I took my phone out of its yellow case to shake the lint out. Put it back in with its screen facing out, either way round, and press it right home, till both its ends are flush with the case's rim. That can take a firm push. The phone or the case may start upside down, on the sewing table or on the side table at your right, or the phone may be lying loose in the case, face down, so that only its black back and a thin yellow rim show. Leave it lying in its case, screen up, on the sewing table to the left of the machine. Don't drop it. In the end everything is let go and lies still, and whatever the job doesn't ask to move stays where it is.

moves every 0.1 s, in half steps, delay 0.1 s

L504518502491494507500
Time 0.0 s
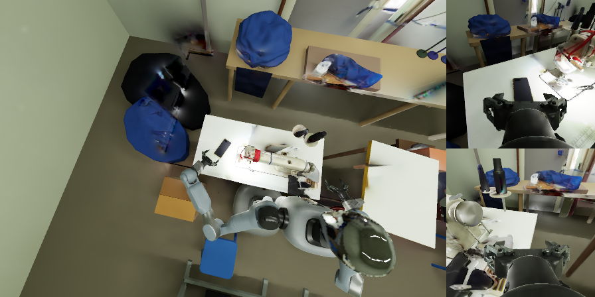C578 R704787253495556583600502505103e672743108 L487791300555559559573500432104e489746176

L508536505483488515500
L518548503476488520500
L518554501470488524500e476462502
L522550504468492526500e462450523
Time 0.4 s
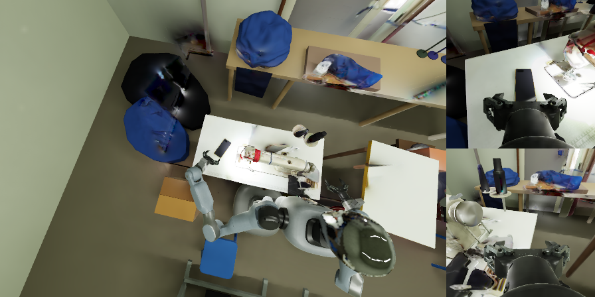C578 R704787253495556583600502505103e672743108 L488800301541573554580499440104e488744176

L522548502466496525500
L516542501470498522500
L512534503474500518500
L506518500487500511500
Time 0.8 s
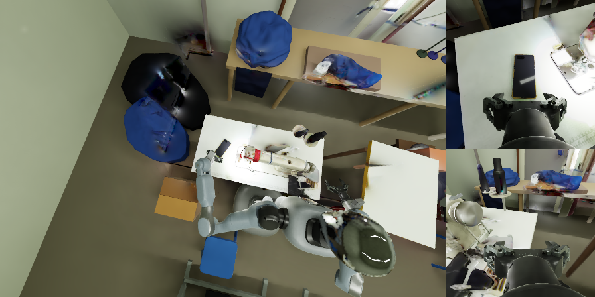C578 R704787253495556583600502505103e672743108 L491808302526589538583499444104e480735183

L499514488494504506500
L499508490
hold
hold
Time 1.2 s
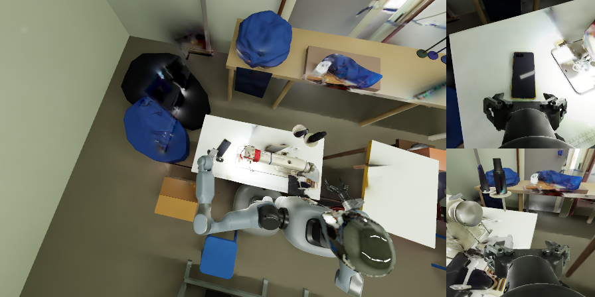C578 R704787253495556583600502505103e672743108 L491810302524591534582500443104e475725188

hold
L505504508
L513506519
L527508540
L538514555e478456570
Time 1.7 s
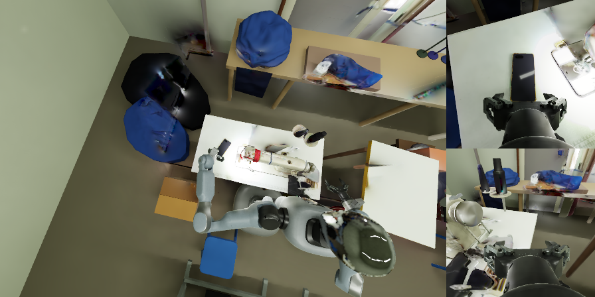C578 R704787253495556583600502505103e672743108 L494811305524591534582500443104e475724191

L534518549e482456573
L523526536
L514528523
L509524519
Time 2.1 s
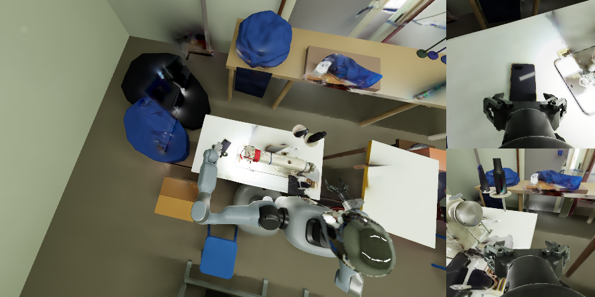C578 R704787253495556583600502505103e672743108 L501815314524591533582499443104e472717204

L503518510e495466534
L500512506e494462530
L496508500
L496504498
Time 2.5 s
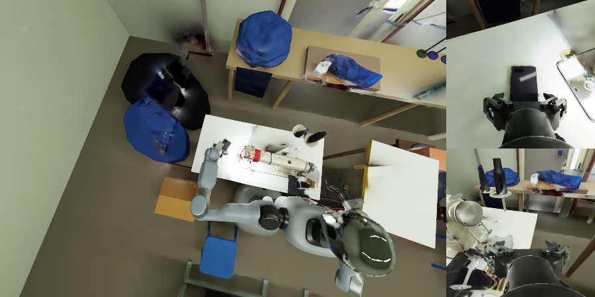C578 R704787253495556583600502505103e672743108 L502818316524591534582500443104e471712209

L500500500500500502460
L500500502500500502460
L502500500500500500460
L500500498500500500460
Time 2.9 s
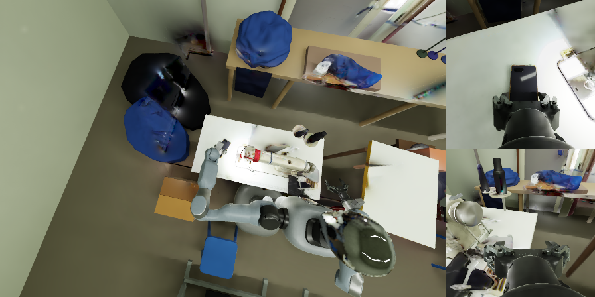C578 R704787253495556583600502505103e672743108 L501818316523591534582500443076e471712209

L500498496498500500460
L500500496498500500460
L502488498
L500478500
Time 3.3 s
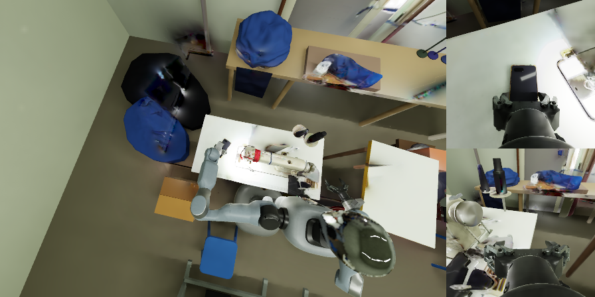C578 R704787253495556583600502505103e672743108 L501818315523592533582500443077e471712209

L502454504
L504436504
L506444506e497476490
L506462502
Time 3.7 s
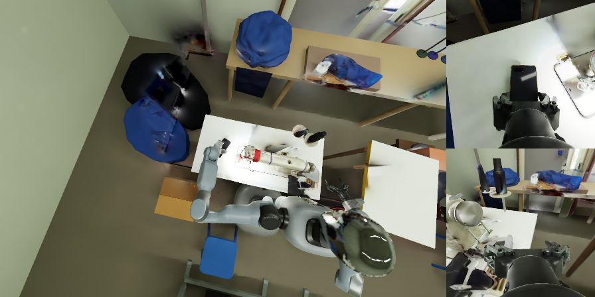C578 R704787253495556583600502505103e672743108 L501809316523592533582500443077e471712206

L504484498
L502494500
hold
L502496502
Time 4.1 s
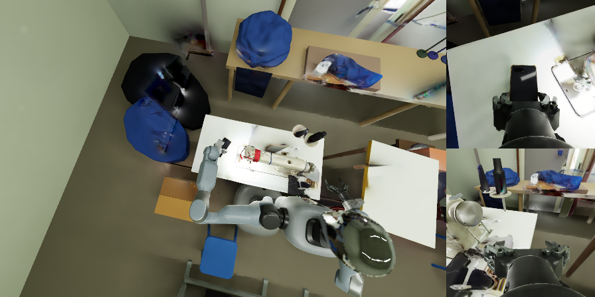C578 R704787253495556583600502505103e672743108 L501806315523592533582500443077e470709206

L502496502
L504496502
hold
hold
hold
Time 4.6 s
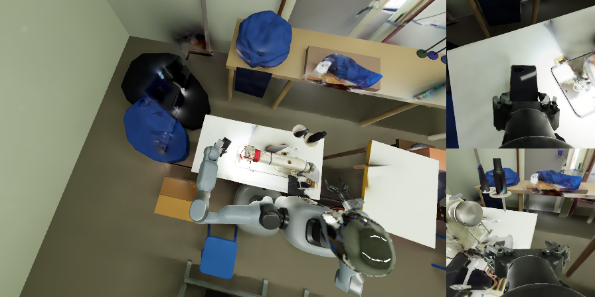C578 R704787253495556583600502505103e672743108 L501805315523592533582500442077e470709206

hold
R500484504500498504460 L507490507502502498490
R497470508497494510460 L515482513504506496490
R494434520497488518460e583488513 L534458529509514493490
R492408525496484524475e611480523 L549440542513520493490
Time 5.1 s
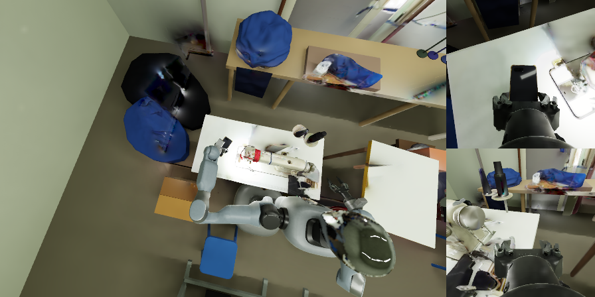C578 R703782254488556582599509508068e678742109 L504803317526590534580499440077e470708206

R486406527496482522487 L554424550517524491490
R481410531496484524495 L558422547515526489490e500482528
R468426528492486521500e630378525 L554420547515526491490e500480530
R460438527492486519500e606392533 L553422540515526491490
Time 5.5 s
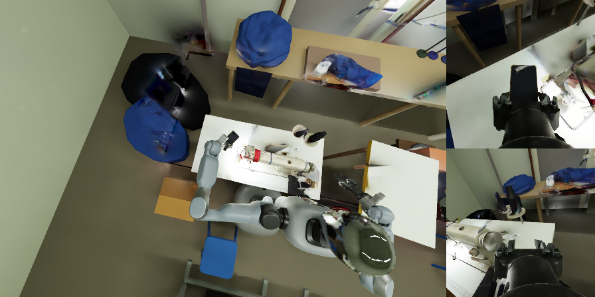C578 R698762261467554578594529520050e703731114 L516788326539584537568501427076e470706211

R440446527494486520500 L551422536515526491490
R435452531495488518500 L551416538517526493490
R415458533495488516500e566454553 L551410534519528493490
R405466533497488514500e565454559 L550410526519530493490
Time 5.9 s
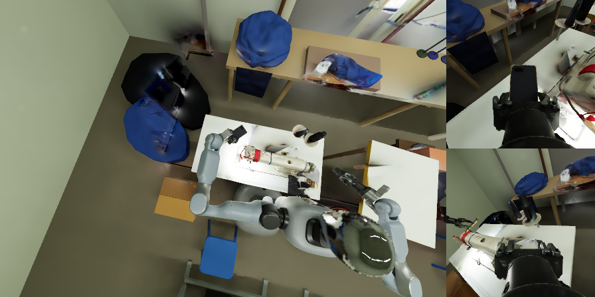C578 R687751267454551573587542526050e719717121 L526773332550578537554505416076e471704217

R393472530497488514500 L547408520518530495490
R391474531497490514500 L547406518518532495490
R387474531497488514500 L547406510520534498490
R389474531497488514500e562454605 L544410502522534500490
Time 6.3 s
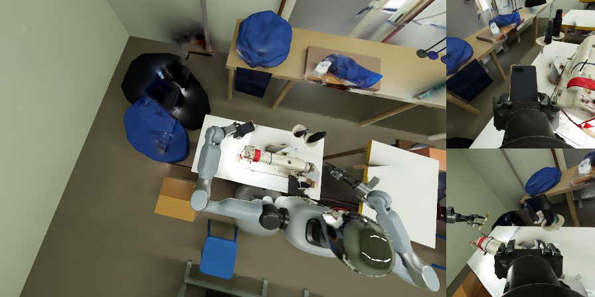C578 R664744275443546567579554530050e734709138 L539752336563571532530516406076e472702223

R391474531499488514500e555450617 L539414491524536500490
R389476529497488514500 L535420483524538502490
R391478531497490514500 L528432470524538506490
R391476531497490512500 L523440462525538508490
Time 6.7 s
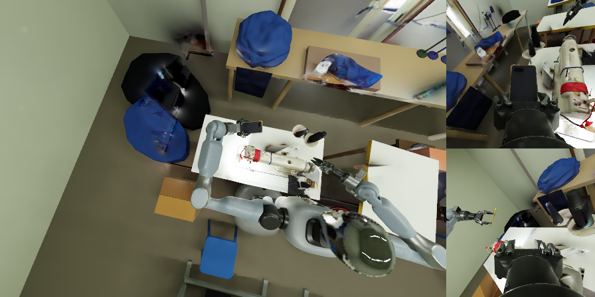C578 R644739282434541563571562534050e744700159 L546737333570567526507530405076e473700227

R393478530495490514500 L512456447527536512490
R395476534497490514500 L503466434529534514490
R399478536497490512500 L499480442523526510490
R397476538499490514500 L500488456517520507490
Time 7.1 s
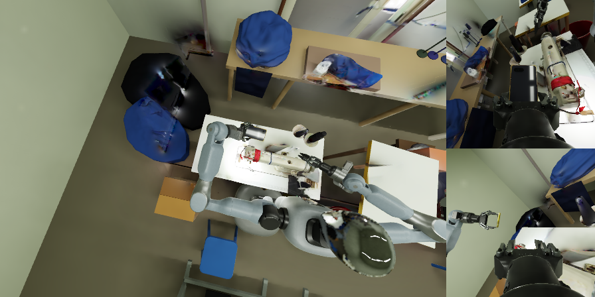C578 R619733289425534556560571537050e745691193 L549728321570568520477548415076e472702224

R396474540499492514500 L498496476510510505490
R397474538497492514500 L500496494
R397472538497492514500
R398474540497492514500
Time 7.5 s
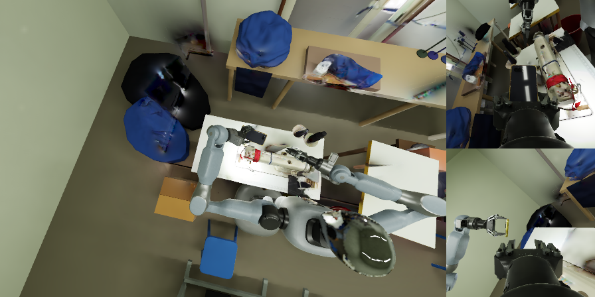C578 R596727296418527550550577540050e737687220 L548727317570569520471552420076e471704221

R401474538499492514500
R405474538499492514500
R431482531497494510500
R458486525499498508500
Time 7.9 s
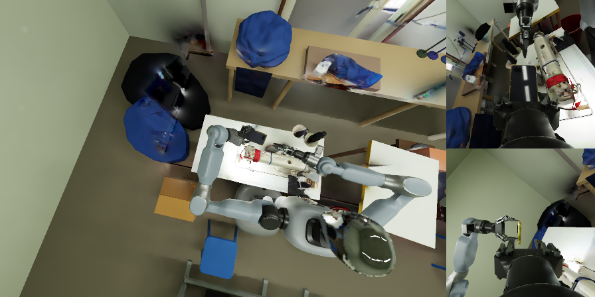C578 R576722303413520544540582541050e725688239 L548727317570569520471552420076e471704221

R481492513
R494498504
hold
hold
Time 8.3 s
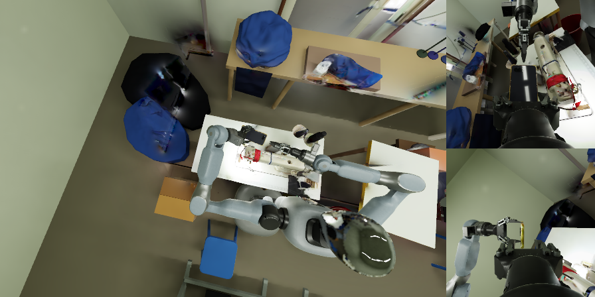C578 R572721305412518544537583541050e722689243 L548727317570569520471553420076e471704221

hold
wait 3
R490502505
R479502510
R458504519
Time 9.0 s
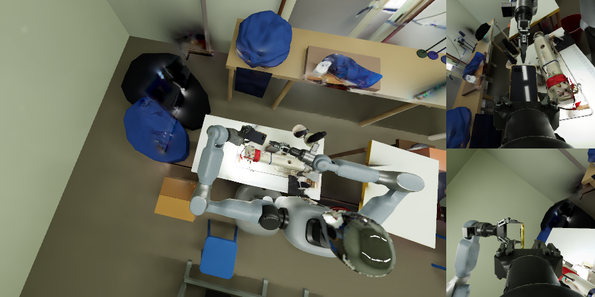C578 R572721305412517544537583541050e721689244 L548727317570569520471553420076e471704221

R444504528
R444506526e454532542
R454508526e461536533
R468508518
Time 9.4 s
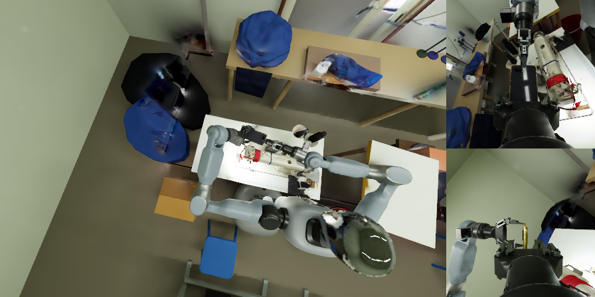C578 R560722310412517544537583541050e712693252 L548727317570569520471553420076e471704221

R481504513
R493502509
R500502504e500512500
R502502500500500498460e502510498
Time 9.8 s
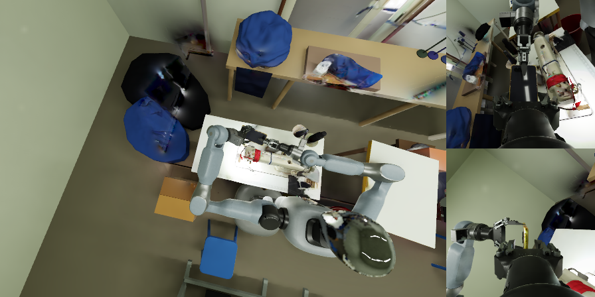C578 R556722312412517544537583541050e708695255 L548727317570569520471553420076e471704221

R502502500498500498460
R502500500500500500461
R502500500500500500479
R502500500500500500490
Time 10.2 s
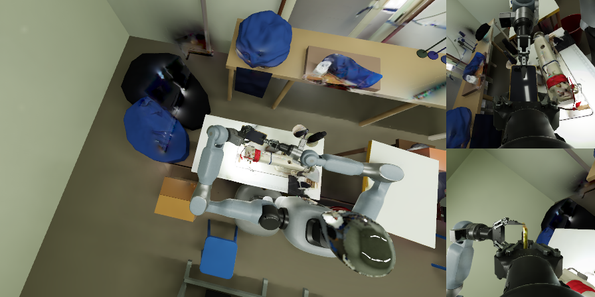C578 R556723312412518544537583541010e708696255 L548726317570569520470553420077e471704221

R502500500500500500490
R500500500500500500490
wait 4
L500500500500500500528
L500500500500500500528
L500500500500500500524
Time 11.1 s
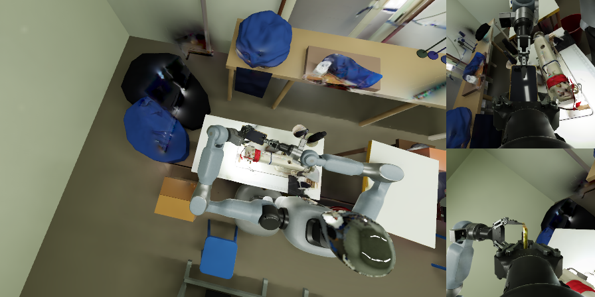C578 R557723312412518544537583541010e709696255 L549726317570569520470553420087e471704221

L500500500500500500508
hold
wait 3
L488490495
L479478492
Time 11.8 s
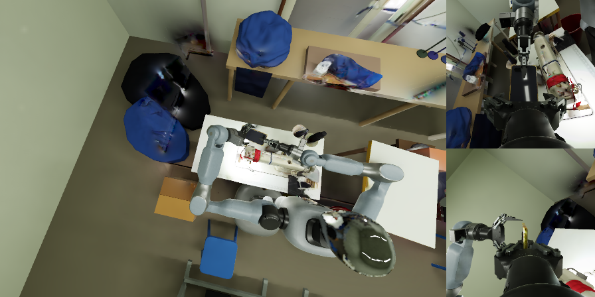C578 R557723312412518544537583541010e709696255 L548726317570569520470553420103e471704221

L461456489502498502500
L463458489502496502500
Re502518498 L472468494
Re502520498 L483488491498500504500
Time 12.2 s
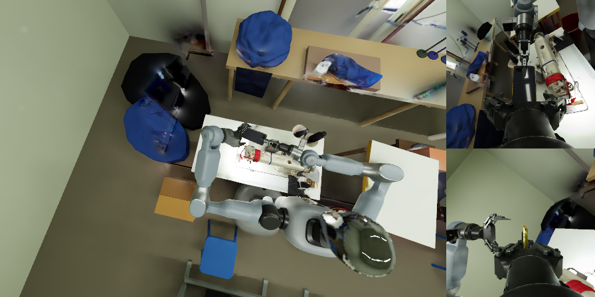C578 R557723312412518544537583541010e709696255 L541718315569569522472554421103e471703219

R502502498508498495490 L481480488499496510460
R502500500521496490490 L479470484503492516460
R500500500540492479490 L494474479506488525460
R500502500557490470490 L512486481508486529477
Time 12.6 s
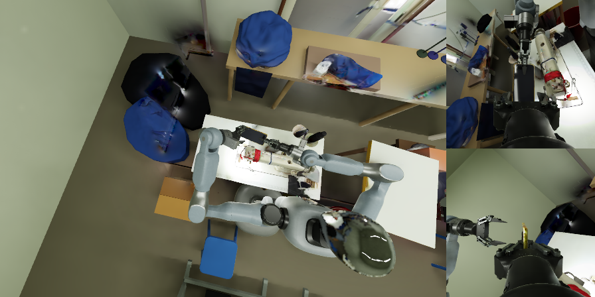C578 R557722312412517544541575552010e708695255 L537713313561574528473553420068e470698214

R498500498563488467490 L526490480510486531489
R500502498563488467490 L526490480516484525500
R500502500536492481490 L519496483509494515500
R500502502508498495490 L511500491
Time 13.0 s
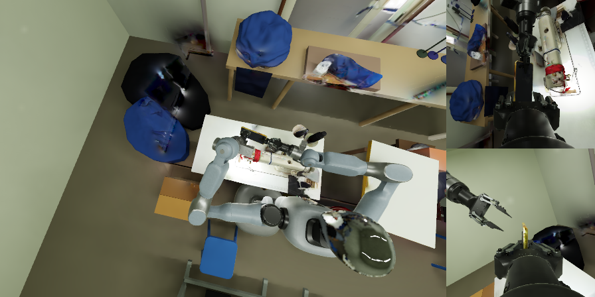C578 R557722312412518544547537580010e706685255 L539711310543580541473555421051e470698213

L504500498
L504500498
L504502498
L502502498
hold
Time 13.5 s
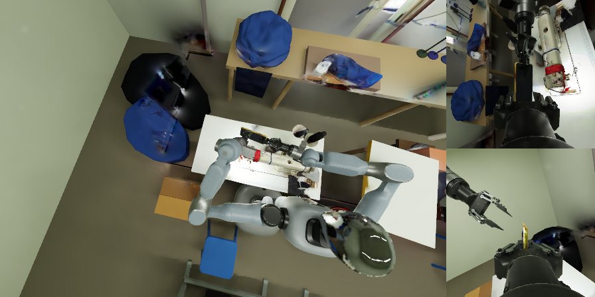C578 R557722312412518544547535581010e706684255 L540711310542580542472555421051e470699213

hold
R498500500529496488490 L504500498500498506500
R498498500558492475490 L506504496503496508500
R500500500535494483490 L506504496
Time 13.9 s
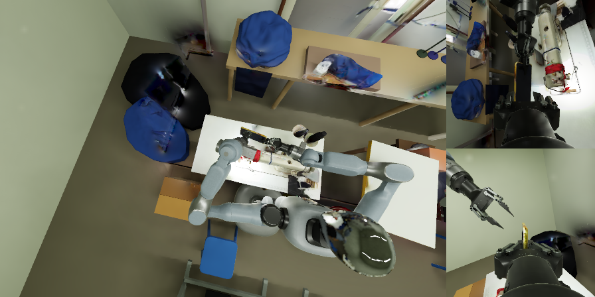C578 R556722313412517545548519586010e705682255 L540711310540581543472556422051e470699213

R500500498506498494490 L504500498
hold
hold
hold
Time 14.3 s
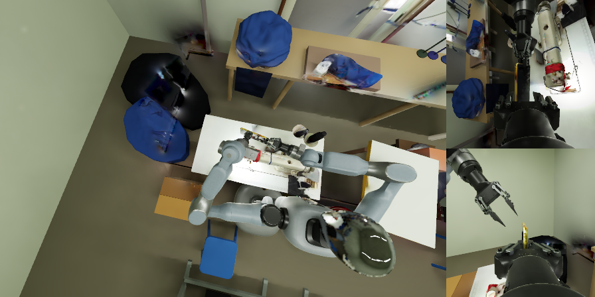C578 R556722312412517545547508588010e703678255 L541712309539581544472556422051e470699213

hold
R502504500529494484490 L498498500496500502500
R502506498557488470490 L498500500500500500500
R502500500535494483490
R502498502508500497490
hold
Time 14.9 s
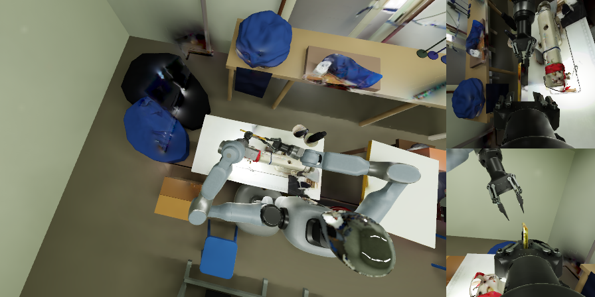C578 R557722312412517545542480589010e701672255 L541712309539581544472556422051e470699213

hold
R500498498527494486490 L500498500498500502500
R498496496552488474490 L500500502500498500500
R500496498533492483490
R502498502506498496490e502500498
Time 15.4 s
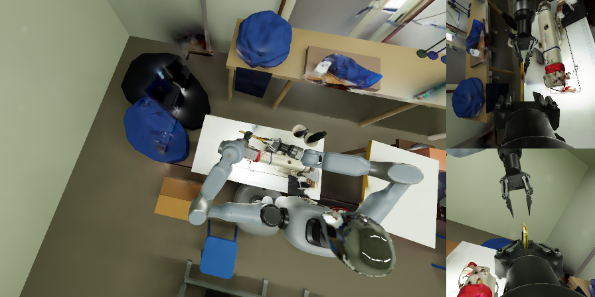C578 R556722312412517544534458584010e699668254 L541712310539581544472556422051e470699213

Re508510501
R502498504
R502496504
R502498504
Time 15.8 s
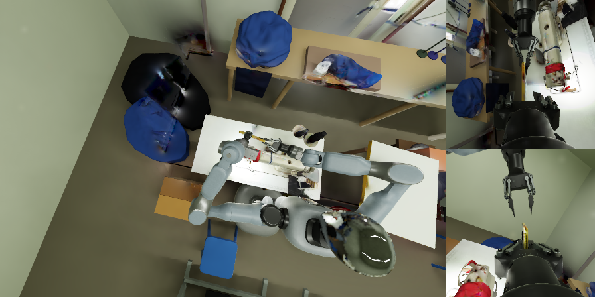C578 R556722311412517544533456584010e699667254 L541712310538581544472556422051e470699213

R502498504
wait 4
R500500502506500496490 L504508504
R500500502510500495490 L509518509498502502500
R500502500513498493490 L517536515
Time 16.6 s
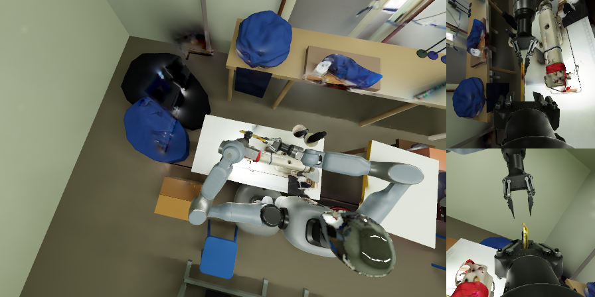C578 R557722312412517545533455583010e699667254 L541712310538581545472556422051e470699213

R500504498513498493490 L520548520494502504500
R500504498506500494490e506512502 L519546518494500504500e504512528
R498504496e512520503 L519538516
R496500494 L511520513
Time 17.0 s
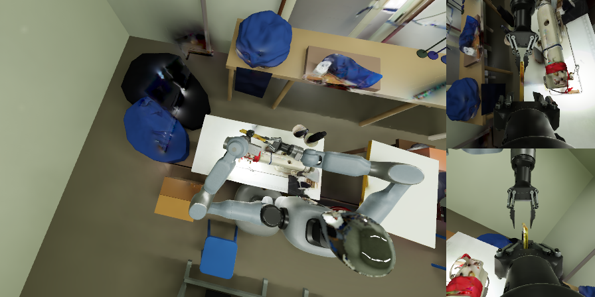C578 R557722313413517546531447579010e698667254 L545721314537583541471553420051e471700218

R496502494 L506516506
R498502494 L502510502
R498502496 L502504500
R498502496 L500502500500500500460
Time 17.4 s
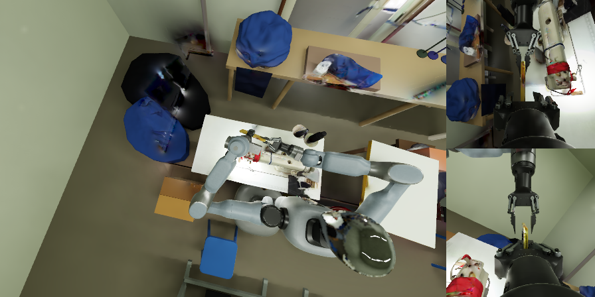C578 R557722313413517546531447579010e699669254 L546723316537583542471553420051e471700219

L500502500500500500460
L498502500500500500461
L498502500500500500480
L498502500500500500491
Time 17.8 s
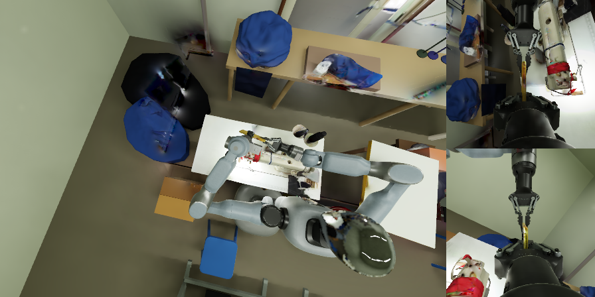C578 R557722312413517545531447579010e699669254 L546723316537583542471553420010e471700219

L498502500500500500491
L498500500500500500491
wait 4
R500500500500500500540
R500500500500500500540
R500500500500498500533
R500502500500498500514
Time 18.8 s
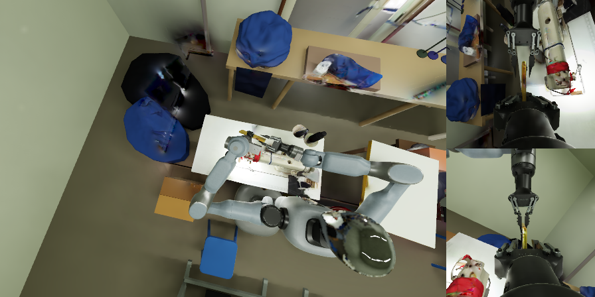C578 R556722312412517545530447579041e699669254 L546724315537583541470553420010e471700219

R502502504
R502502502
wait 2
R514500495
R527496488
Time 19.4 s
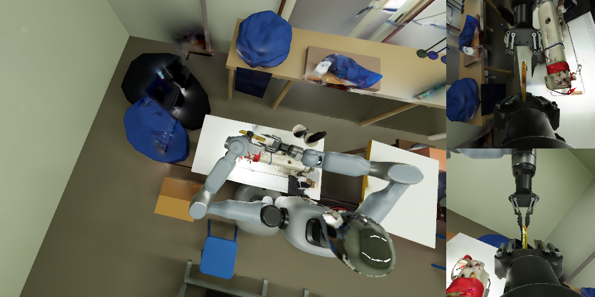C578 R557721312412517545530447579049e700668253 L546724316537583542471553420010e471700219

R550490472
R570486457
R580486452500500500540 L490510503
R581484446500500500540e582502426 L477520506500498500491
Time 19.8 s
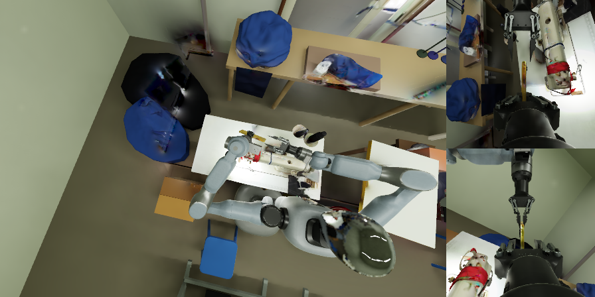C578 R569719308413517546531447579054e710667246 L546724316537583542470553421010e471700218

R560488457500498500540e563506439 L449546512502494502491
R540492471498498500524 L430562518504492502491e494506445
R518496481500498500512 L420578518502490502491e497506444
R505496492 L424574522504490502491
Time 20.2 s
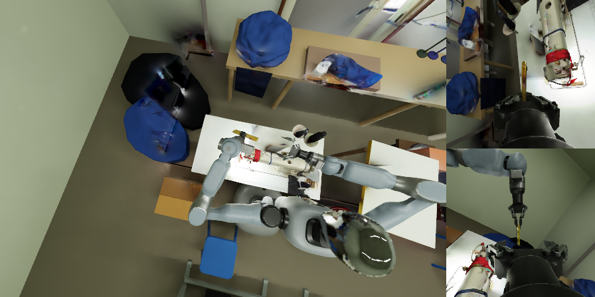C578 R581717301412517545531447579100e722667235 L535733319535582546473555421010e470700209

R496500494 L420580520504486504491
R498500496 L424586518506486502491
R498500496 L429590514506486502491
R498500496 L431592512506484502491e503506468
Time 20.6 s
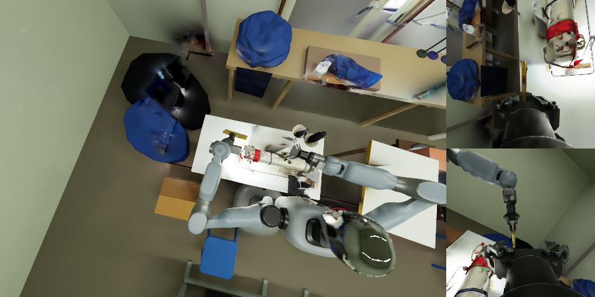C578 R581717301412517545531447579101e722667234 L519749325528580553480559422010e470699200

L437592511506482504491e502512476
L441592513508482503491
L445596512510482503491
L441602507508478505491
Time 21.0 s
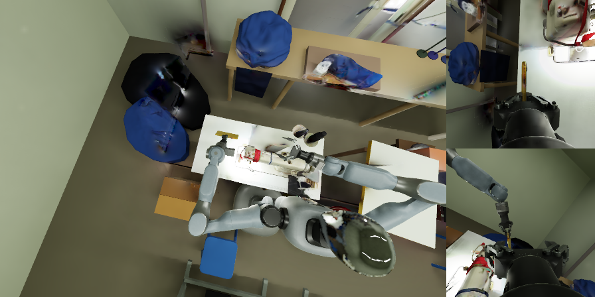C578 R581717300412517545530447579101e722667234 L507767329519576562488565425010e471699196

L447606506508478505491
L453606506510478505491e499512518
L456606502510478505491e498518526
L461598507512478505491
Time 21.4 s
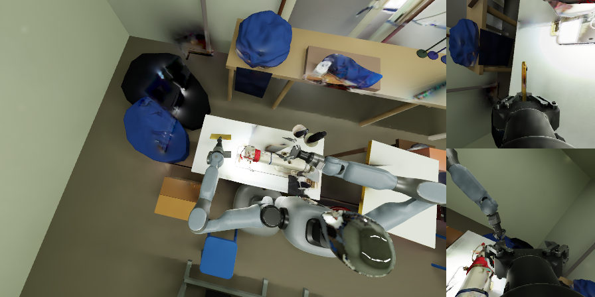C578 R581717300412517545530447579101e722667234 L495788332505571571498571429010e470699198

L474572504506484504491
L482550499502490502491
L490522501
L496512494
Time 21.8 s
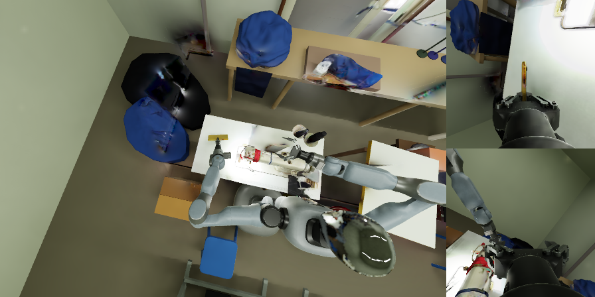C578 R581717300412517545530447579101e722667234 L490800333496567574504575433010e470700205

L498502496
L500502498
L500502498
L500502498
L500502498
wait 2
L500510498
L500516498
L500530498
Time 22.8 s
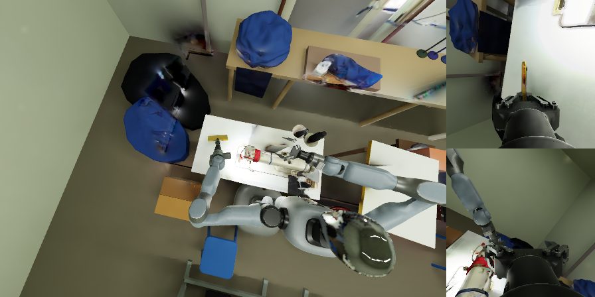C578 R581717300412517545530447579101e722667234 L490802333496567574504574433010e470700206

L498536502
L498534500
L498526500
L500516500
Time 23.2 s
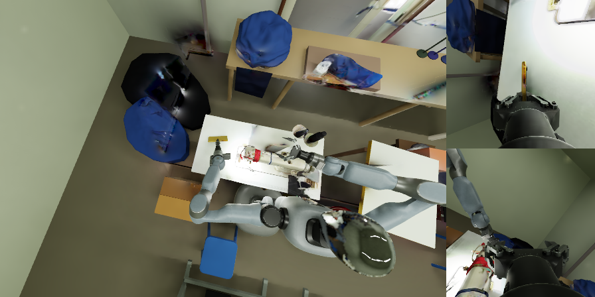C578 R581717300412517545530447579101e722667234 L490808333496567574504574433010e470700210

L500508500
L500504500
L500504498
L500506496498500500523
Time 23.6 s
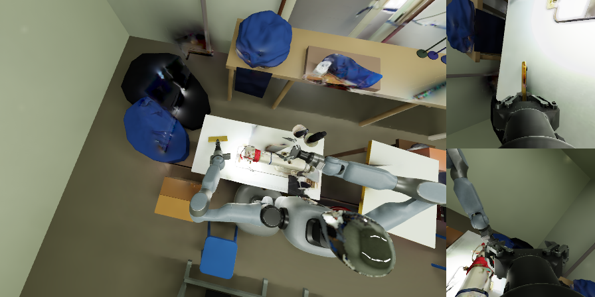C578 R581717300412517545530447579101e722667234 L490809333496567574504575434010e470700212

L500508494498500500523
L501510490500500500518
L501512486500500500505
L501514484
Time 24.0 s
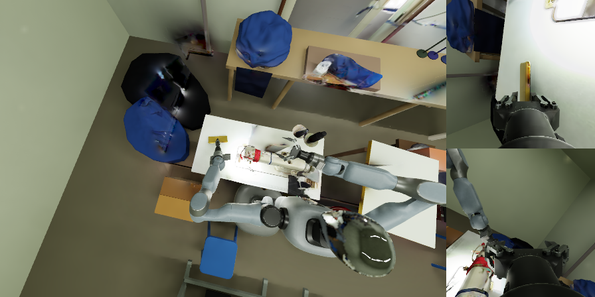C578 R581717300412517545530447579101e722667234 L490810332495567575504575434031e470700212

L503512484
L504510480
L504510478e499506482
L502508480e500508480
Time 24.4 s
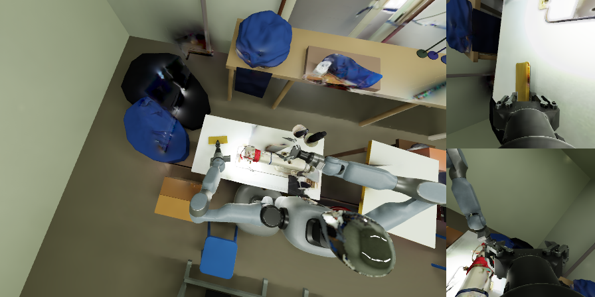C578 R581717300412517545530447579101e722667234 L490813329496567574504574433032e470700211

L503504482
L506502480
L504500478
L504502476
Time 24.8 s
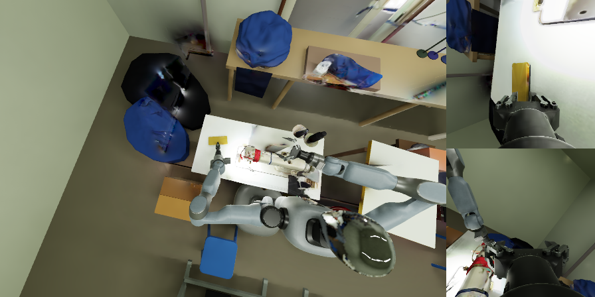C578 R581717300412517545530447579101e722667234 L490813325495567574504574433032e470701207

L504502474
L504500474
L504498472
L504480476
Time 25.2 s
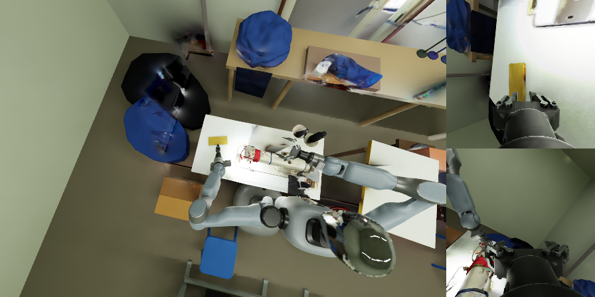C578 R581717300412517545530447579101e722667234 L490813320495567574504574433032e470700202

L504464476
L506450478
L510444479
L509456487e510506445
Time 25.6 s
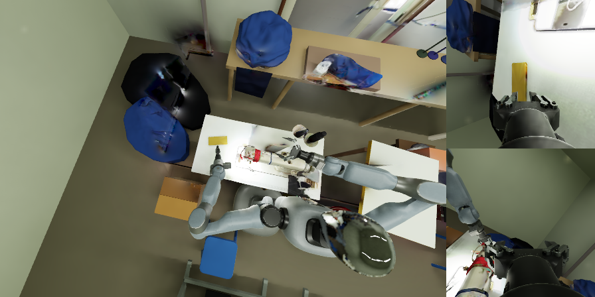C578 R581717300412517545530447579101e722667234 L490805316495567574504574433032e471699192

L509472491e507510460
L506486496
L506496498
L504500498
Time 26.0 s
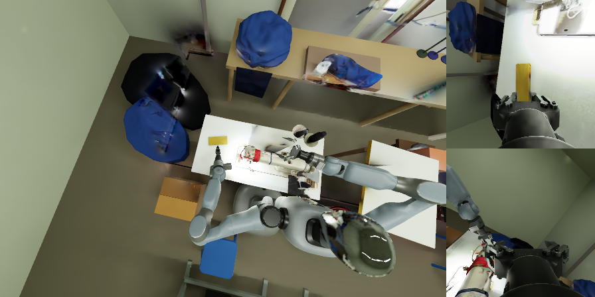C578 R581717300412517545530447579101e722667234 L490800314495567574504574433032e472700185

L504500498
L504500498
L504500498
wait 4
L498500504496500500540
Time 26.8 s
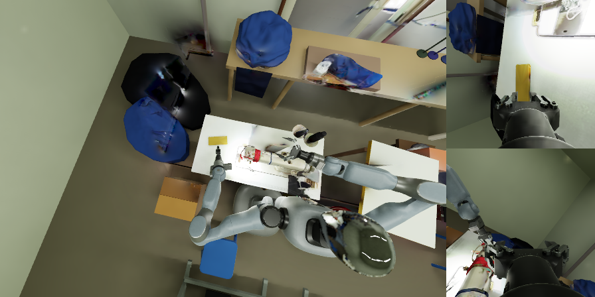C578 R581717300412517545530447579101e722667234 L491800314496567574504574433032e472700185

L495502508490500499540
L486502519480500498540
L480502526474500500540
L473498534470500500530
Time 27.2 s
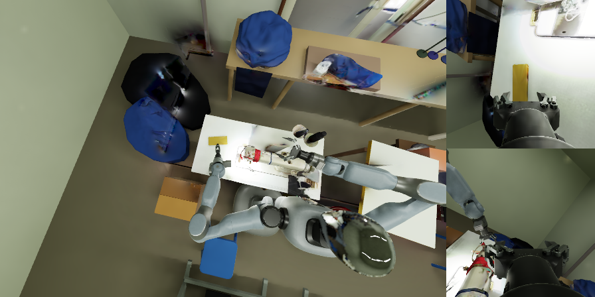C578 R581717300412517545530447579101e722667234 L490801315497575566504566425080e471700190

L471500532466500499517
L467498535468498499505
L469500536468498499500
L469500536468498499500
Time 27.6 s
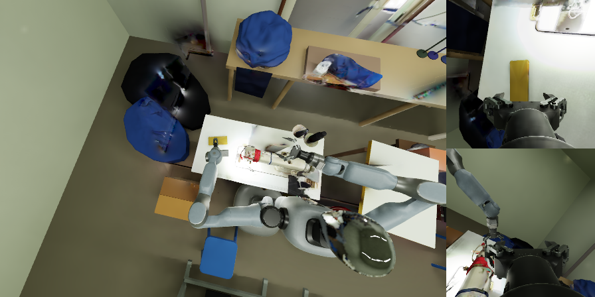C578 R581717300412517545530447579101e722667234 L487802321498590544504544410103e470700205

L467498537468498499500
L465500535466496499500
L465500535466496499500
L467498535470496500500
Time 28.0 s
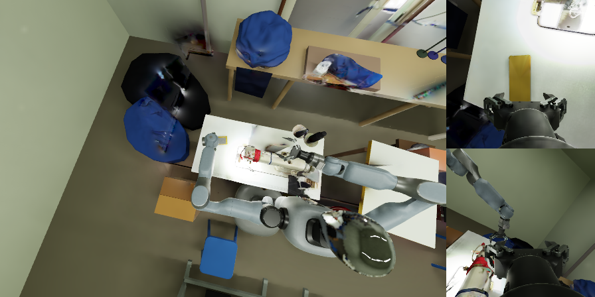C578 R581717300412517545530447579101e722667234 L483802326499598520504520402103e473701226

L467498533472496500500
L474500522480496498500
L477502514488496501500
L482504501492496501500
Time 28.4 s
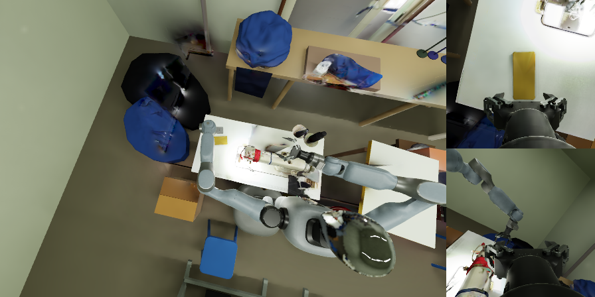C578 R581717300412517545530447579101e722667234 L480801332501600503504503400103e478701243

L496502502
L498504500
hold
hold
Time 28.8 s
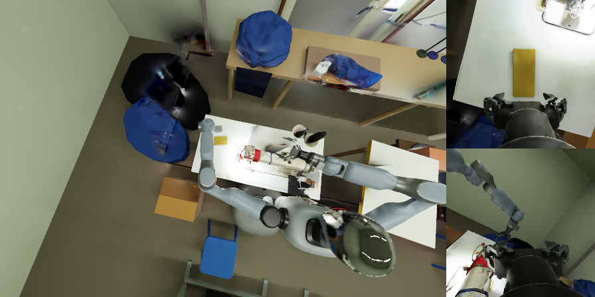C578 R581717300412517545530447579101e722667234 L477802332500600500506500400103e480701246

hold
hold
L510508501
L518514499
L540530499
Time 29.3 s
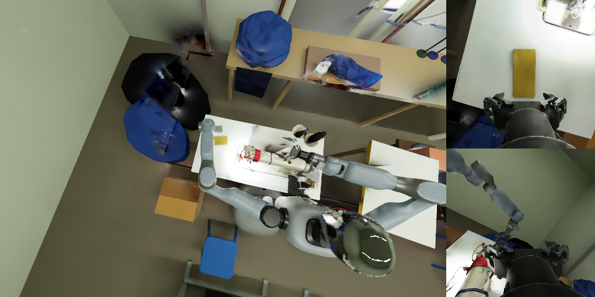C578 R581717300412517545530447579101e722667234 L478803332500600500506500400103e480701247

L556542500
L554548498
L540544497
L520538496
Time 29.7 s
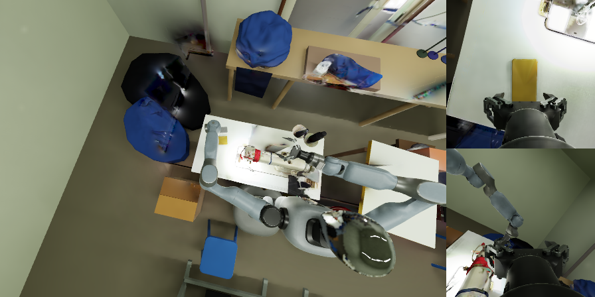C578 R581717300412517545530447579101e722667234 L487810333500600500506500400103e481702249

L510532497
L502522498e507492511
L500514500e505490508
L498502504
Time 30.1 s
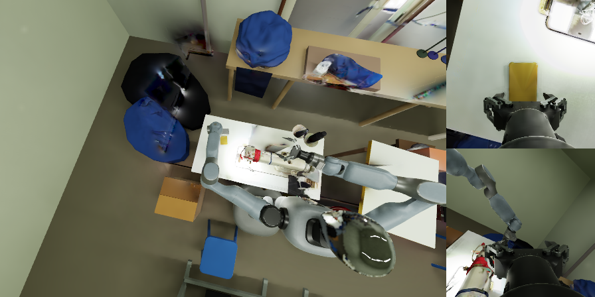C578 R581717300412517545530447579101e722667234 L490817332500600499506499400103e483703251

hold
L500500502502502500460
L500500502502502500460
L498498498500500500460
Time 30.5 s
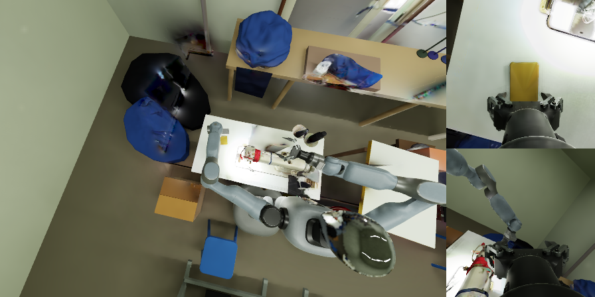C578 R581717300412517545530447579101e722667234 L490817332500600500505500400085e483702252

L500498500500500500460
L500500500500500500460
L500500500500500500460
L500488500
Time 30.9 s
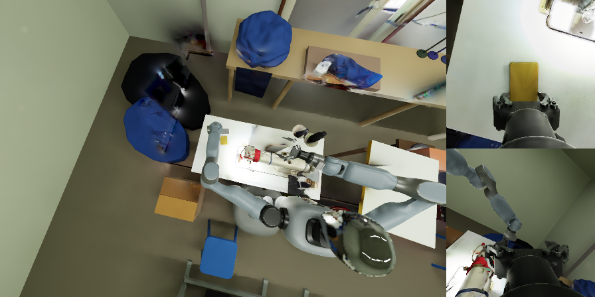C578 R581717300412517545530447579101e722667234 L490817332500600500505500400076e483702251

L500478500
L500456502
L502438502
L504446506
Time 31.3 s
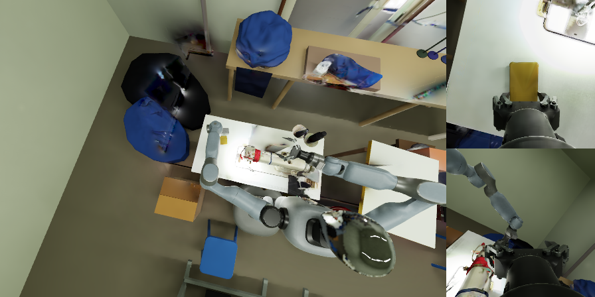C578 R581717300412517545530447579101e722667234 L489811332500600499505499400076e482701250

L506466504
L502484498
L502494500
hold
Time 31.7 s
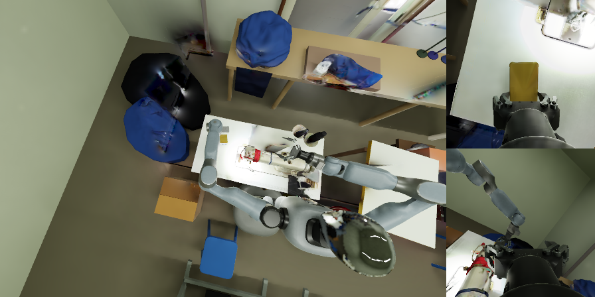C578 R581717300412517545530447579101e722667234 L490805332500600500505500400076e481700248

hold
L506486500500504498490
L510472499502506496490
L522440498507514491490
L533416493509520485490
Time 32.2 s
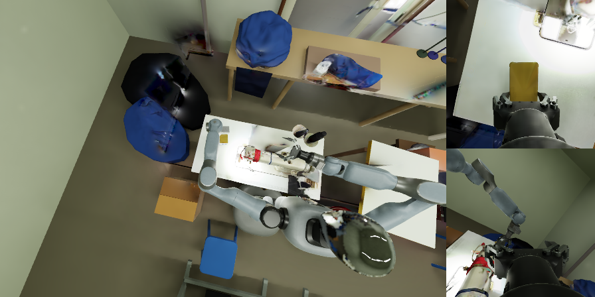C578 R581717300412517545530447579101e722667234 L491801331502600501502501400076e480699245

L541400495511522483490
L541396493511524483490
L543396493511524483490
L543396493511524483490
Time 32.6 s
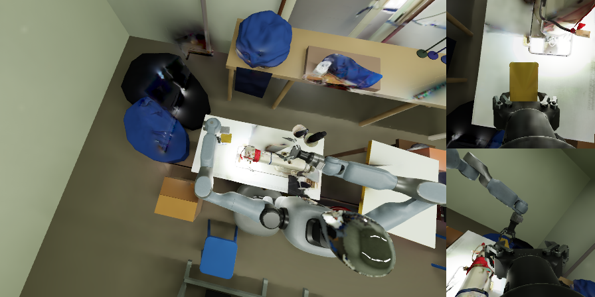C578 R581717300412517545530447579101e722667234 L498781329515599506486508401076e476698236

L547402492511524485490
L551406490511522485490
L557412487509520485490
L557414487509520487490
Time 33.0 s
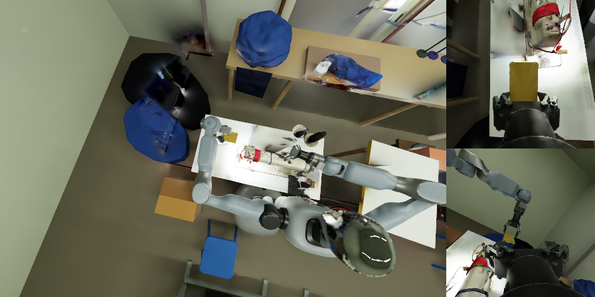C578 R581717300412517545530447579101e722667234 L507763327526596509473516405076e474698232

L568414481511522487490
L576412480511522487490
R484504497494508498500 L578426480511518489490
R470510494488516497500 L578440476509516489490
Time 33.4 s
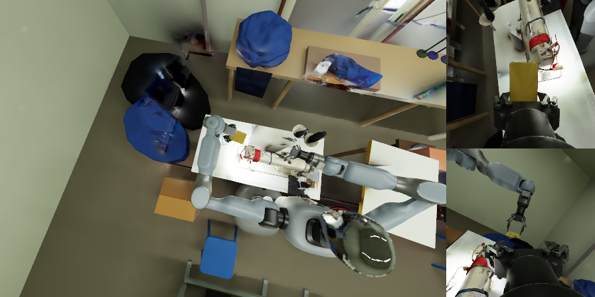C578 R581717301413518546532448579101e721667235 L522746323538592511461526412076e474690229

R461508483484518495500 L586450473507516489490
R467508485481522492500 L591456471505516490490
R471502486482520495500 L593460471505514492490
R475502488482520495500 L590466473504512494490
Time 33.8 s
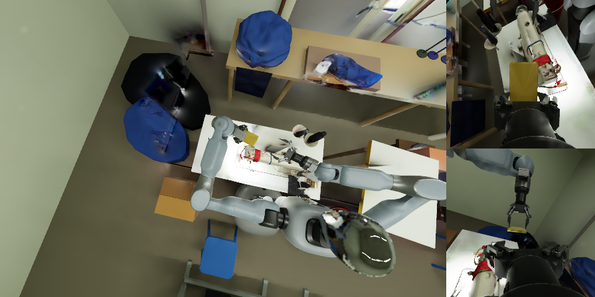C578 R575720300422528557543457579101e714663240 L539735318546588511455534418076e474687228

R485500493488514497500 L568480479504510496490e506462496
R487496493494506498500 L543488485502506496490e506464494
L517494491
R496494500 L504498498
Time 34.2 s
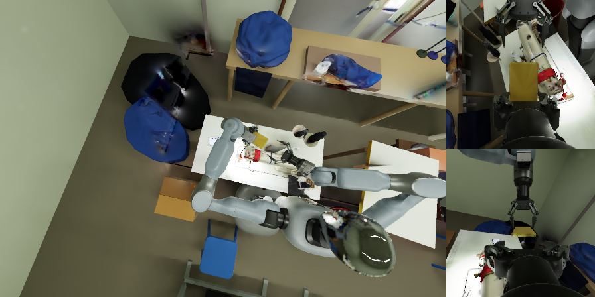C578 R572721298429535561549463579101e709660243 L551731315550586510451537421076e475682228

R502496502 L502500500
R500496502
R500498502
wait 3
R491502507
R483506515
R466516527
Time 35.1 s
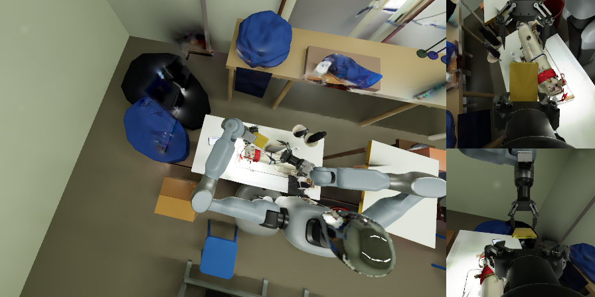C578 R571720299429535561549462579101e707660245 L552731314550586510451537421076e475681228

R453520538
R453520540
R459516539
R474512528e480532528
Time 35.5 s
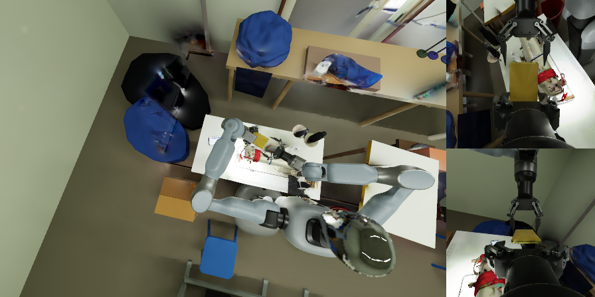C578 R562724305429535561549462579101e698662251 L552731314550586510451537421076e475681228

R484508519e492532519
R493504509
hold
R500500500500500500460
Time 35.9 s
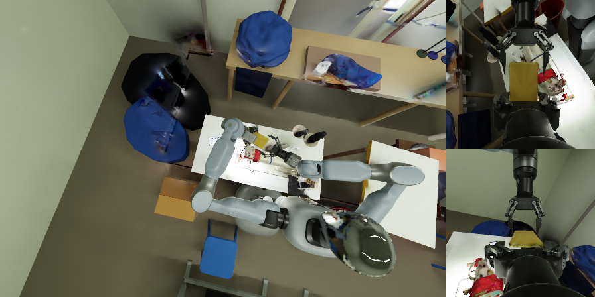C578 R559726308429535561549462579101e696666255 L552731314550586510451537421076e475681228

R500502500500500500460
R500502500500500500460
R500502498500500500460
R500502498500500500460
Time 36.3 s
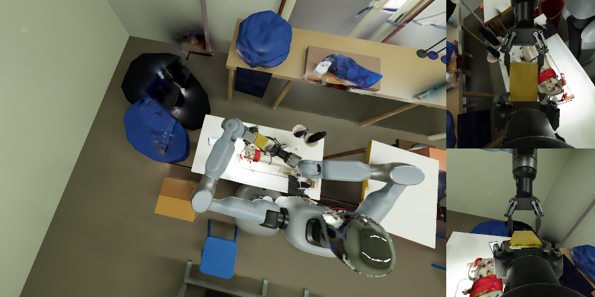C578 R559726309429535561549462578076e696666255 L552731314550586510451537421076e475681228

R500502500500500500460
hold
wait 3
L500500500500500500528
L500500500500500500528
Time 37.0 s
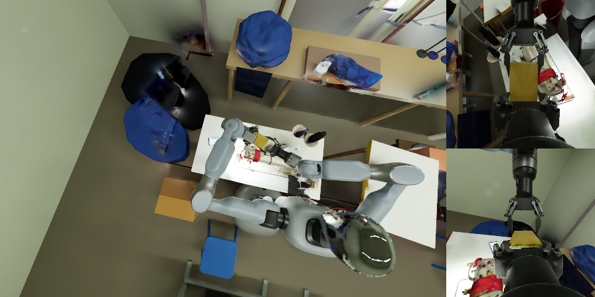C578 R559726309429534561549462578076e696666255 L552731314550586510451537421077e475681228

L500500500500500500524
L500500500500500502508
hold
hold
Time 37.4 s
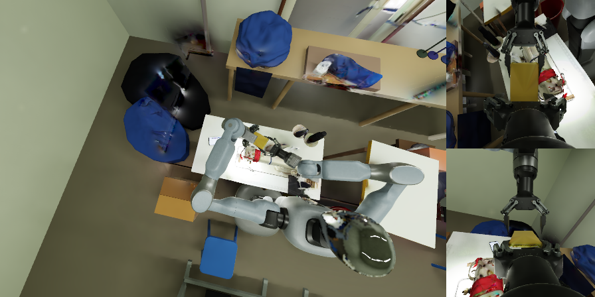C578 R559726308429535561549462578076e696666255 L552731314549586510451537421103e475681228

hold
hold
L484480499
L470460498
L444454520
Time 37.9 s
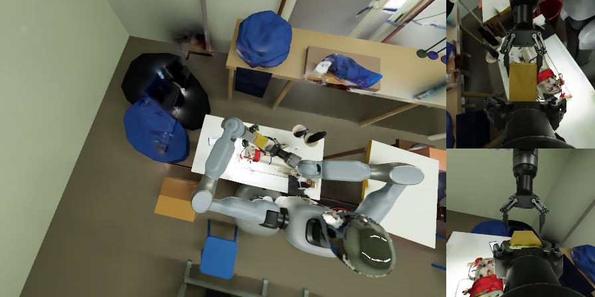C578 R559726308429535561549462578076e696666255 L550729313549587509451536421103e475680228

Re508516505 L427462534
R500498500506498494490e506512502 L431480539e512454497
R500498500513494489490 L445492534
R498498498530486476490 L468500520
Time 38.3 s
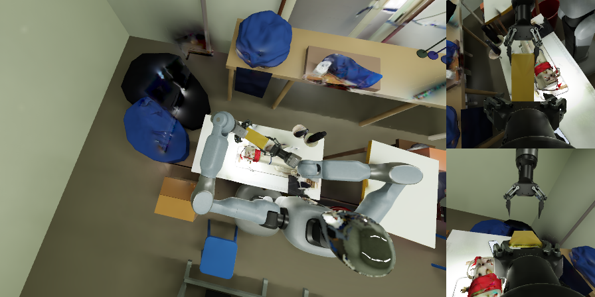C578 R559726309429534561547458578076e696667255 L538723319550586509450537421103e477675227

R500502498543480463490 L487500507
R500504496550476456490 Le513458489
R500504498552476454490e477458486 Le517446485
R502504500552476454490e479466488 L492498501
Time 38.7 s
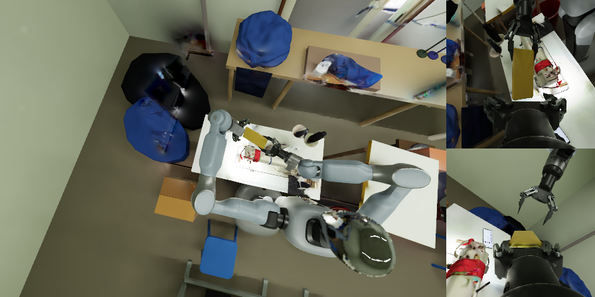C578 R558725308428533561525430567076e692658253 L537723320550586509451537421103e478671227

R500504500550476456490 L496500502
R502502500552476454490 Le517456489
R502500502554476454490e466456479 L500496500e523442486
R504500504554476456490e469466481 L496496500
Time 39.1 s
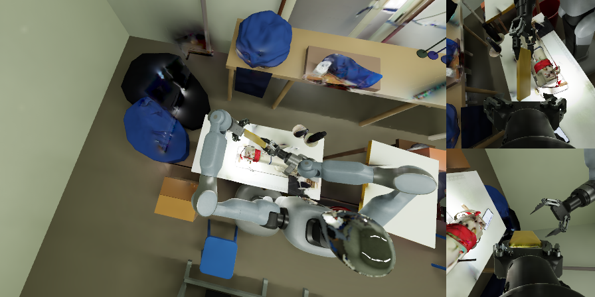C578 R558726307428533561482406530076e683646248 L536723321549586509451537421103e480665226

R502502504552478456490
R502500504554478454490 Le519460491
R502498504554476454490e458464475 Le523452492
R504498504554476456490e473478484
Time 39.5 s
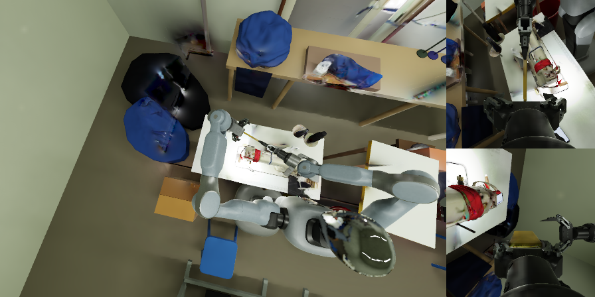C578 R558726307428534560450415487076e674637242 L536723321549586510451537421103e482661225

R502496506554476458490
R500498504554476456490
R500496504554478458490e506504504 Le518466495
R500496504552478458490e509508507 Le518466495
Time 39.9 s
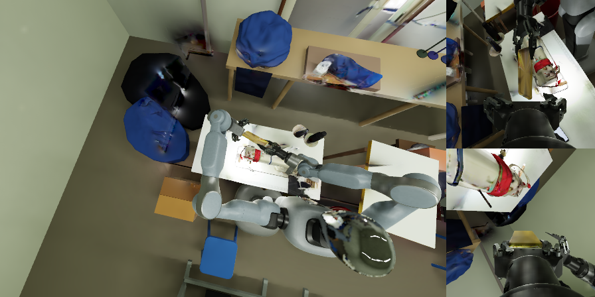C578 R558727307428534560432449447076e669634240 L536723321549586510451537421103e483658225

R498494502549476460490
R496494500551476460490
R498496502554476458490e507506507
R496498500547476460490e511508509
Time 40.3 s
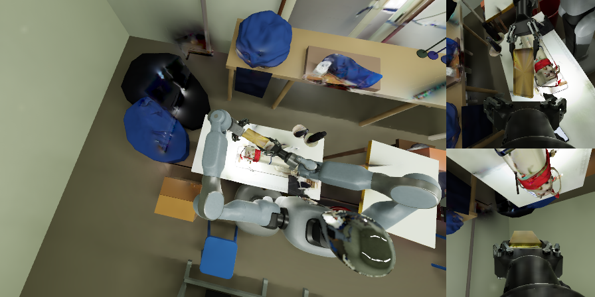C578 R559727308428534560436499424076e669634240 L536723320549587510451537421103e485655224

R496496500545478463490
R496492500532484476490 Le510482497
R496498500519490485490e511510509 Le510482497
R498498500511496493490e517514513
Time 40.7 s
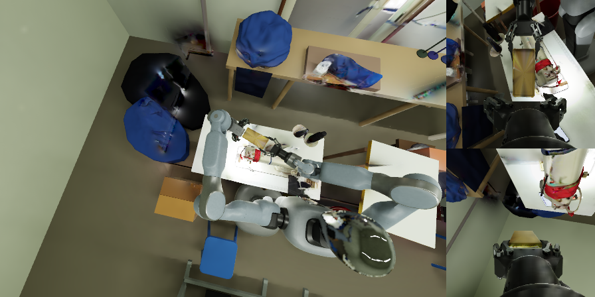C578 R559727308428535560451535420076e670634240 L536723321549586510451537421103e486653224

R494494500
R492494497
R494496498
R494496498
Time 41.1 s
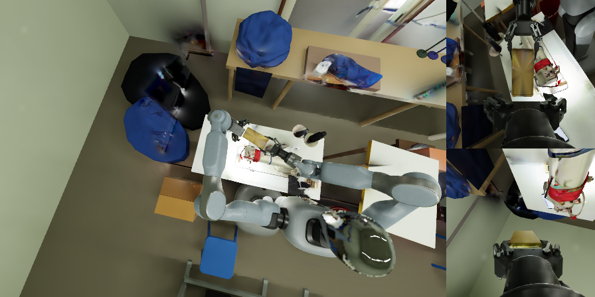C578 R559727308428535560452538421076e671635241 L536723320549587510451537421103e486653224

R494496498
R496496498
R498496500
hold
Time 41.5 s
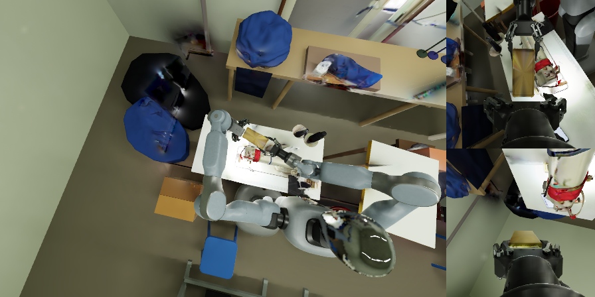C578 R559727308428534560452538421076e671635241 L536723320549587510451537421103e487652224

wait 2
L508504497
L517506491
L536512481
L552516474
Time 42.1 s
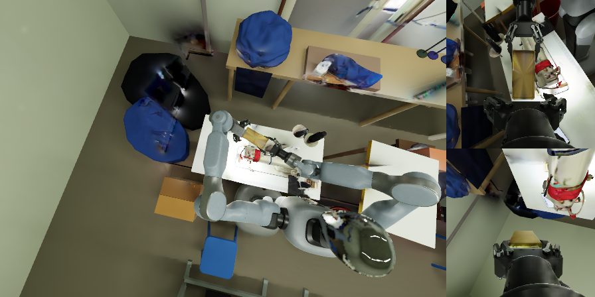C578 R559727308428534560452538421076e671635241 L538724320550586510451537421103e487652224

L557524470500502500500
L552526474
L537528483
L527526490
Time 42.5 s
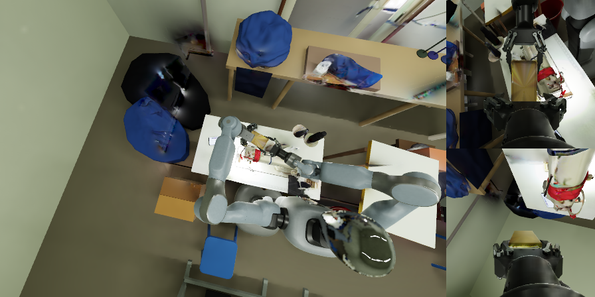C578 R559727308428534560452538421076e671635241 L549728315550586510451538421103e487651222

L514520497
L508512499
L504504502
hold
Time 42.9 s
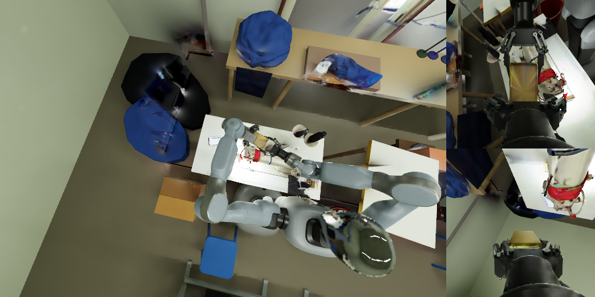C578 R559727308428534560452538421076e671635241 L552732314550586510451537421103e487651223

L500500502500498500460
L498500502500498500460
L498500500502500500460
L500500500502500500460
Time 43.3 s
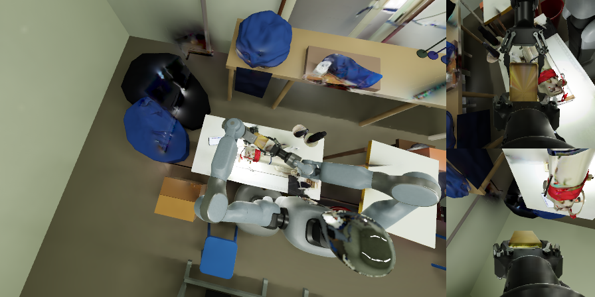C578 R559727308428534560452538421076e672635241 L552732314550586510451537421076e487651223

L500500500500500500460
L500500500500500500460
hold
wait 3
R500500500500500502527
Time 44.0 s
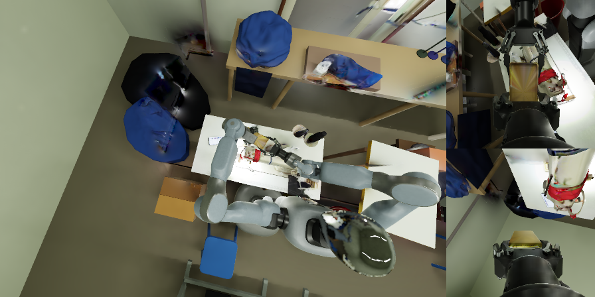C578 R559727308428534560452538421076e672635241 L552732314550586510451537421076e487651222

R500500500500500500527
R502502500500500500523
R502502500500500500508
hold
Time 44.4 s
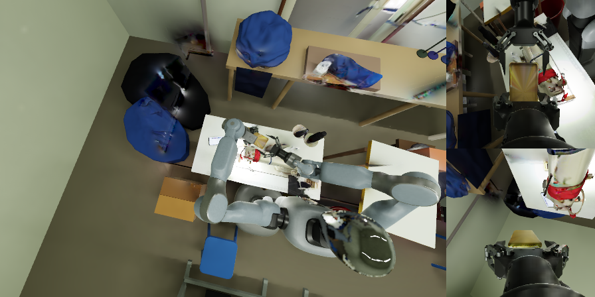C578 R558726308427534560452537421101e672635241 L552732314550586510451538421076e487651222

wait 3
R517494485
R532486472
R558472450e591498467
R576464434e618500449
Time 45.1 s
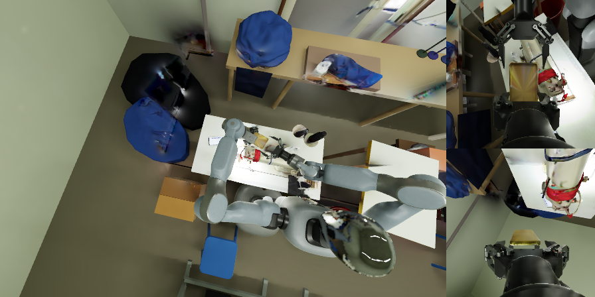C578 R564724304427533560452538421102e678634237 L552732314550586510451538421076e487651222

R576466426 L484504499498496502490
R570468423 L470508498498494504490
R552478446 L436516493495486510490
R533486465 L410522491491480513490
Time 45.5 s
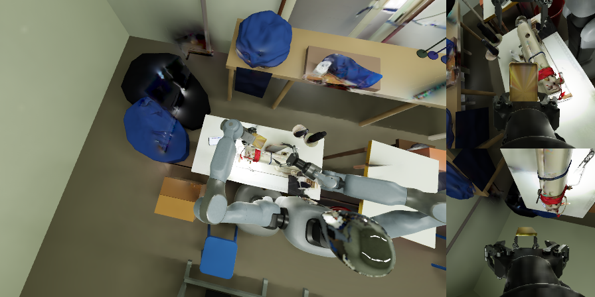C578 R579717291427533560451537421102e697633224 L548734313547587511453535419076e487651221

R516496481 L398528490491478515490
R505500492 L396532490491478515490
L401536488491478515490
L405540488491478515490
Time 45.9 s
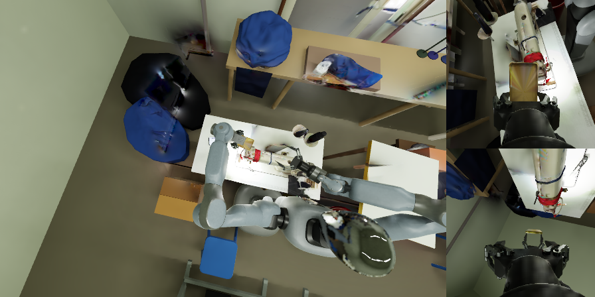C578 R582715288427533560452537421102e702632219 L528740311536593511463525410076e486651216

L413546489493478515490
L417552489493480515490
L425556486491482513490
L427562486491480513490
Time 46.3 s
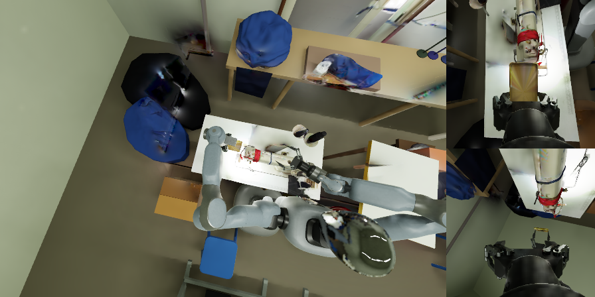C578 R582715288427533560452537421102e701632219 L510751308524596509474516405076e487650216

L433570487493482511490
L439574485493484511490
L445580484493482511490
L451584484493484511490
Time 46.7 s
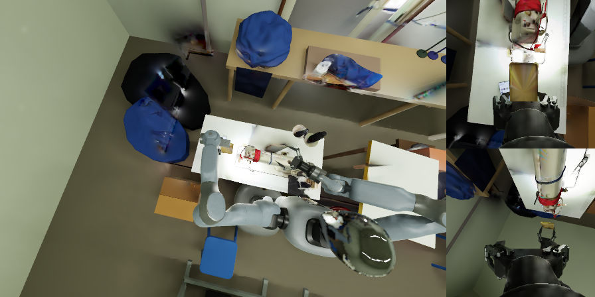C578 R582715288427534560452537421102e701632219 L497766305515599507486509401076e486652219

L457590483491486509490e482538527
L461594483493486509490e478546526
L467600485493486509490
L473604484493488507490
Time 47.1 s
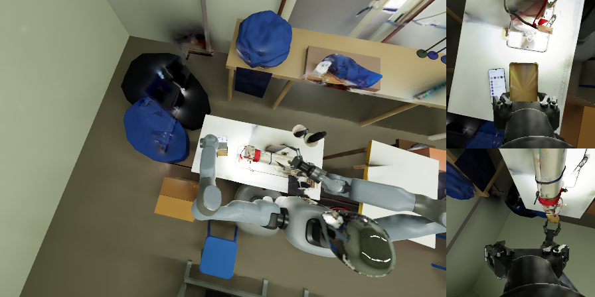C578 R582715288427534560452537421102e701632219 L489785302507600504496504400076e483660224

L477602486495488508490
L477596486495488508490
L485568491496492506490
L486544495498494504490
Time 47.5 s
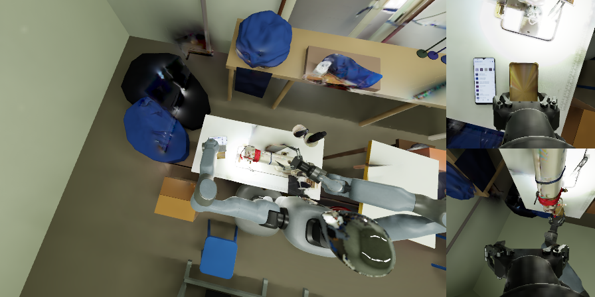C578 R582715288427534560452537421102e701632219 L485805299501600500504500400076e479671229

L490516503
L494506500
L496498504
L496498502
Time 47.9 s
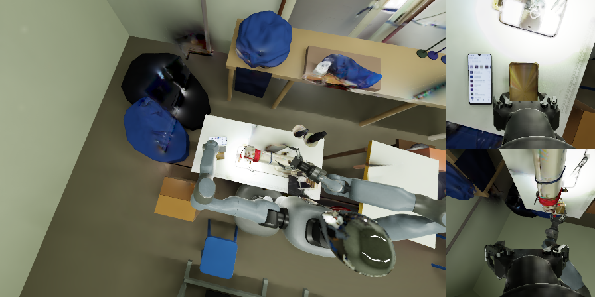C578 R582715288427534560452537421102e701632219 L484809298501600500505500400076e477675230

L496498502
L496498502
L496500502
L498500500
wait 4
L500514500
L500528500
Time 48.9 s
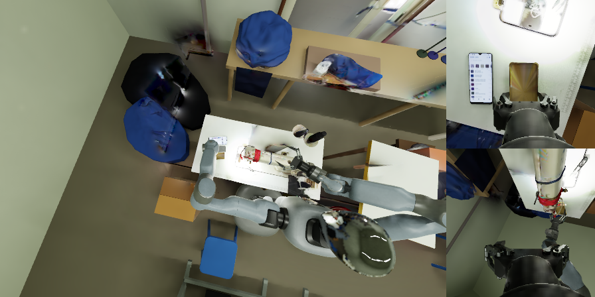C578 R582715288427534560452537421102e701632219 L483809299500600500506500400076e477676230

L500536498
L500534500
L500522502
L500512502
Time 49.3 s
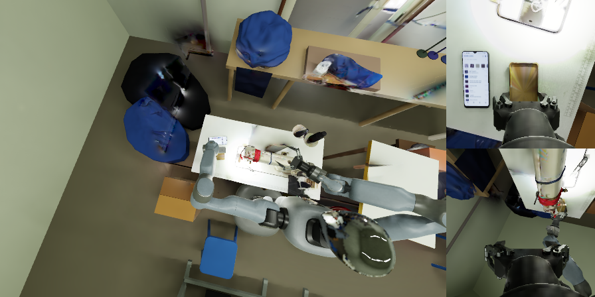C578 R582715288427534560452537421102e701632219 L483816298500600500506500400076e476681231

L498502504
hold
L500502500500500500529
L500500500500500500529
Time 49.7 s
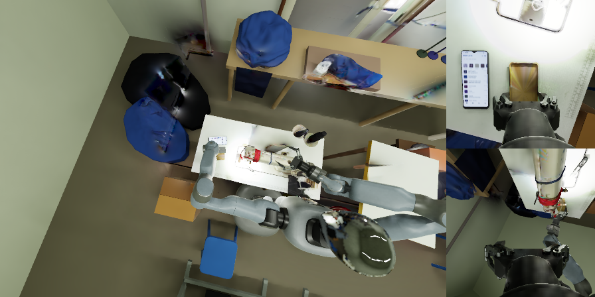C578 R582715288427534560452537421102e701632219 L483817299500600500506500400076e475683230

L500500500500500500524
L500500500500500500508
hold
hold
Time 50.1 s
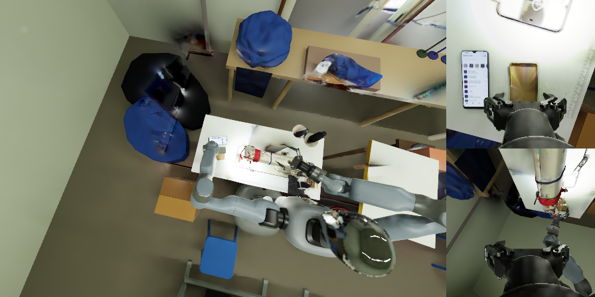C578 R582715288427534560452537421102e701632219 L483817299500600500506500400103e475683230

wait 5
L500476504
L500452506
L495444540
L491454561
L483470587
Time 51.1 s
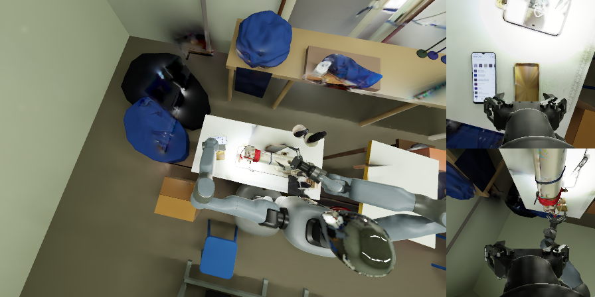C578 R582715288427534560452537421102e701632219 L483808303500600499505499400103e477679232

L487488559
L481494563
L481490581
L474482602
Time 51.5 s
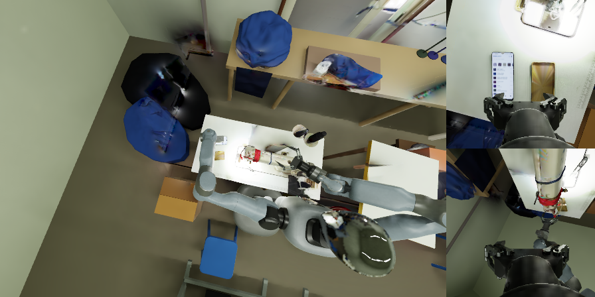C578 R582715288427534560452537421102e701632219 L481804318501600499505499400103e479683240

L474492568
L479496542
L489500517
L495500508
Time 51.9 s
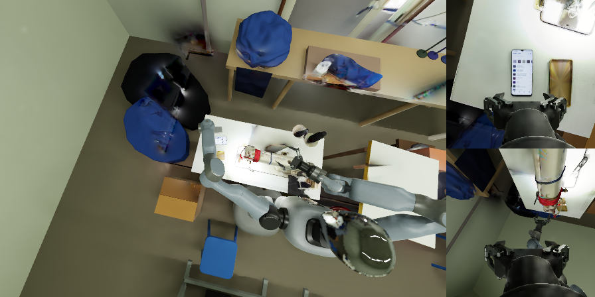C578 R582715288427534560452537421102e701632219 L477802331500600500506500400103e487681254

hold
hold
L504498502
L504498500
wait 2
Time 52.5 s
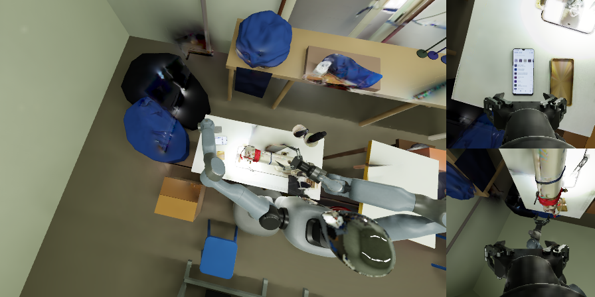C578 R582715288427534560452537421102e701632219 L477802331500600500506500400103e488681255

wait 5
L510508501
L520514502
L542530503
L556540504
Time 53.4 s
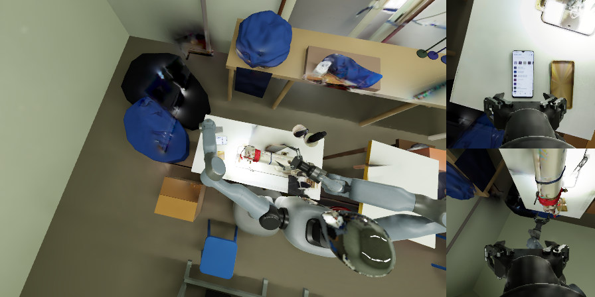C578 R582715288427534560452537421102e701632219 L479804331500600500506500400103e488681255

L552546500
L542544501
L522538500
L510532501
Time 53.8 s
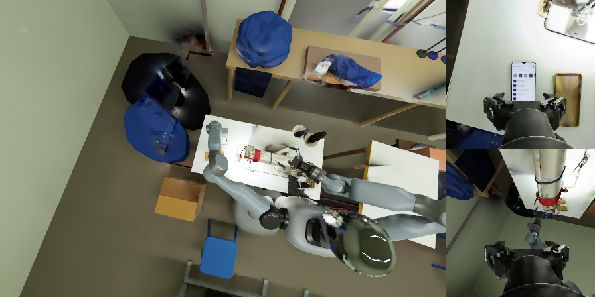C578 R582715288427534560452537421102e701632219 L489813332500600500506500400103e491683260

L502522502
L500512504
L500504506
L500502506
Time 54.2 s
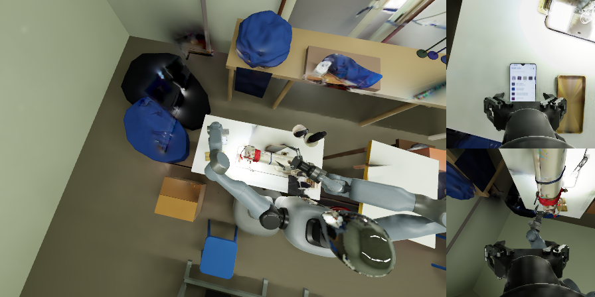C578 R582715288427534560452537421102e701632219 L490817331500600499506499400103e492684262

L500500506502500500460
L500498506502500500460
L500498504500500500460
L500500502500500500460
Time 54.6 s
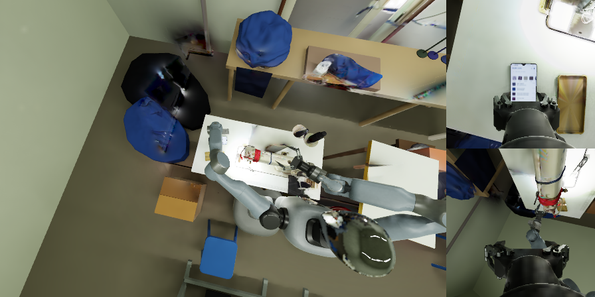C578 R582715288427534560452537421102e701632219 L490817332500600500506500400072e493685262

L500500502500500500460e494506496
L500500502500500500460
L498500500500500500460
L498490500
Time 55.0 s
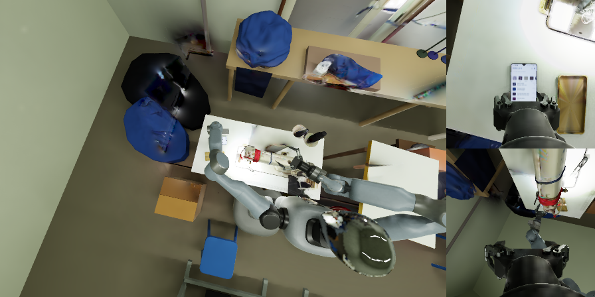C578 R582715288427534560452537421102e701632219 L490817332500600500505500400072e492685262

L498478500
L502454502
L504438502
L504446504
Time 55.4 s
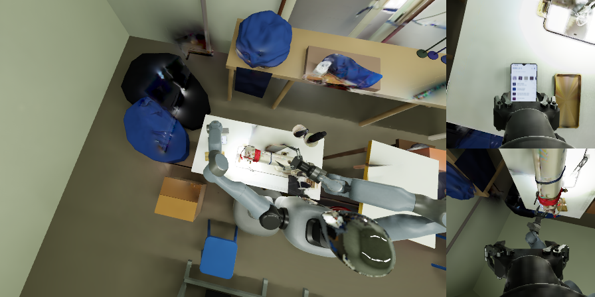C578 R582715288427534560452537421102e701632219 L489811332500600499505499400072e491683260

L504464502
L502484498
L502494500
hold
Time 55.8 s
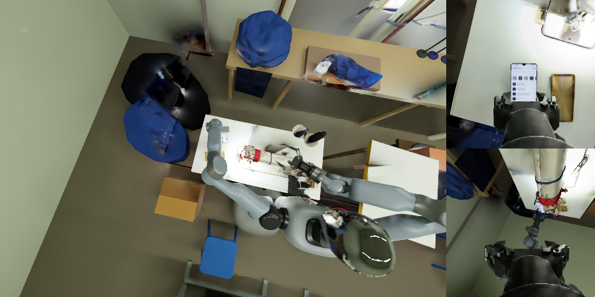C578 R582715288427534560452537421102e701632219 L490805332500600500505500400072e489680257

hold
hold
hold
hold
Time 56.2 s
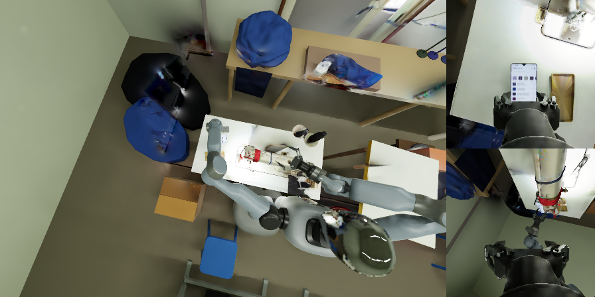C578 R582715288427534560452537421102e701632219 L489805332500600500505500400072e489680256

hold
hold
L495502492
L487504481
L471506460
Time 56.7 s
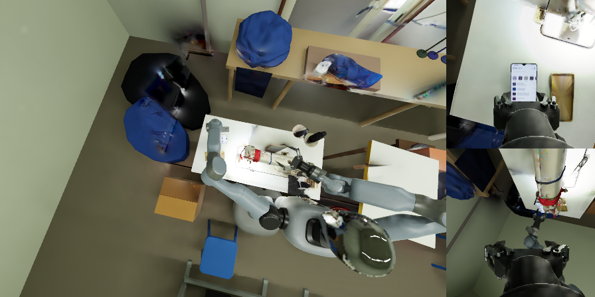C578 R582715288427534560452537421102e701632219 L489805331500600500505500400072e488680255

L460508443
L454510428
L454510424
L456508424
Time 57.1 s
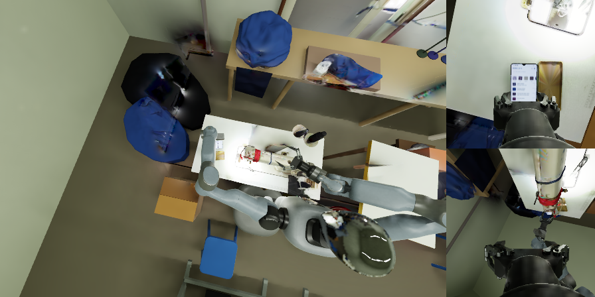C578 R582715288427534560452537421102e701632219 L479807318499600499505500400072e480684242

L465506439
L487504465e489500461
L480498468e508434497
L456500446
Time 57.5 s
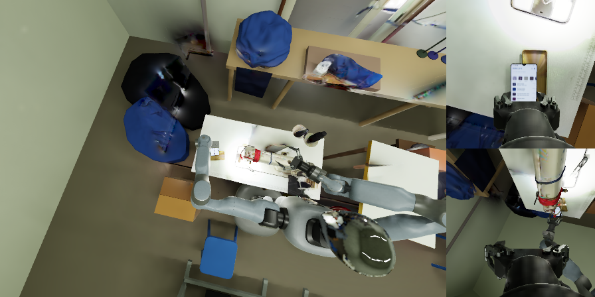C578 R582715288427534560452537421102e701632219 L472808306501600500505500400072e474689228

L462506449
L479502466498500500490
L493498489
L494498498
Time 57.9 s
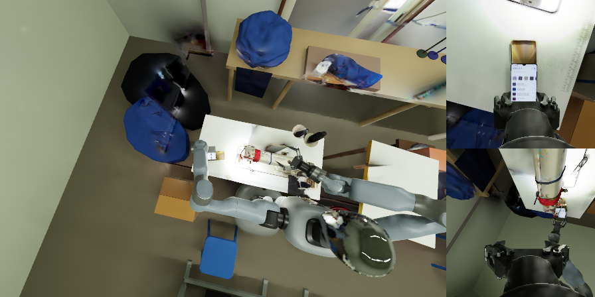C578 R582715288427534560452537421102e701632219 L466809298500600499505499400072e476678228

hold
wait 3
L508498503500498502490
L518498501498498504490
L546498500493500509490
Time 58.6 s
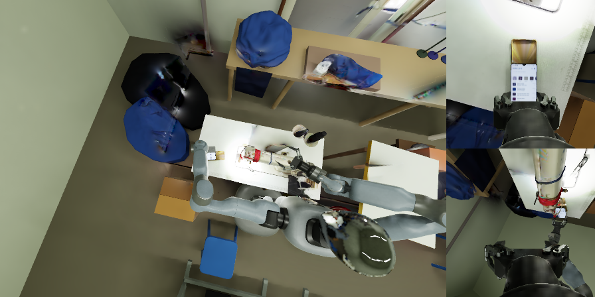C578 R582715288427534560452537421102e701632219 L466809298499600499506499400072e476678228

L563498495489500515490
L577502496487500513490
L569506495489500513490
L546514496493500507490
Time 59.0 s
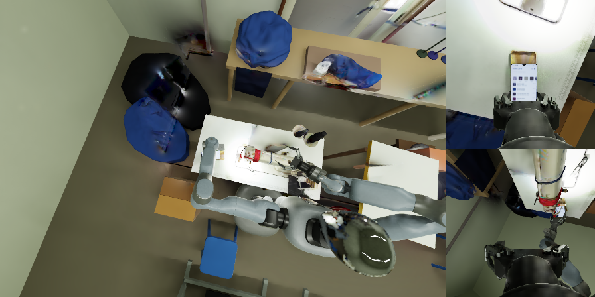C578 R582715288427534560452537421102e701632219 L477808298488599492508493401072e475682230

L529520494
L510520495
L506514498
L502508504
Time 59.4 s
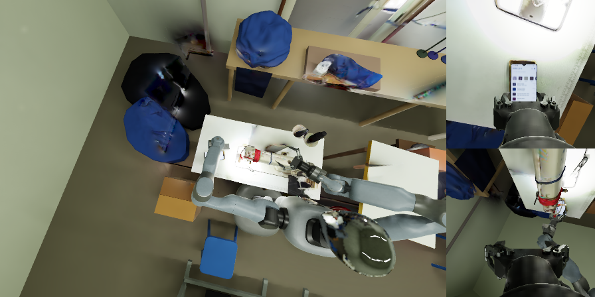C578 R582715288427534560452537421102e701632219 L482811298487599490508491401072e475687232

L500504506
L500502504502500502490
L500502502506500502490
L504504500508502501490
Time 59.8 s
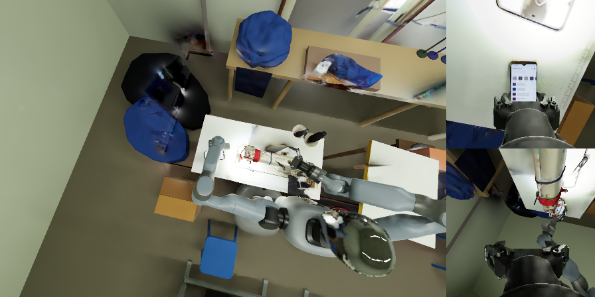C578 R582715288427534560452537421102e701632219 L482812299485599491508492401072e475687233

L506506498508502499490
L506504500508502499490
L506504498508502499490
L506502500504502498490
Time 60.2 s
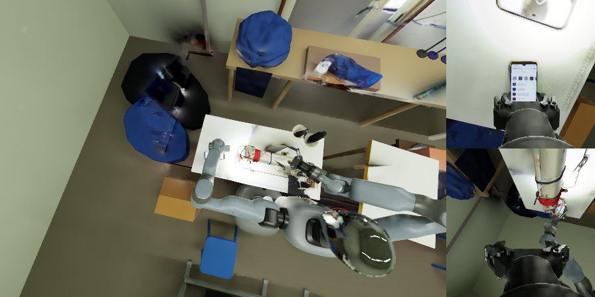C578 R582715288427534560452537421102e701632219 L482813299486599498507499400072e474687230

L508504499500502494490
L508506499501502492490
L502508500501500492490
L502506500501500492490
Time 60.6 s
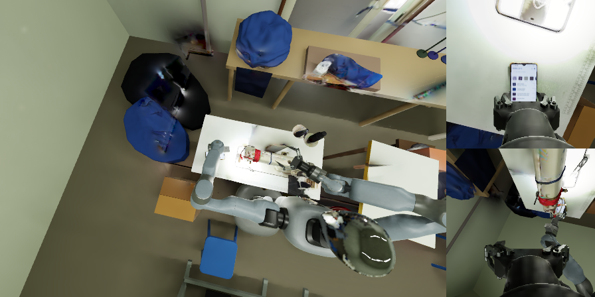C578 R582715288427534560452537421102e701632219 L484814299490600499506500400072e474685229

L502508500501498492490
L500506498
L500504500
L502502500500500498516
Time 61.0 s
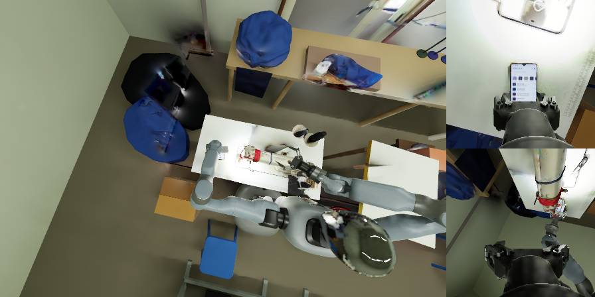C578 R582715288427534560452537421102e701632219 L484814299494600499506500400072e474685229

L504502498500500498516
L502502498500500500513
L502502498
L504502498
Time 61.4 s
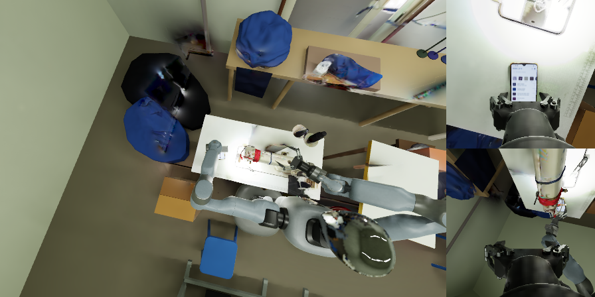C578 R582715288427534560452537421102e701632219 L485814300495600500506500400085e474685229

L504502496
L504504494
L502504496
L500492496
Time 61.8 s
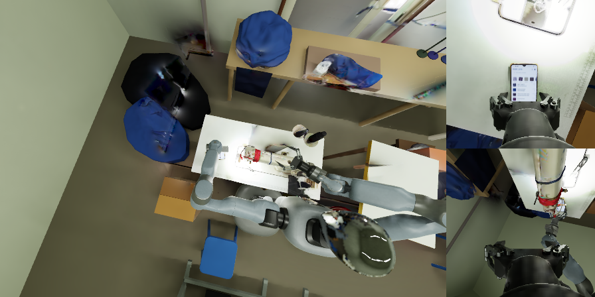C578 R582715288427534560452537421102e701632219 L485814299495600500506500400085e474685229

L498478500
L482474503502502498460
L468482499500502496460
L448488498500500498460
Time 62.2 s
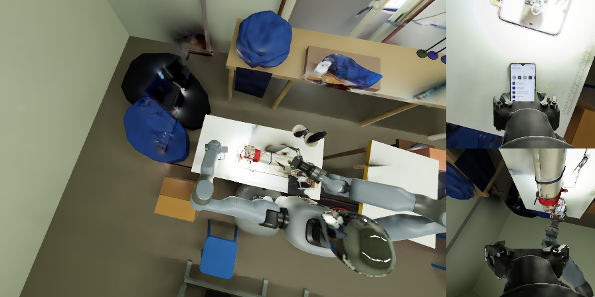C578 R582715288427534560452537421102e701632219 L483811299496600500505500400065e475681229

L442492499500498498460
L440492499500498498460
L442492499502500496470
L456494500502500498487
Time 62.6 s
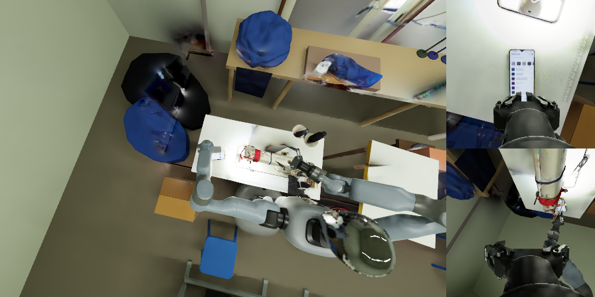C578 R582715288427534560452537421102e701632219 L475810298499600499505499400014e476678228

L468496501
L488496503
L494498502
hold
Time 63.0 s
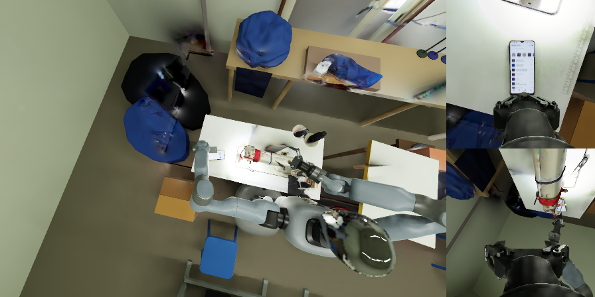C578 R582715288427534560452537421102e701632219 L468810298499600500505500400000e476677228

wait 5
L514500503
L530500504
L566502503
L592506501
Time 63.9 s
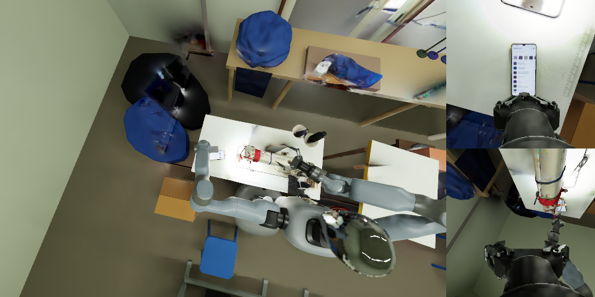C578 R582715288427534560452537421102e701632219 L470809299499600501506501400000e476677228

L612508503
L614506503498502496500
L592510503
L568512503
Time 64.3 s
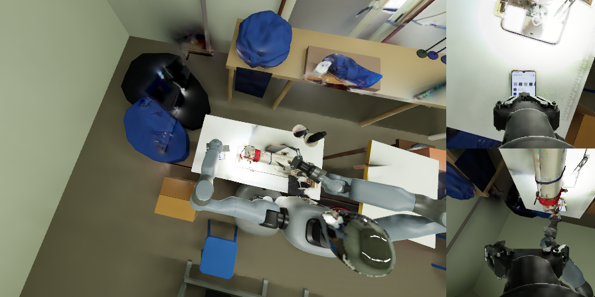C578 R582715288427534560452537421102e701632219 L491810300500600500506500400000e475683228

L540516499
L520518498
L506516496
L502510498
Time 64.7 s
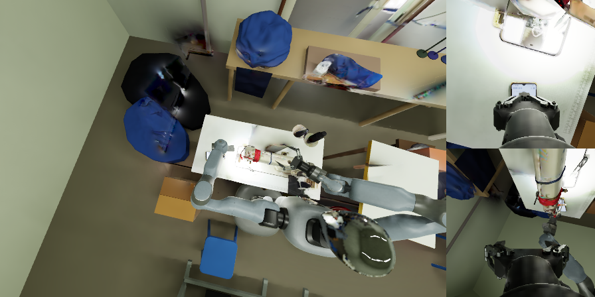C578 R582715288427534560452537421102e701632219 L499813300501600500505500400000e473690228

L500506500
L500506500
L498506500
L498506498
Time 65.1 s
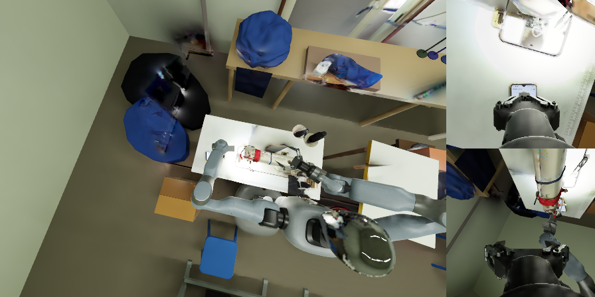C578 R582715288427534560452537421102e701632219 L499814300501600500505500400000e473692227

L498504498
hold
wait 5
L500504498
L500504498
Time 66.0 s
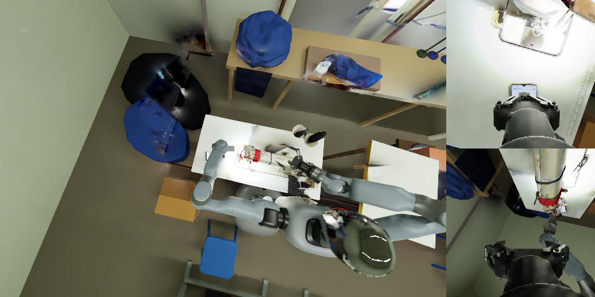C578 R582715288427534560452537421102e701632219 L499815301501600500505500400000e473693227

L500504498
L500504498
L500504498
L500504498
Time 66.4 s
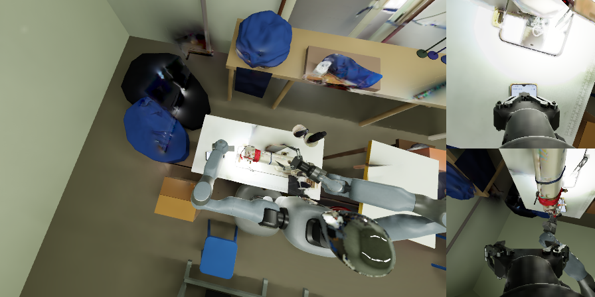C578 R582715288427534560452537421102e701632219 L499815301500600500505500400000e473693227

L498494498
L494484498
L468478497
L450478500
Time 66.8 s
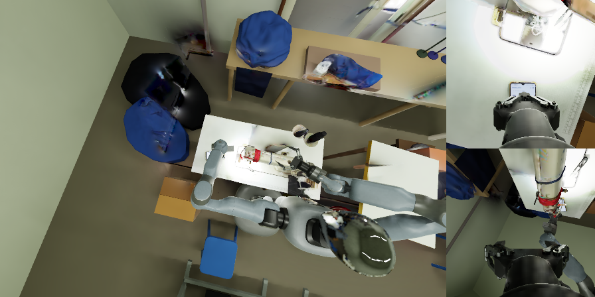C578 R582715288427534560452537421102e701632219 L497813299501600499506499400000e474689228

L418484501
L406488500
L400490502
L401490504
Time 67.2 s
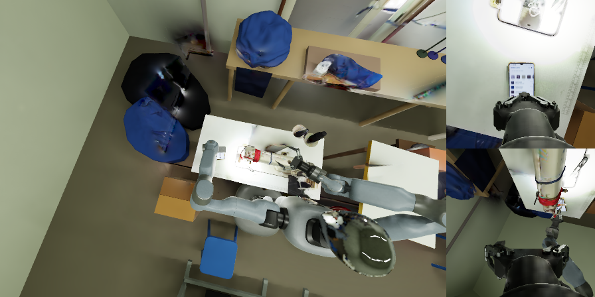C578 R582715288427534560452537421102e701632219 L482812298501600499505499400000e475680229

L425498504
L447502506
L476508504
L488512503
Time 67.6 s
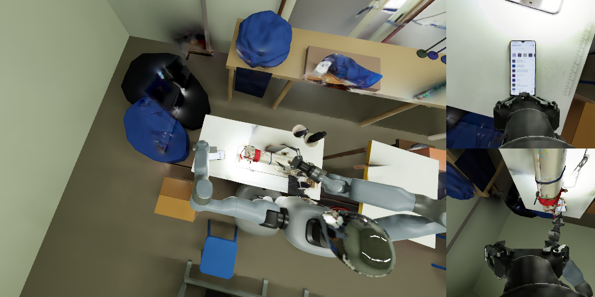C578 R582715288427534560452537421102e701632219 L469812298501600499505499400000e475680228

L500508504
L502500506
L502498506
L504500506
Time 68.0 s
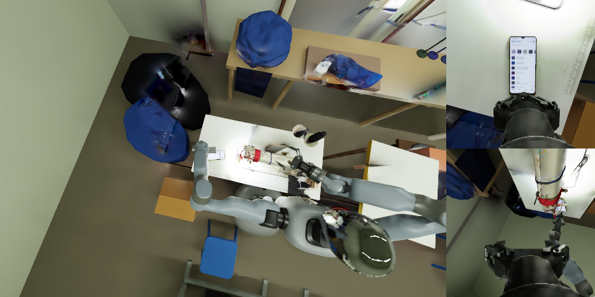C578 R582715288427534560452537421102e701632219 L467814298500600499506499400000e475682228

L504500504
L504500504
L504500504
L504500504
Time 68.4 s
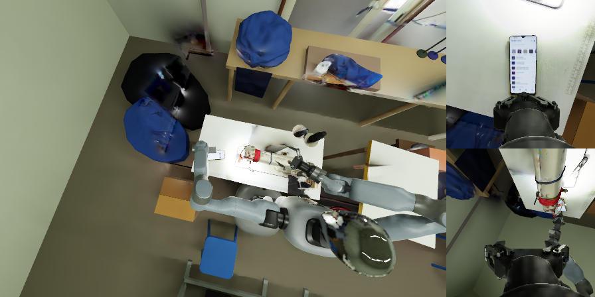C578 R582715288427534560452537421102e701632219 L467815298500600499506499400000e475683228

L502500504
hold
hold
hold
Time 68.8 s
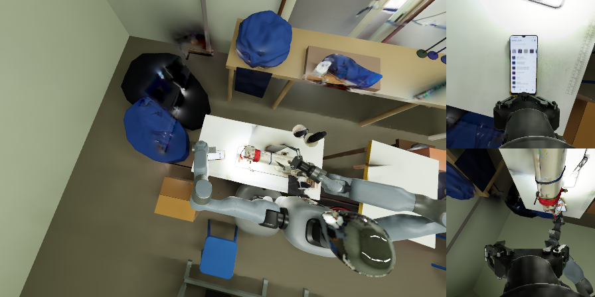C578 R582715288427534560452537421102e701632219 L467815298500600500505500400000e475683228

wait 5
L502500500
L502502500
hold
L502504500
L502504500
L500506498
L500506498
L500506496
L498504496
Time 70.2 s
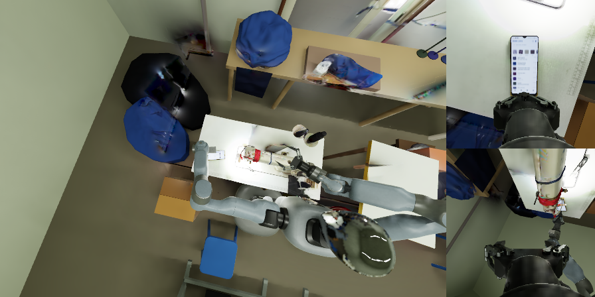C578 R582715288427534560452537421102e701632219 L467815299501600500505500400000e475684228

L498504496
L498504496
L498504496
L498504496
L498504496
L500504496
L500504496
L498504496
L498504496
L500504496
L500504496
L500504496
L500504496
L498484496500498502540
L496464496500498502540
L494450500500500500540
L489446507502502500540
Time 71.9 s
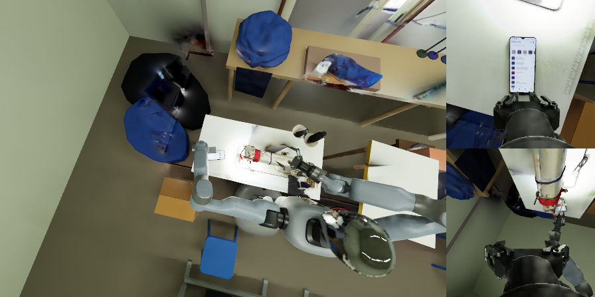C578 R582715288427534560452537421102e701632219 L467811298500600500506500400034e476679228

L488450503500502502540
L490454501500500500540
L494466502500500500535
L494474502500500502522
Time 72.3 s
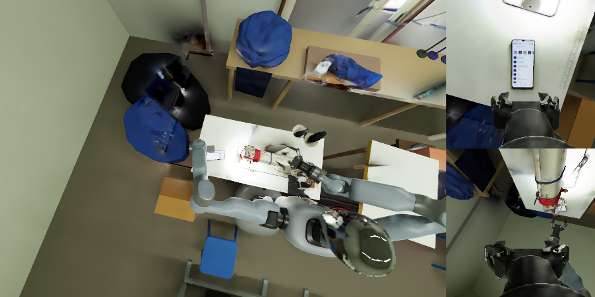C578 R582715288427534560452537421102e701632219 L465803298501600500506500400088e478672228

L498486502500500500510
L498492504
L498496502
L500494504
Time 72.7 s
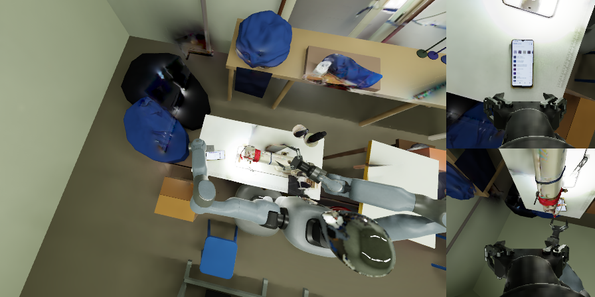C578 R582715288427534560452537421102e701632219 L464801298501600499506499400103e478671228

L500494504
L500494504
L498496504
L500496502
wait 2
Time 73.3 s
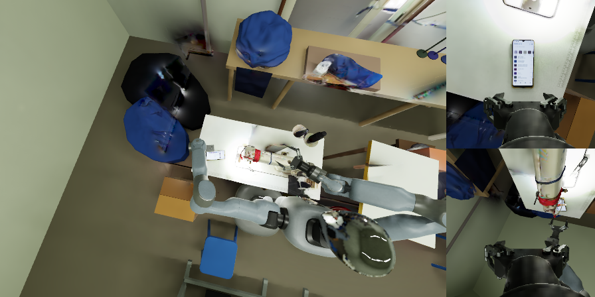C578 R582715288427534560452537421102e701632219 L464800298500600500506500400103e478671228

hold
hold
L510504499500500500460
L522508502500500500460
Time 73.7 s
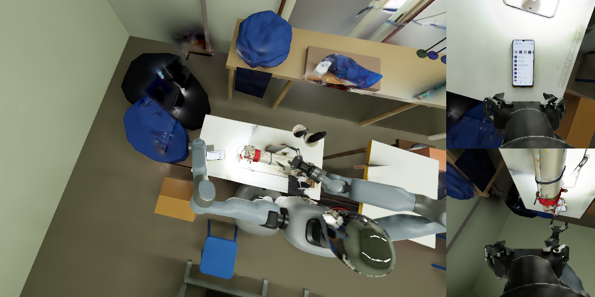C578 R582715288427534560452537421102e701632219 L465800298500600500506500400098e478671228

L546514504500500500460
L566518505500502500460
L580522502500502500460
L580524504500502500460
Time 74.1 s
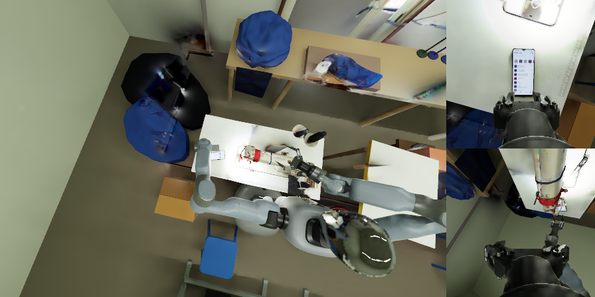C578 R582715288427534560452537421102e701632219 L474803299500600500507500400041e478672228

L582524503500502498467
L582524503500502498481
L578522504
L578522502
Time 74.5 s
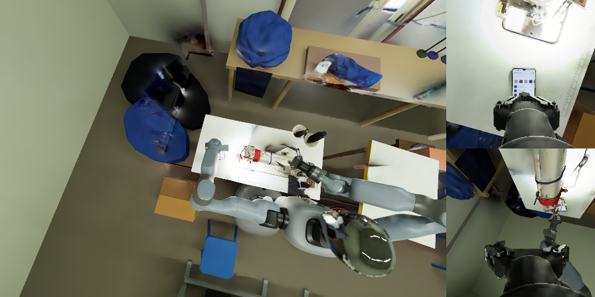C578 R582715288427534560452537421102e701632219 L490807300500600500506500400000e476678229

L558522501
L542522499
L522520500
L512518499
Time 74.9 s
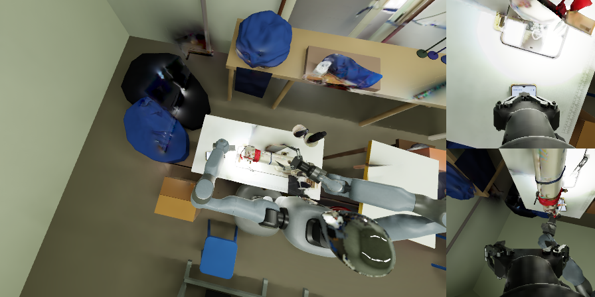C578 R582715288427534560452537421102e701632219 L501812301500600500506500400000e475686230

L502512500
L498508500
L498508500
L496508500
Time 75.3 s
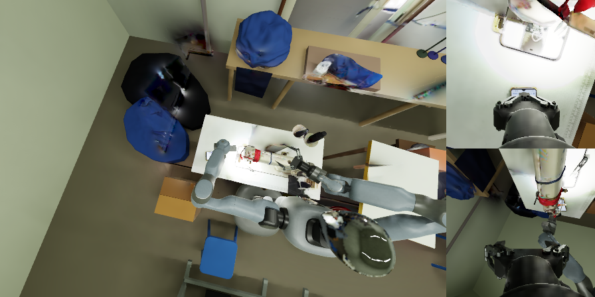C578 R582715288427534560452537421102e701632219 L502813301500600500505500400000e474689230

L496508498
L496510496
L496512496
L496514496e502498504
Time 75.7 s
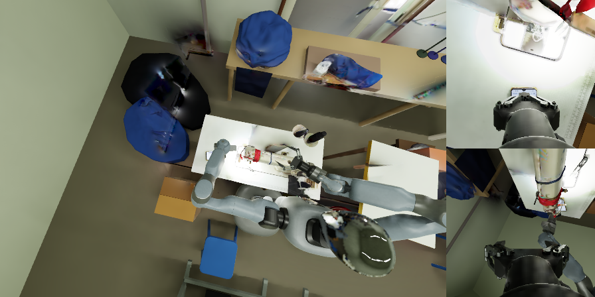C578 R582715288427534560452537421102e701632219 L502813301500600500505500400000e474690230

L494514494e502496506
L495512492
L495512492
L495510492
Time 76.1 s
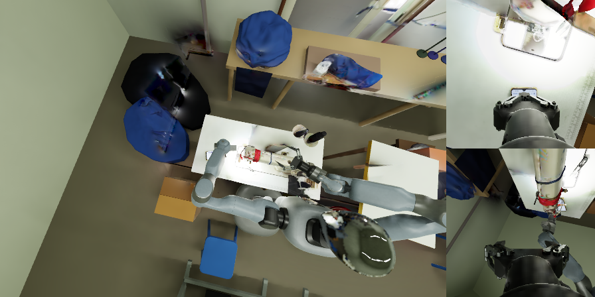C578 R582715288427534560452537421102e701632219 L502814302500600501505501400000e474689231

L495510492
L495510492
L495510492
L495510492
L495510492
L495510492
L495508492
L495508492
L495508492
L495508492
L495508492
L495508492
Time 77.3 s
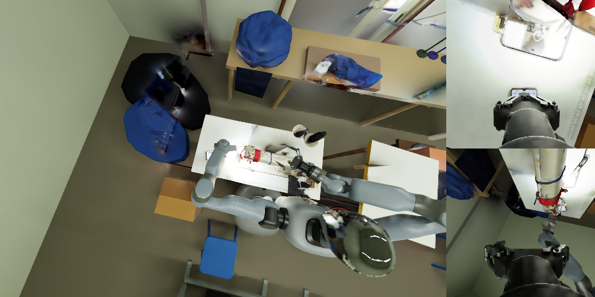C578 R582715288427534560452537421102e701632219 L502814302501600501505501400000e474689231

L495508492
L493508491
L491508489
L491508489
L489508487
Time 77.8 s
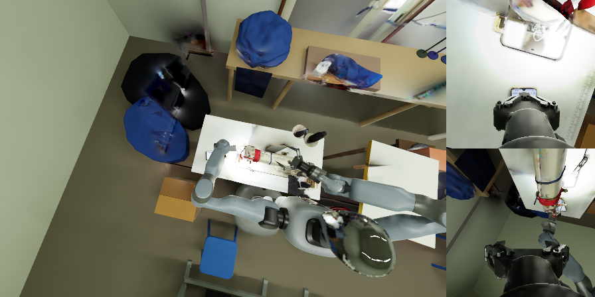C578 R582715288427534560452537421102e701632219 L502814301501600501505501400000e474689230

L489508487
L491508489
L493508489
L493508489
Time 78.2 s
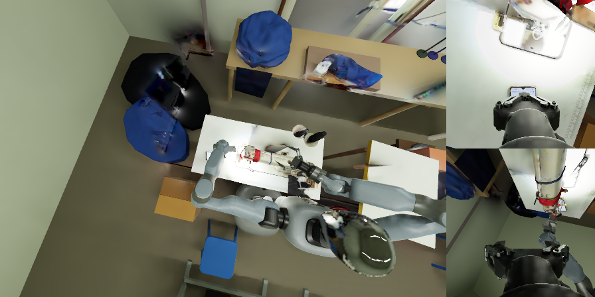C578 R582715288427534560452537421102e701632219 L501814301501600501505501400000e474688230

L493508489
L495506492
L497506492
L497506492
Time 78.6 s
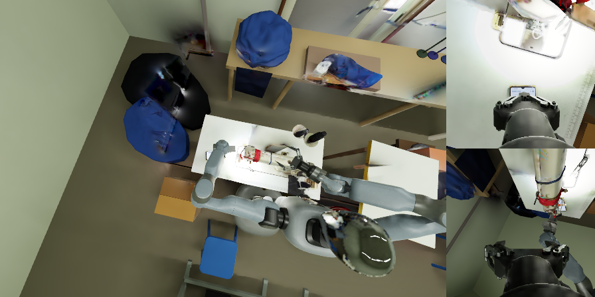C578 R582715288427534560452537421102e701632219 L501814301501600501505501400000e474688230

L497506492
L497506492
L497506492
L496506494
L496506494
L496504494
L498504494
L498504496
L498504496
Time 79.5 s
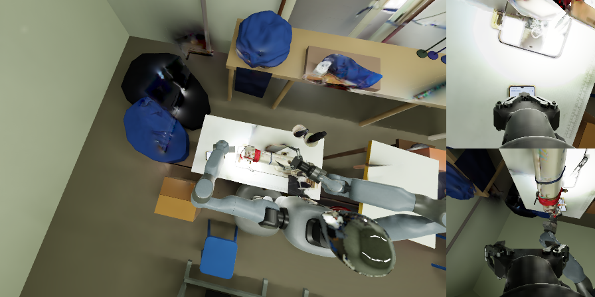C578 R582715288427534560452537421102e701632219 L500815300500600500505500400000e474688230

L498502496
hold
hold
hold
hold
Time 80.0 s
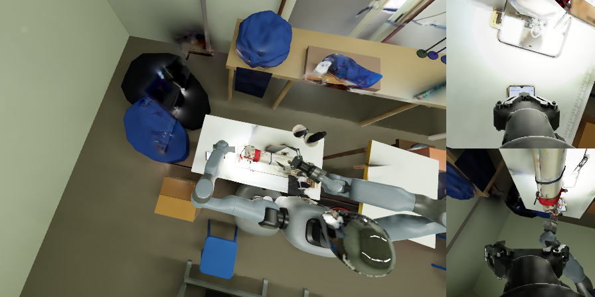C578 R582715288427534560452537421102e701632219 L500815299500600500505500400000e474688230

hold
L500500502
L500502502
hold
L502502500
L502504500
L500504500
L500504500
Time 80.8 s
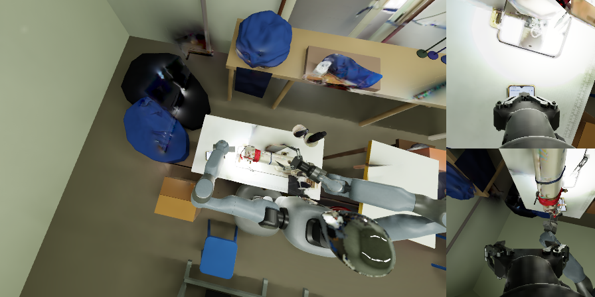C578 R582715288427534560452537421102e701632219 L500815299500600500506500400000e474688230

L500504500
L500504500
L500504500
L500504500
L500504500
L500504500
L500504500
L500504500
L500504500
L500504500
L500504500
L500504500
L500504500
L500504500
L498492500
L496480500
L472466502500500500540
L451458512504502500540
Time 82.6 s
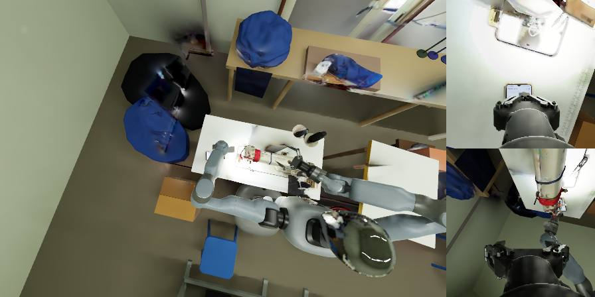C578 R582715288427534560452537421102e701632219 L499814297501600498506498400004e475684230

L423460514504500502540
L415464509502500500540
L409466511504498502540
L409464511504498502540
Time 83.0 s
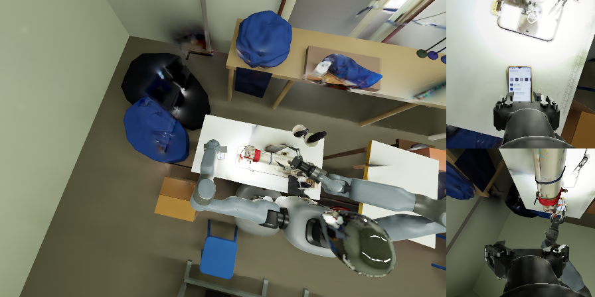C578 R582715288427534560452537421102e701632219 L484807297501600499505499400061e477674229

L415466511502500500535
L417466509502500502522
L439474511504498502510
L461480511
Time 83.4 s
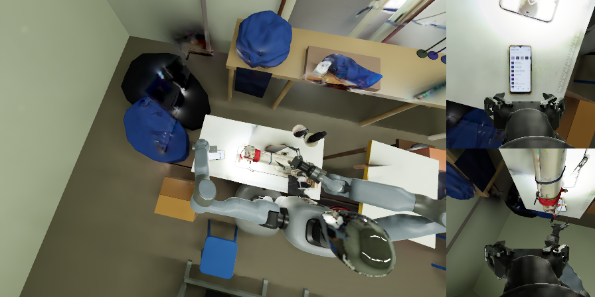C578 R582715288427534560452537421102e701632219 L468802297500600499505499400102e478671228

L483488509
L493490509
L501492510
L501492510
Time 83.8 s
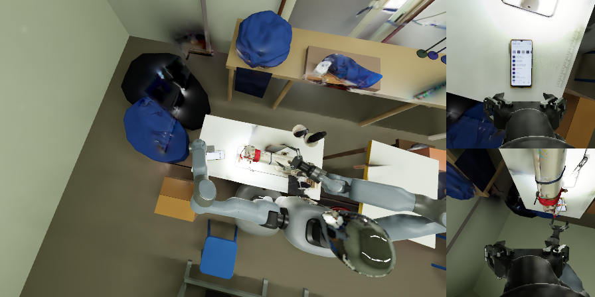C578 R582715288427534560452537421102e701632219 L464801297500600499506499400103e479670228

L501494508
L502498504
hold
hold
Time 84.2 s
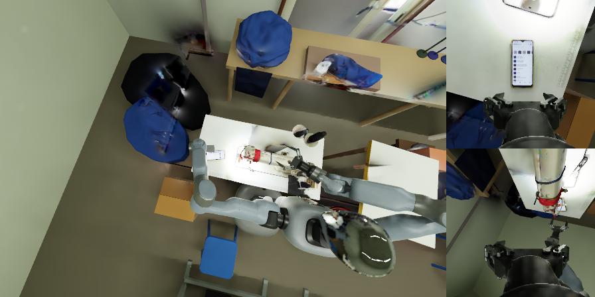C578 R582715288427534560452537421102e701632219 L464800298500600500506500400103e479670228

hold
hold
hold
hold
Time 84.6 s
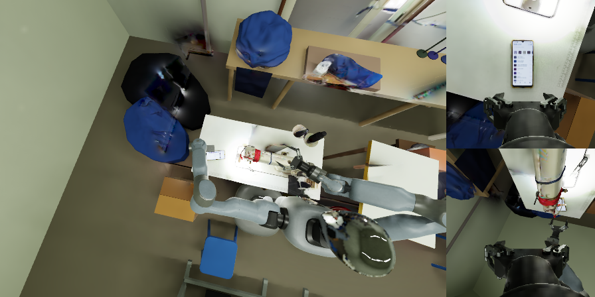C578 R582715288427534560452537421102e701632219 L464800298500600500506500400103e479670228

hold
hold
hold
hold
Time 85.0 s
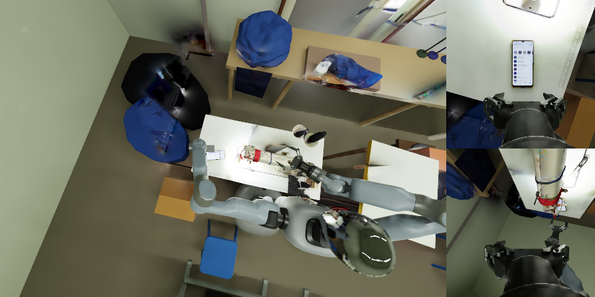C578 R582715288427534560452537421102e701632219 L465800298500600500506500400103e479670228

hold
hold
hold
hold
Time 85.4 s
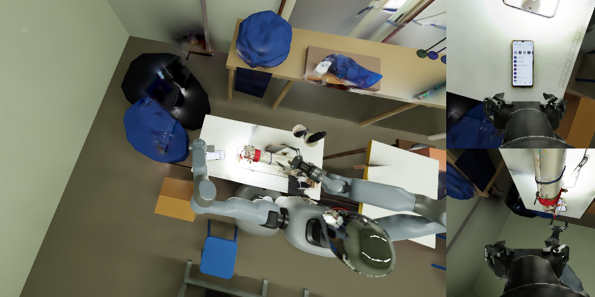C578 R582715288427534560452537421102e701632219 L465800298500600500506500400103e479670228

done
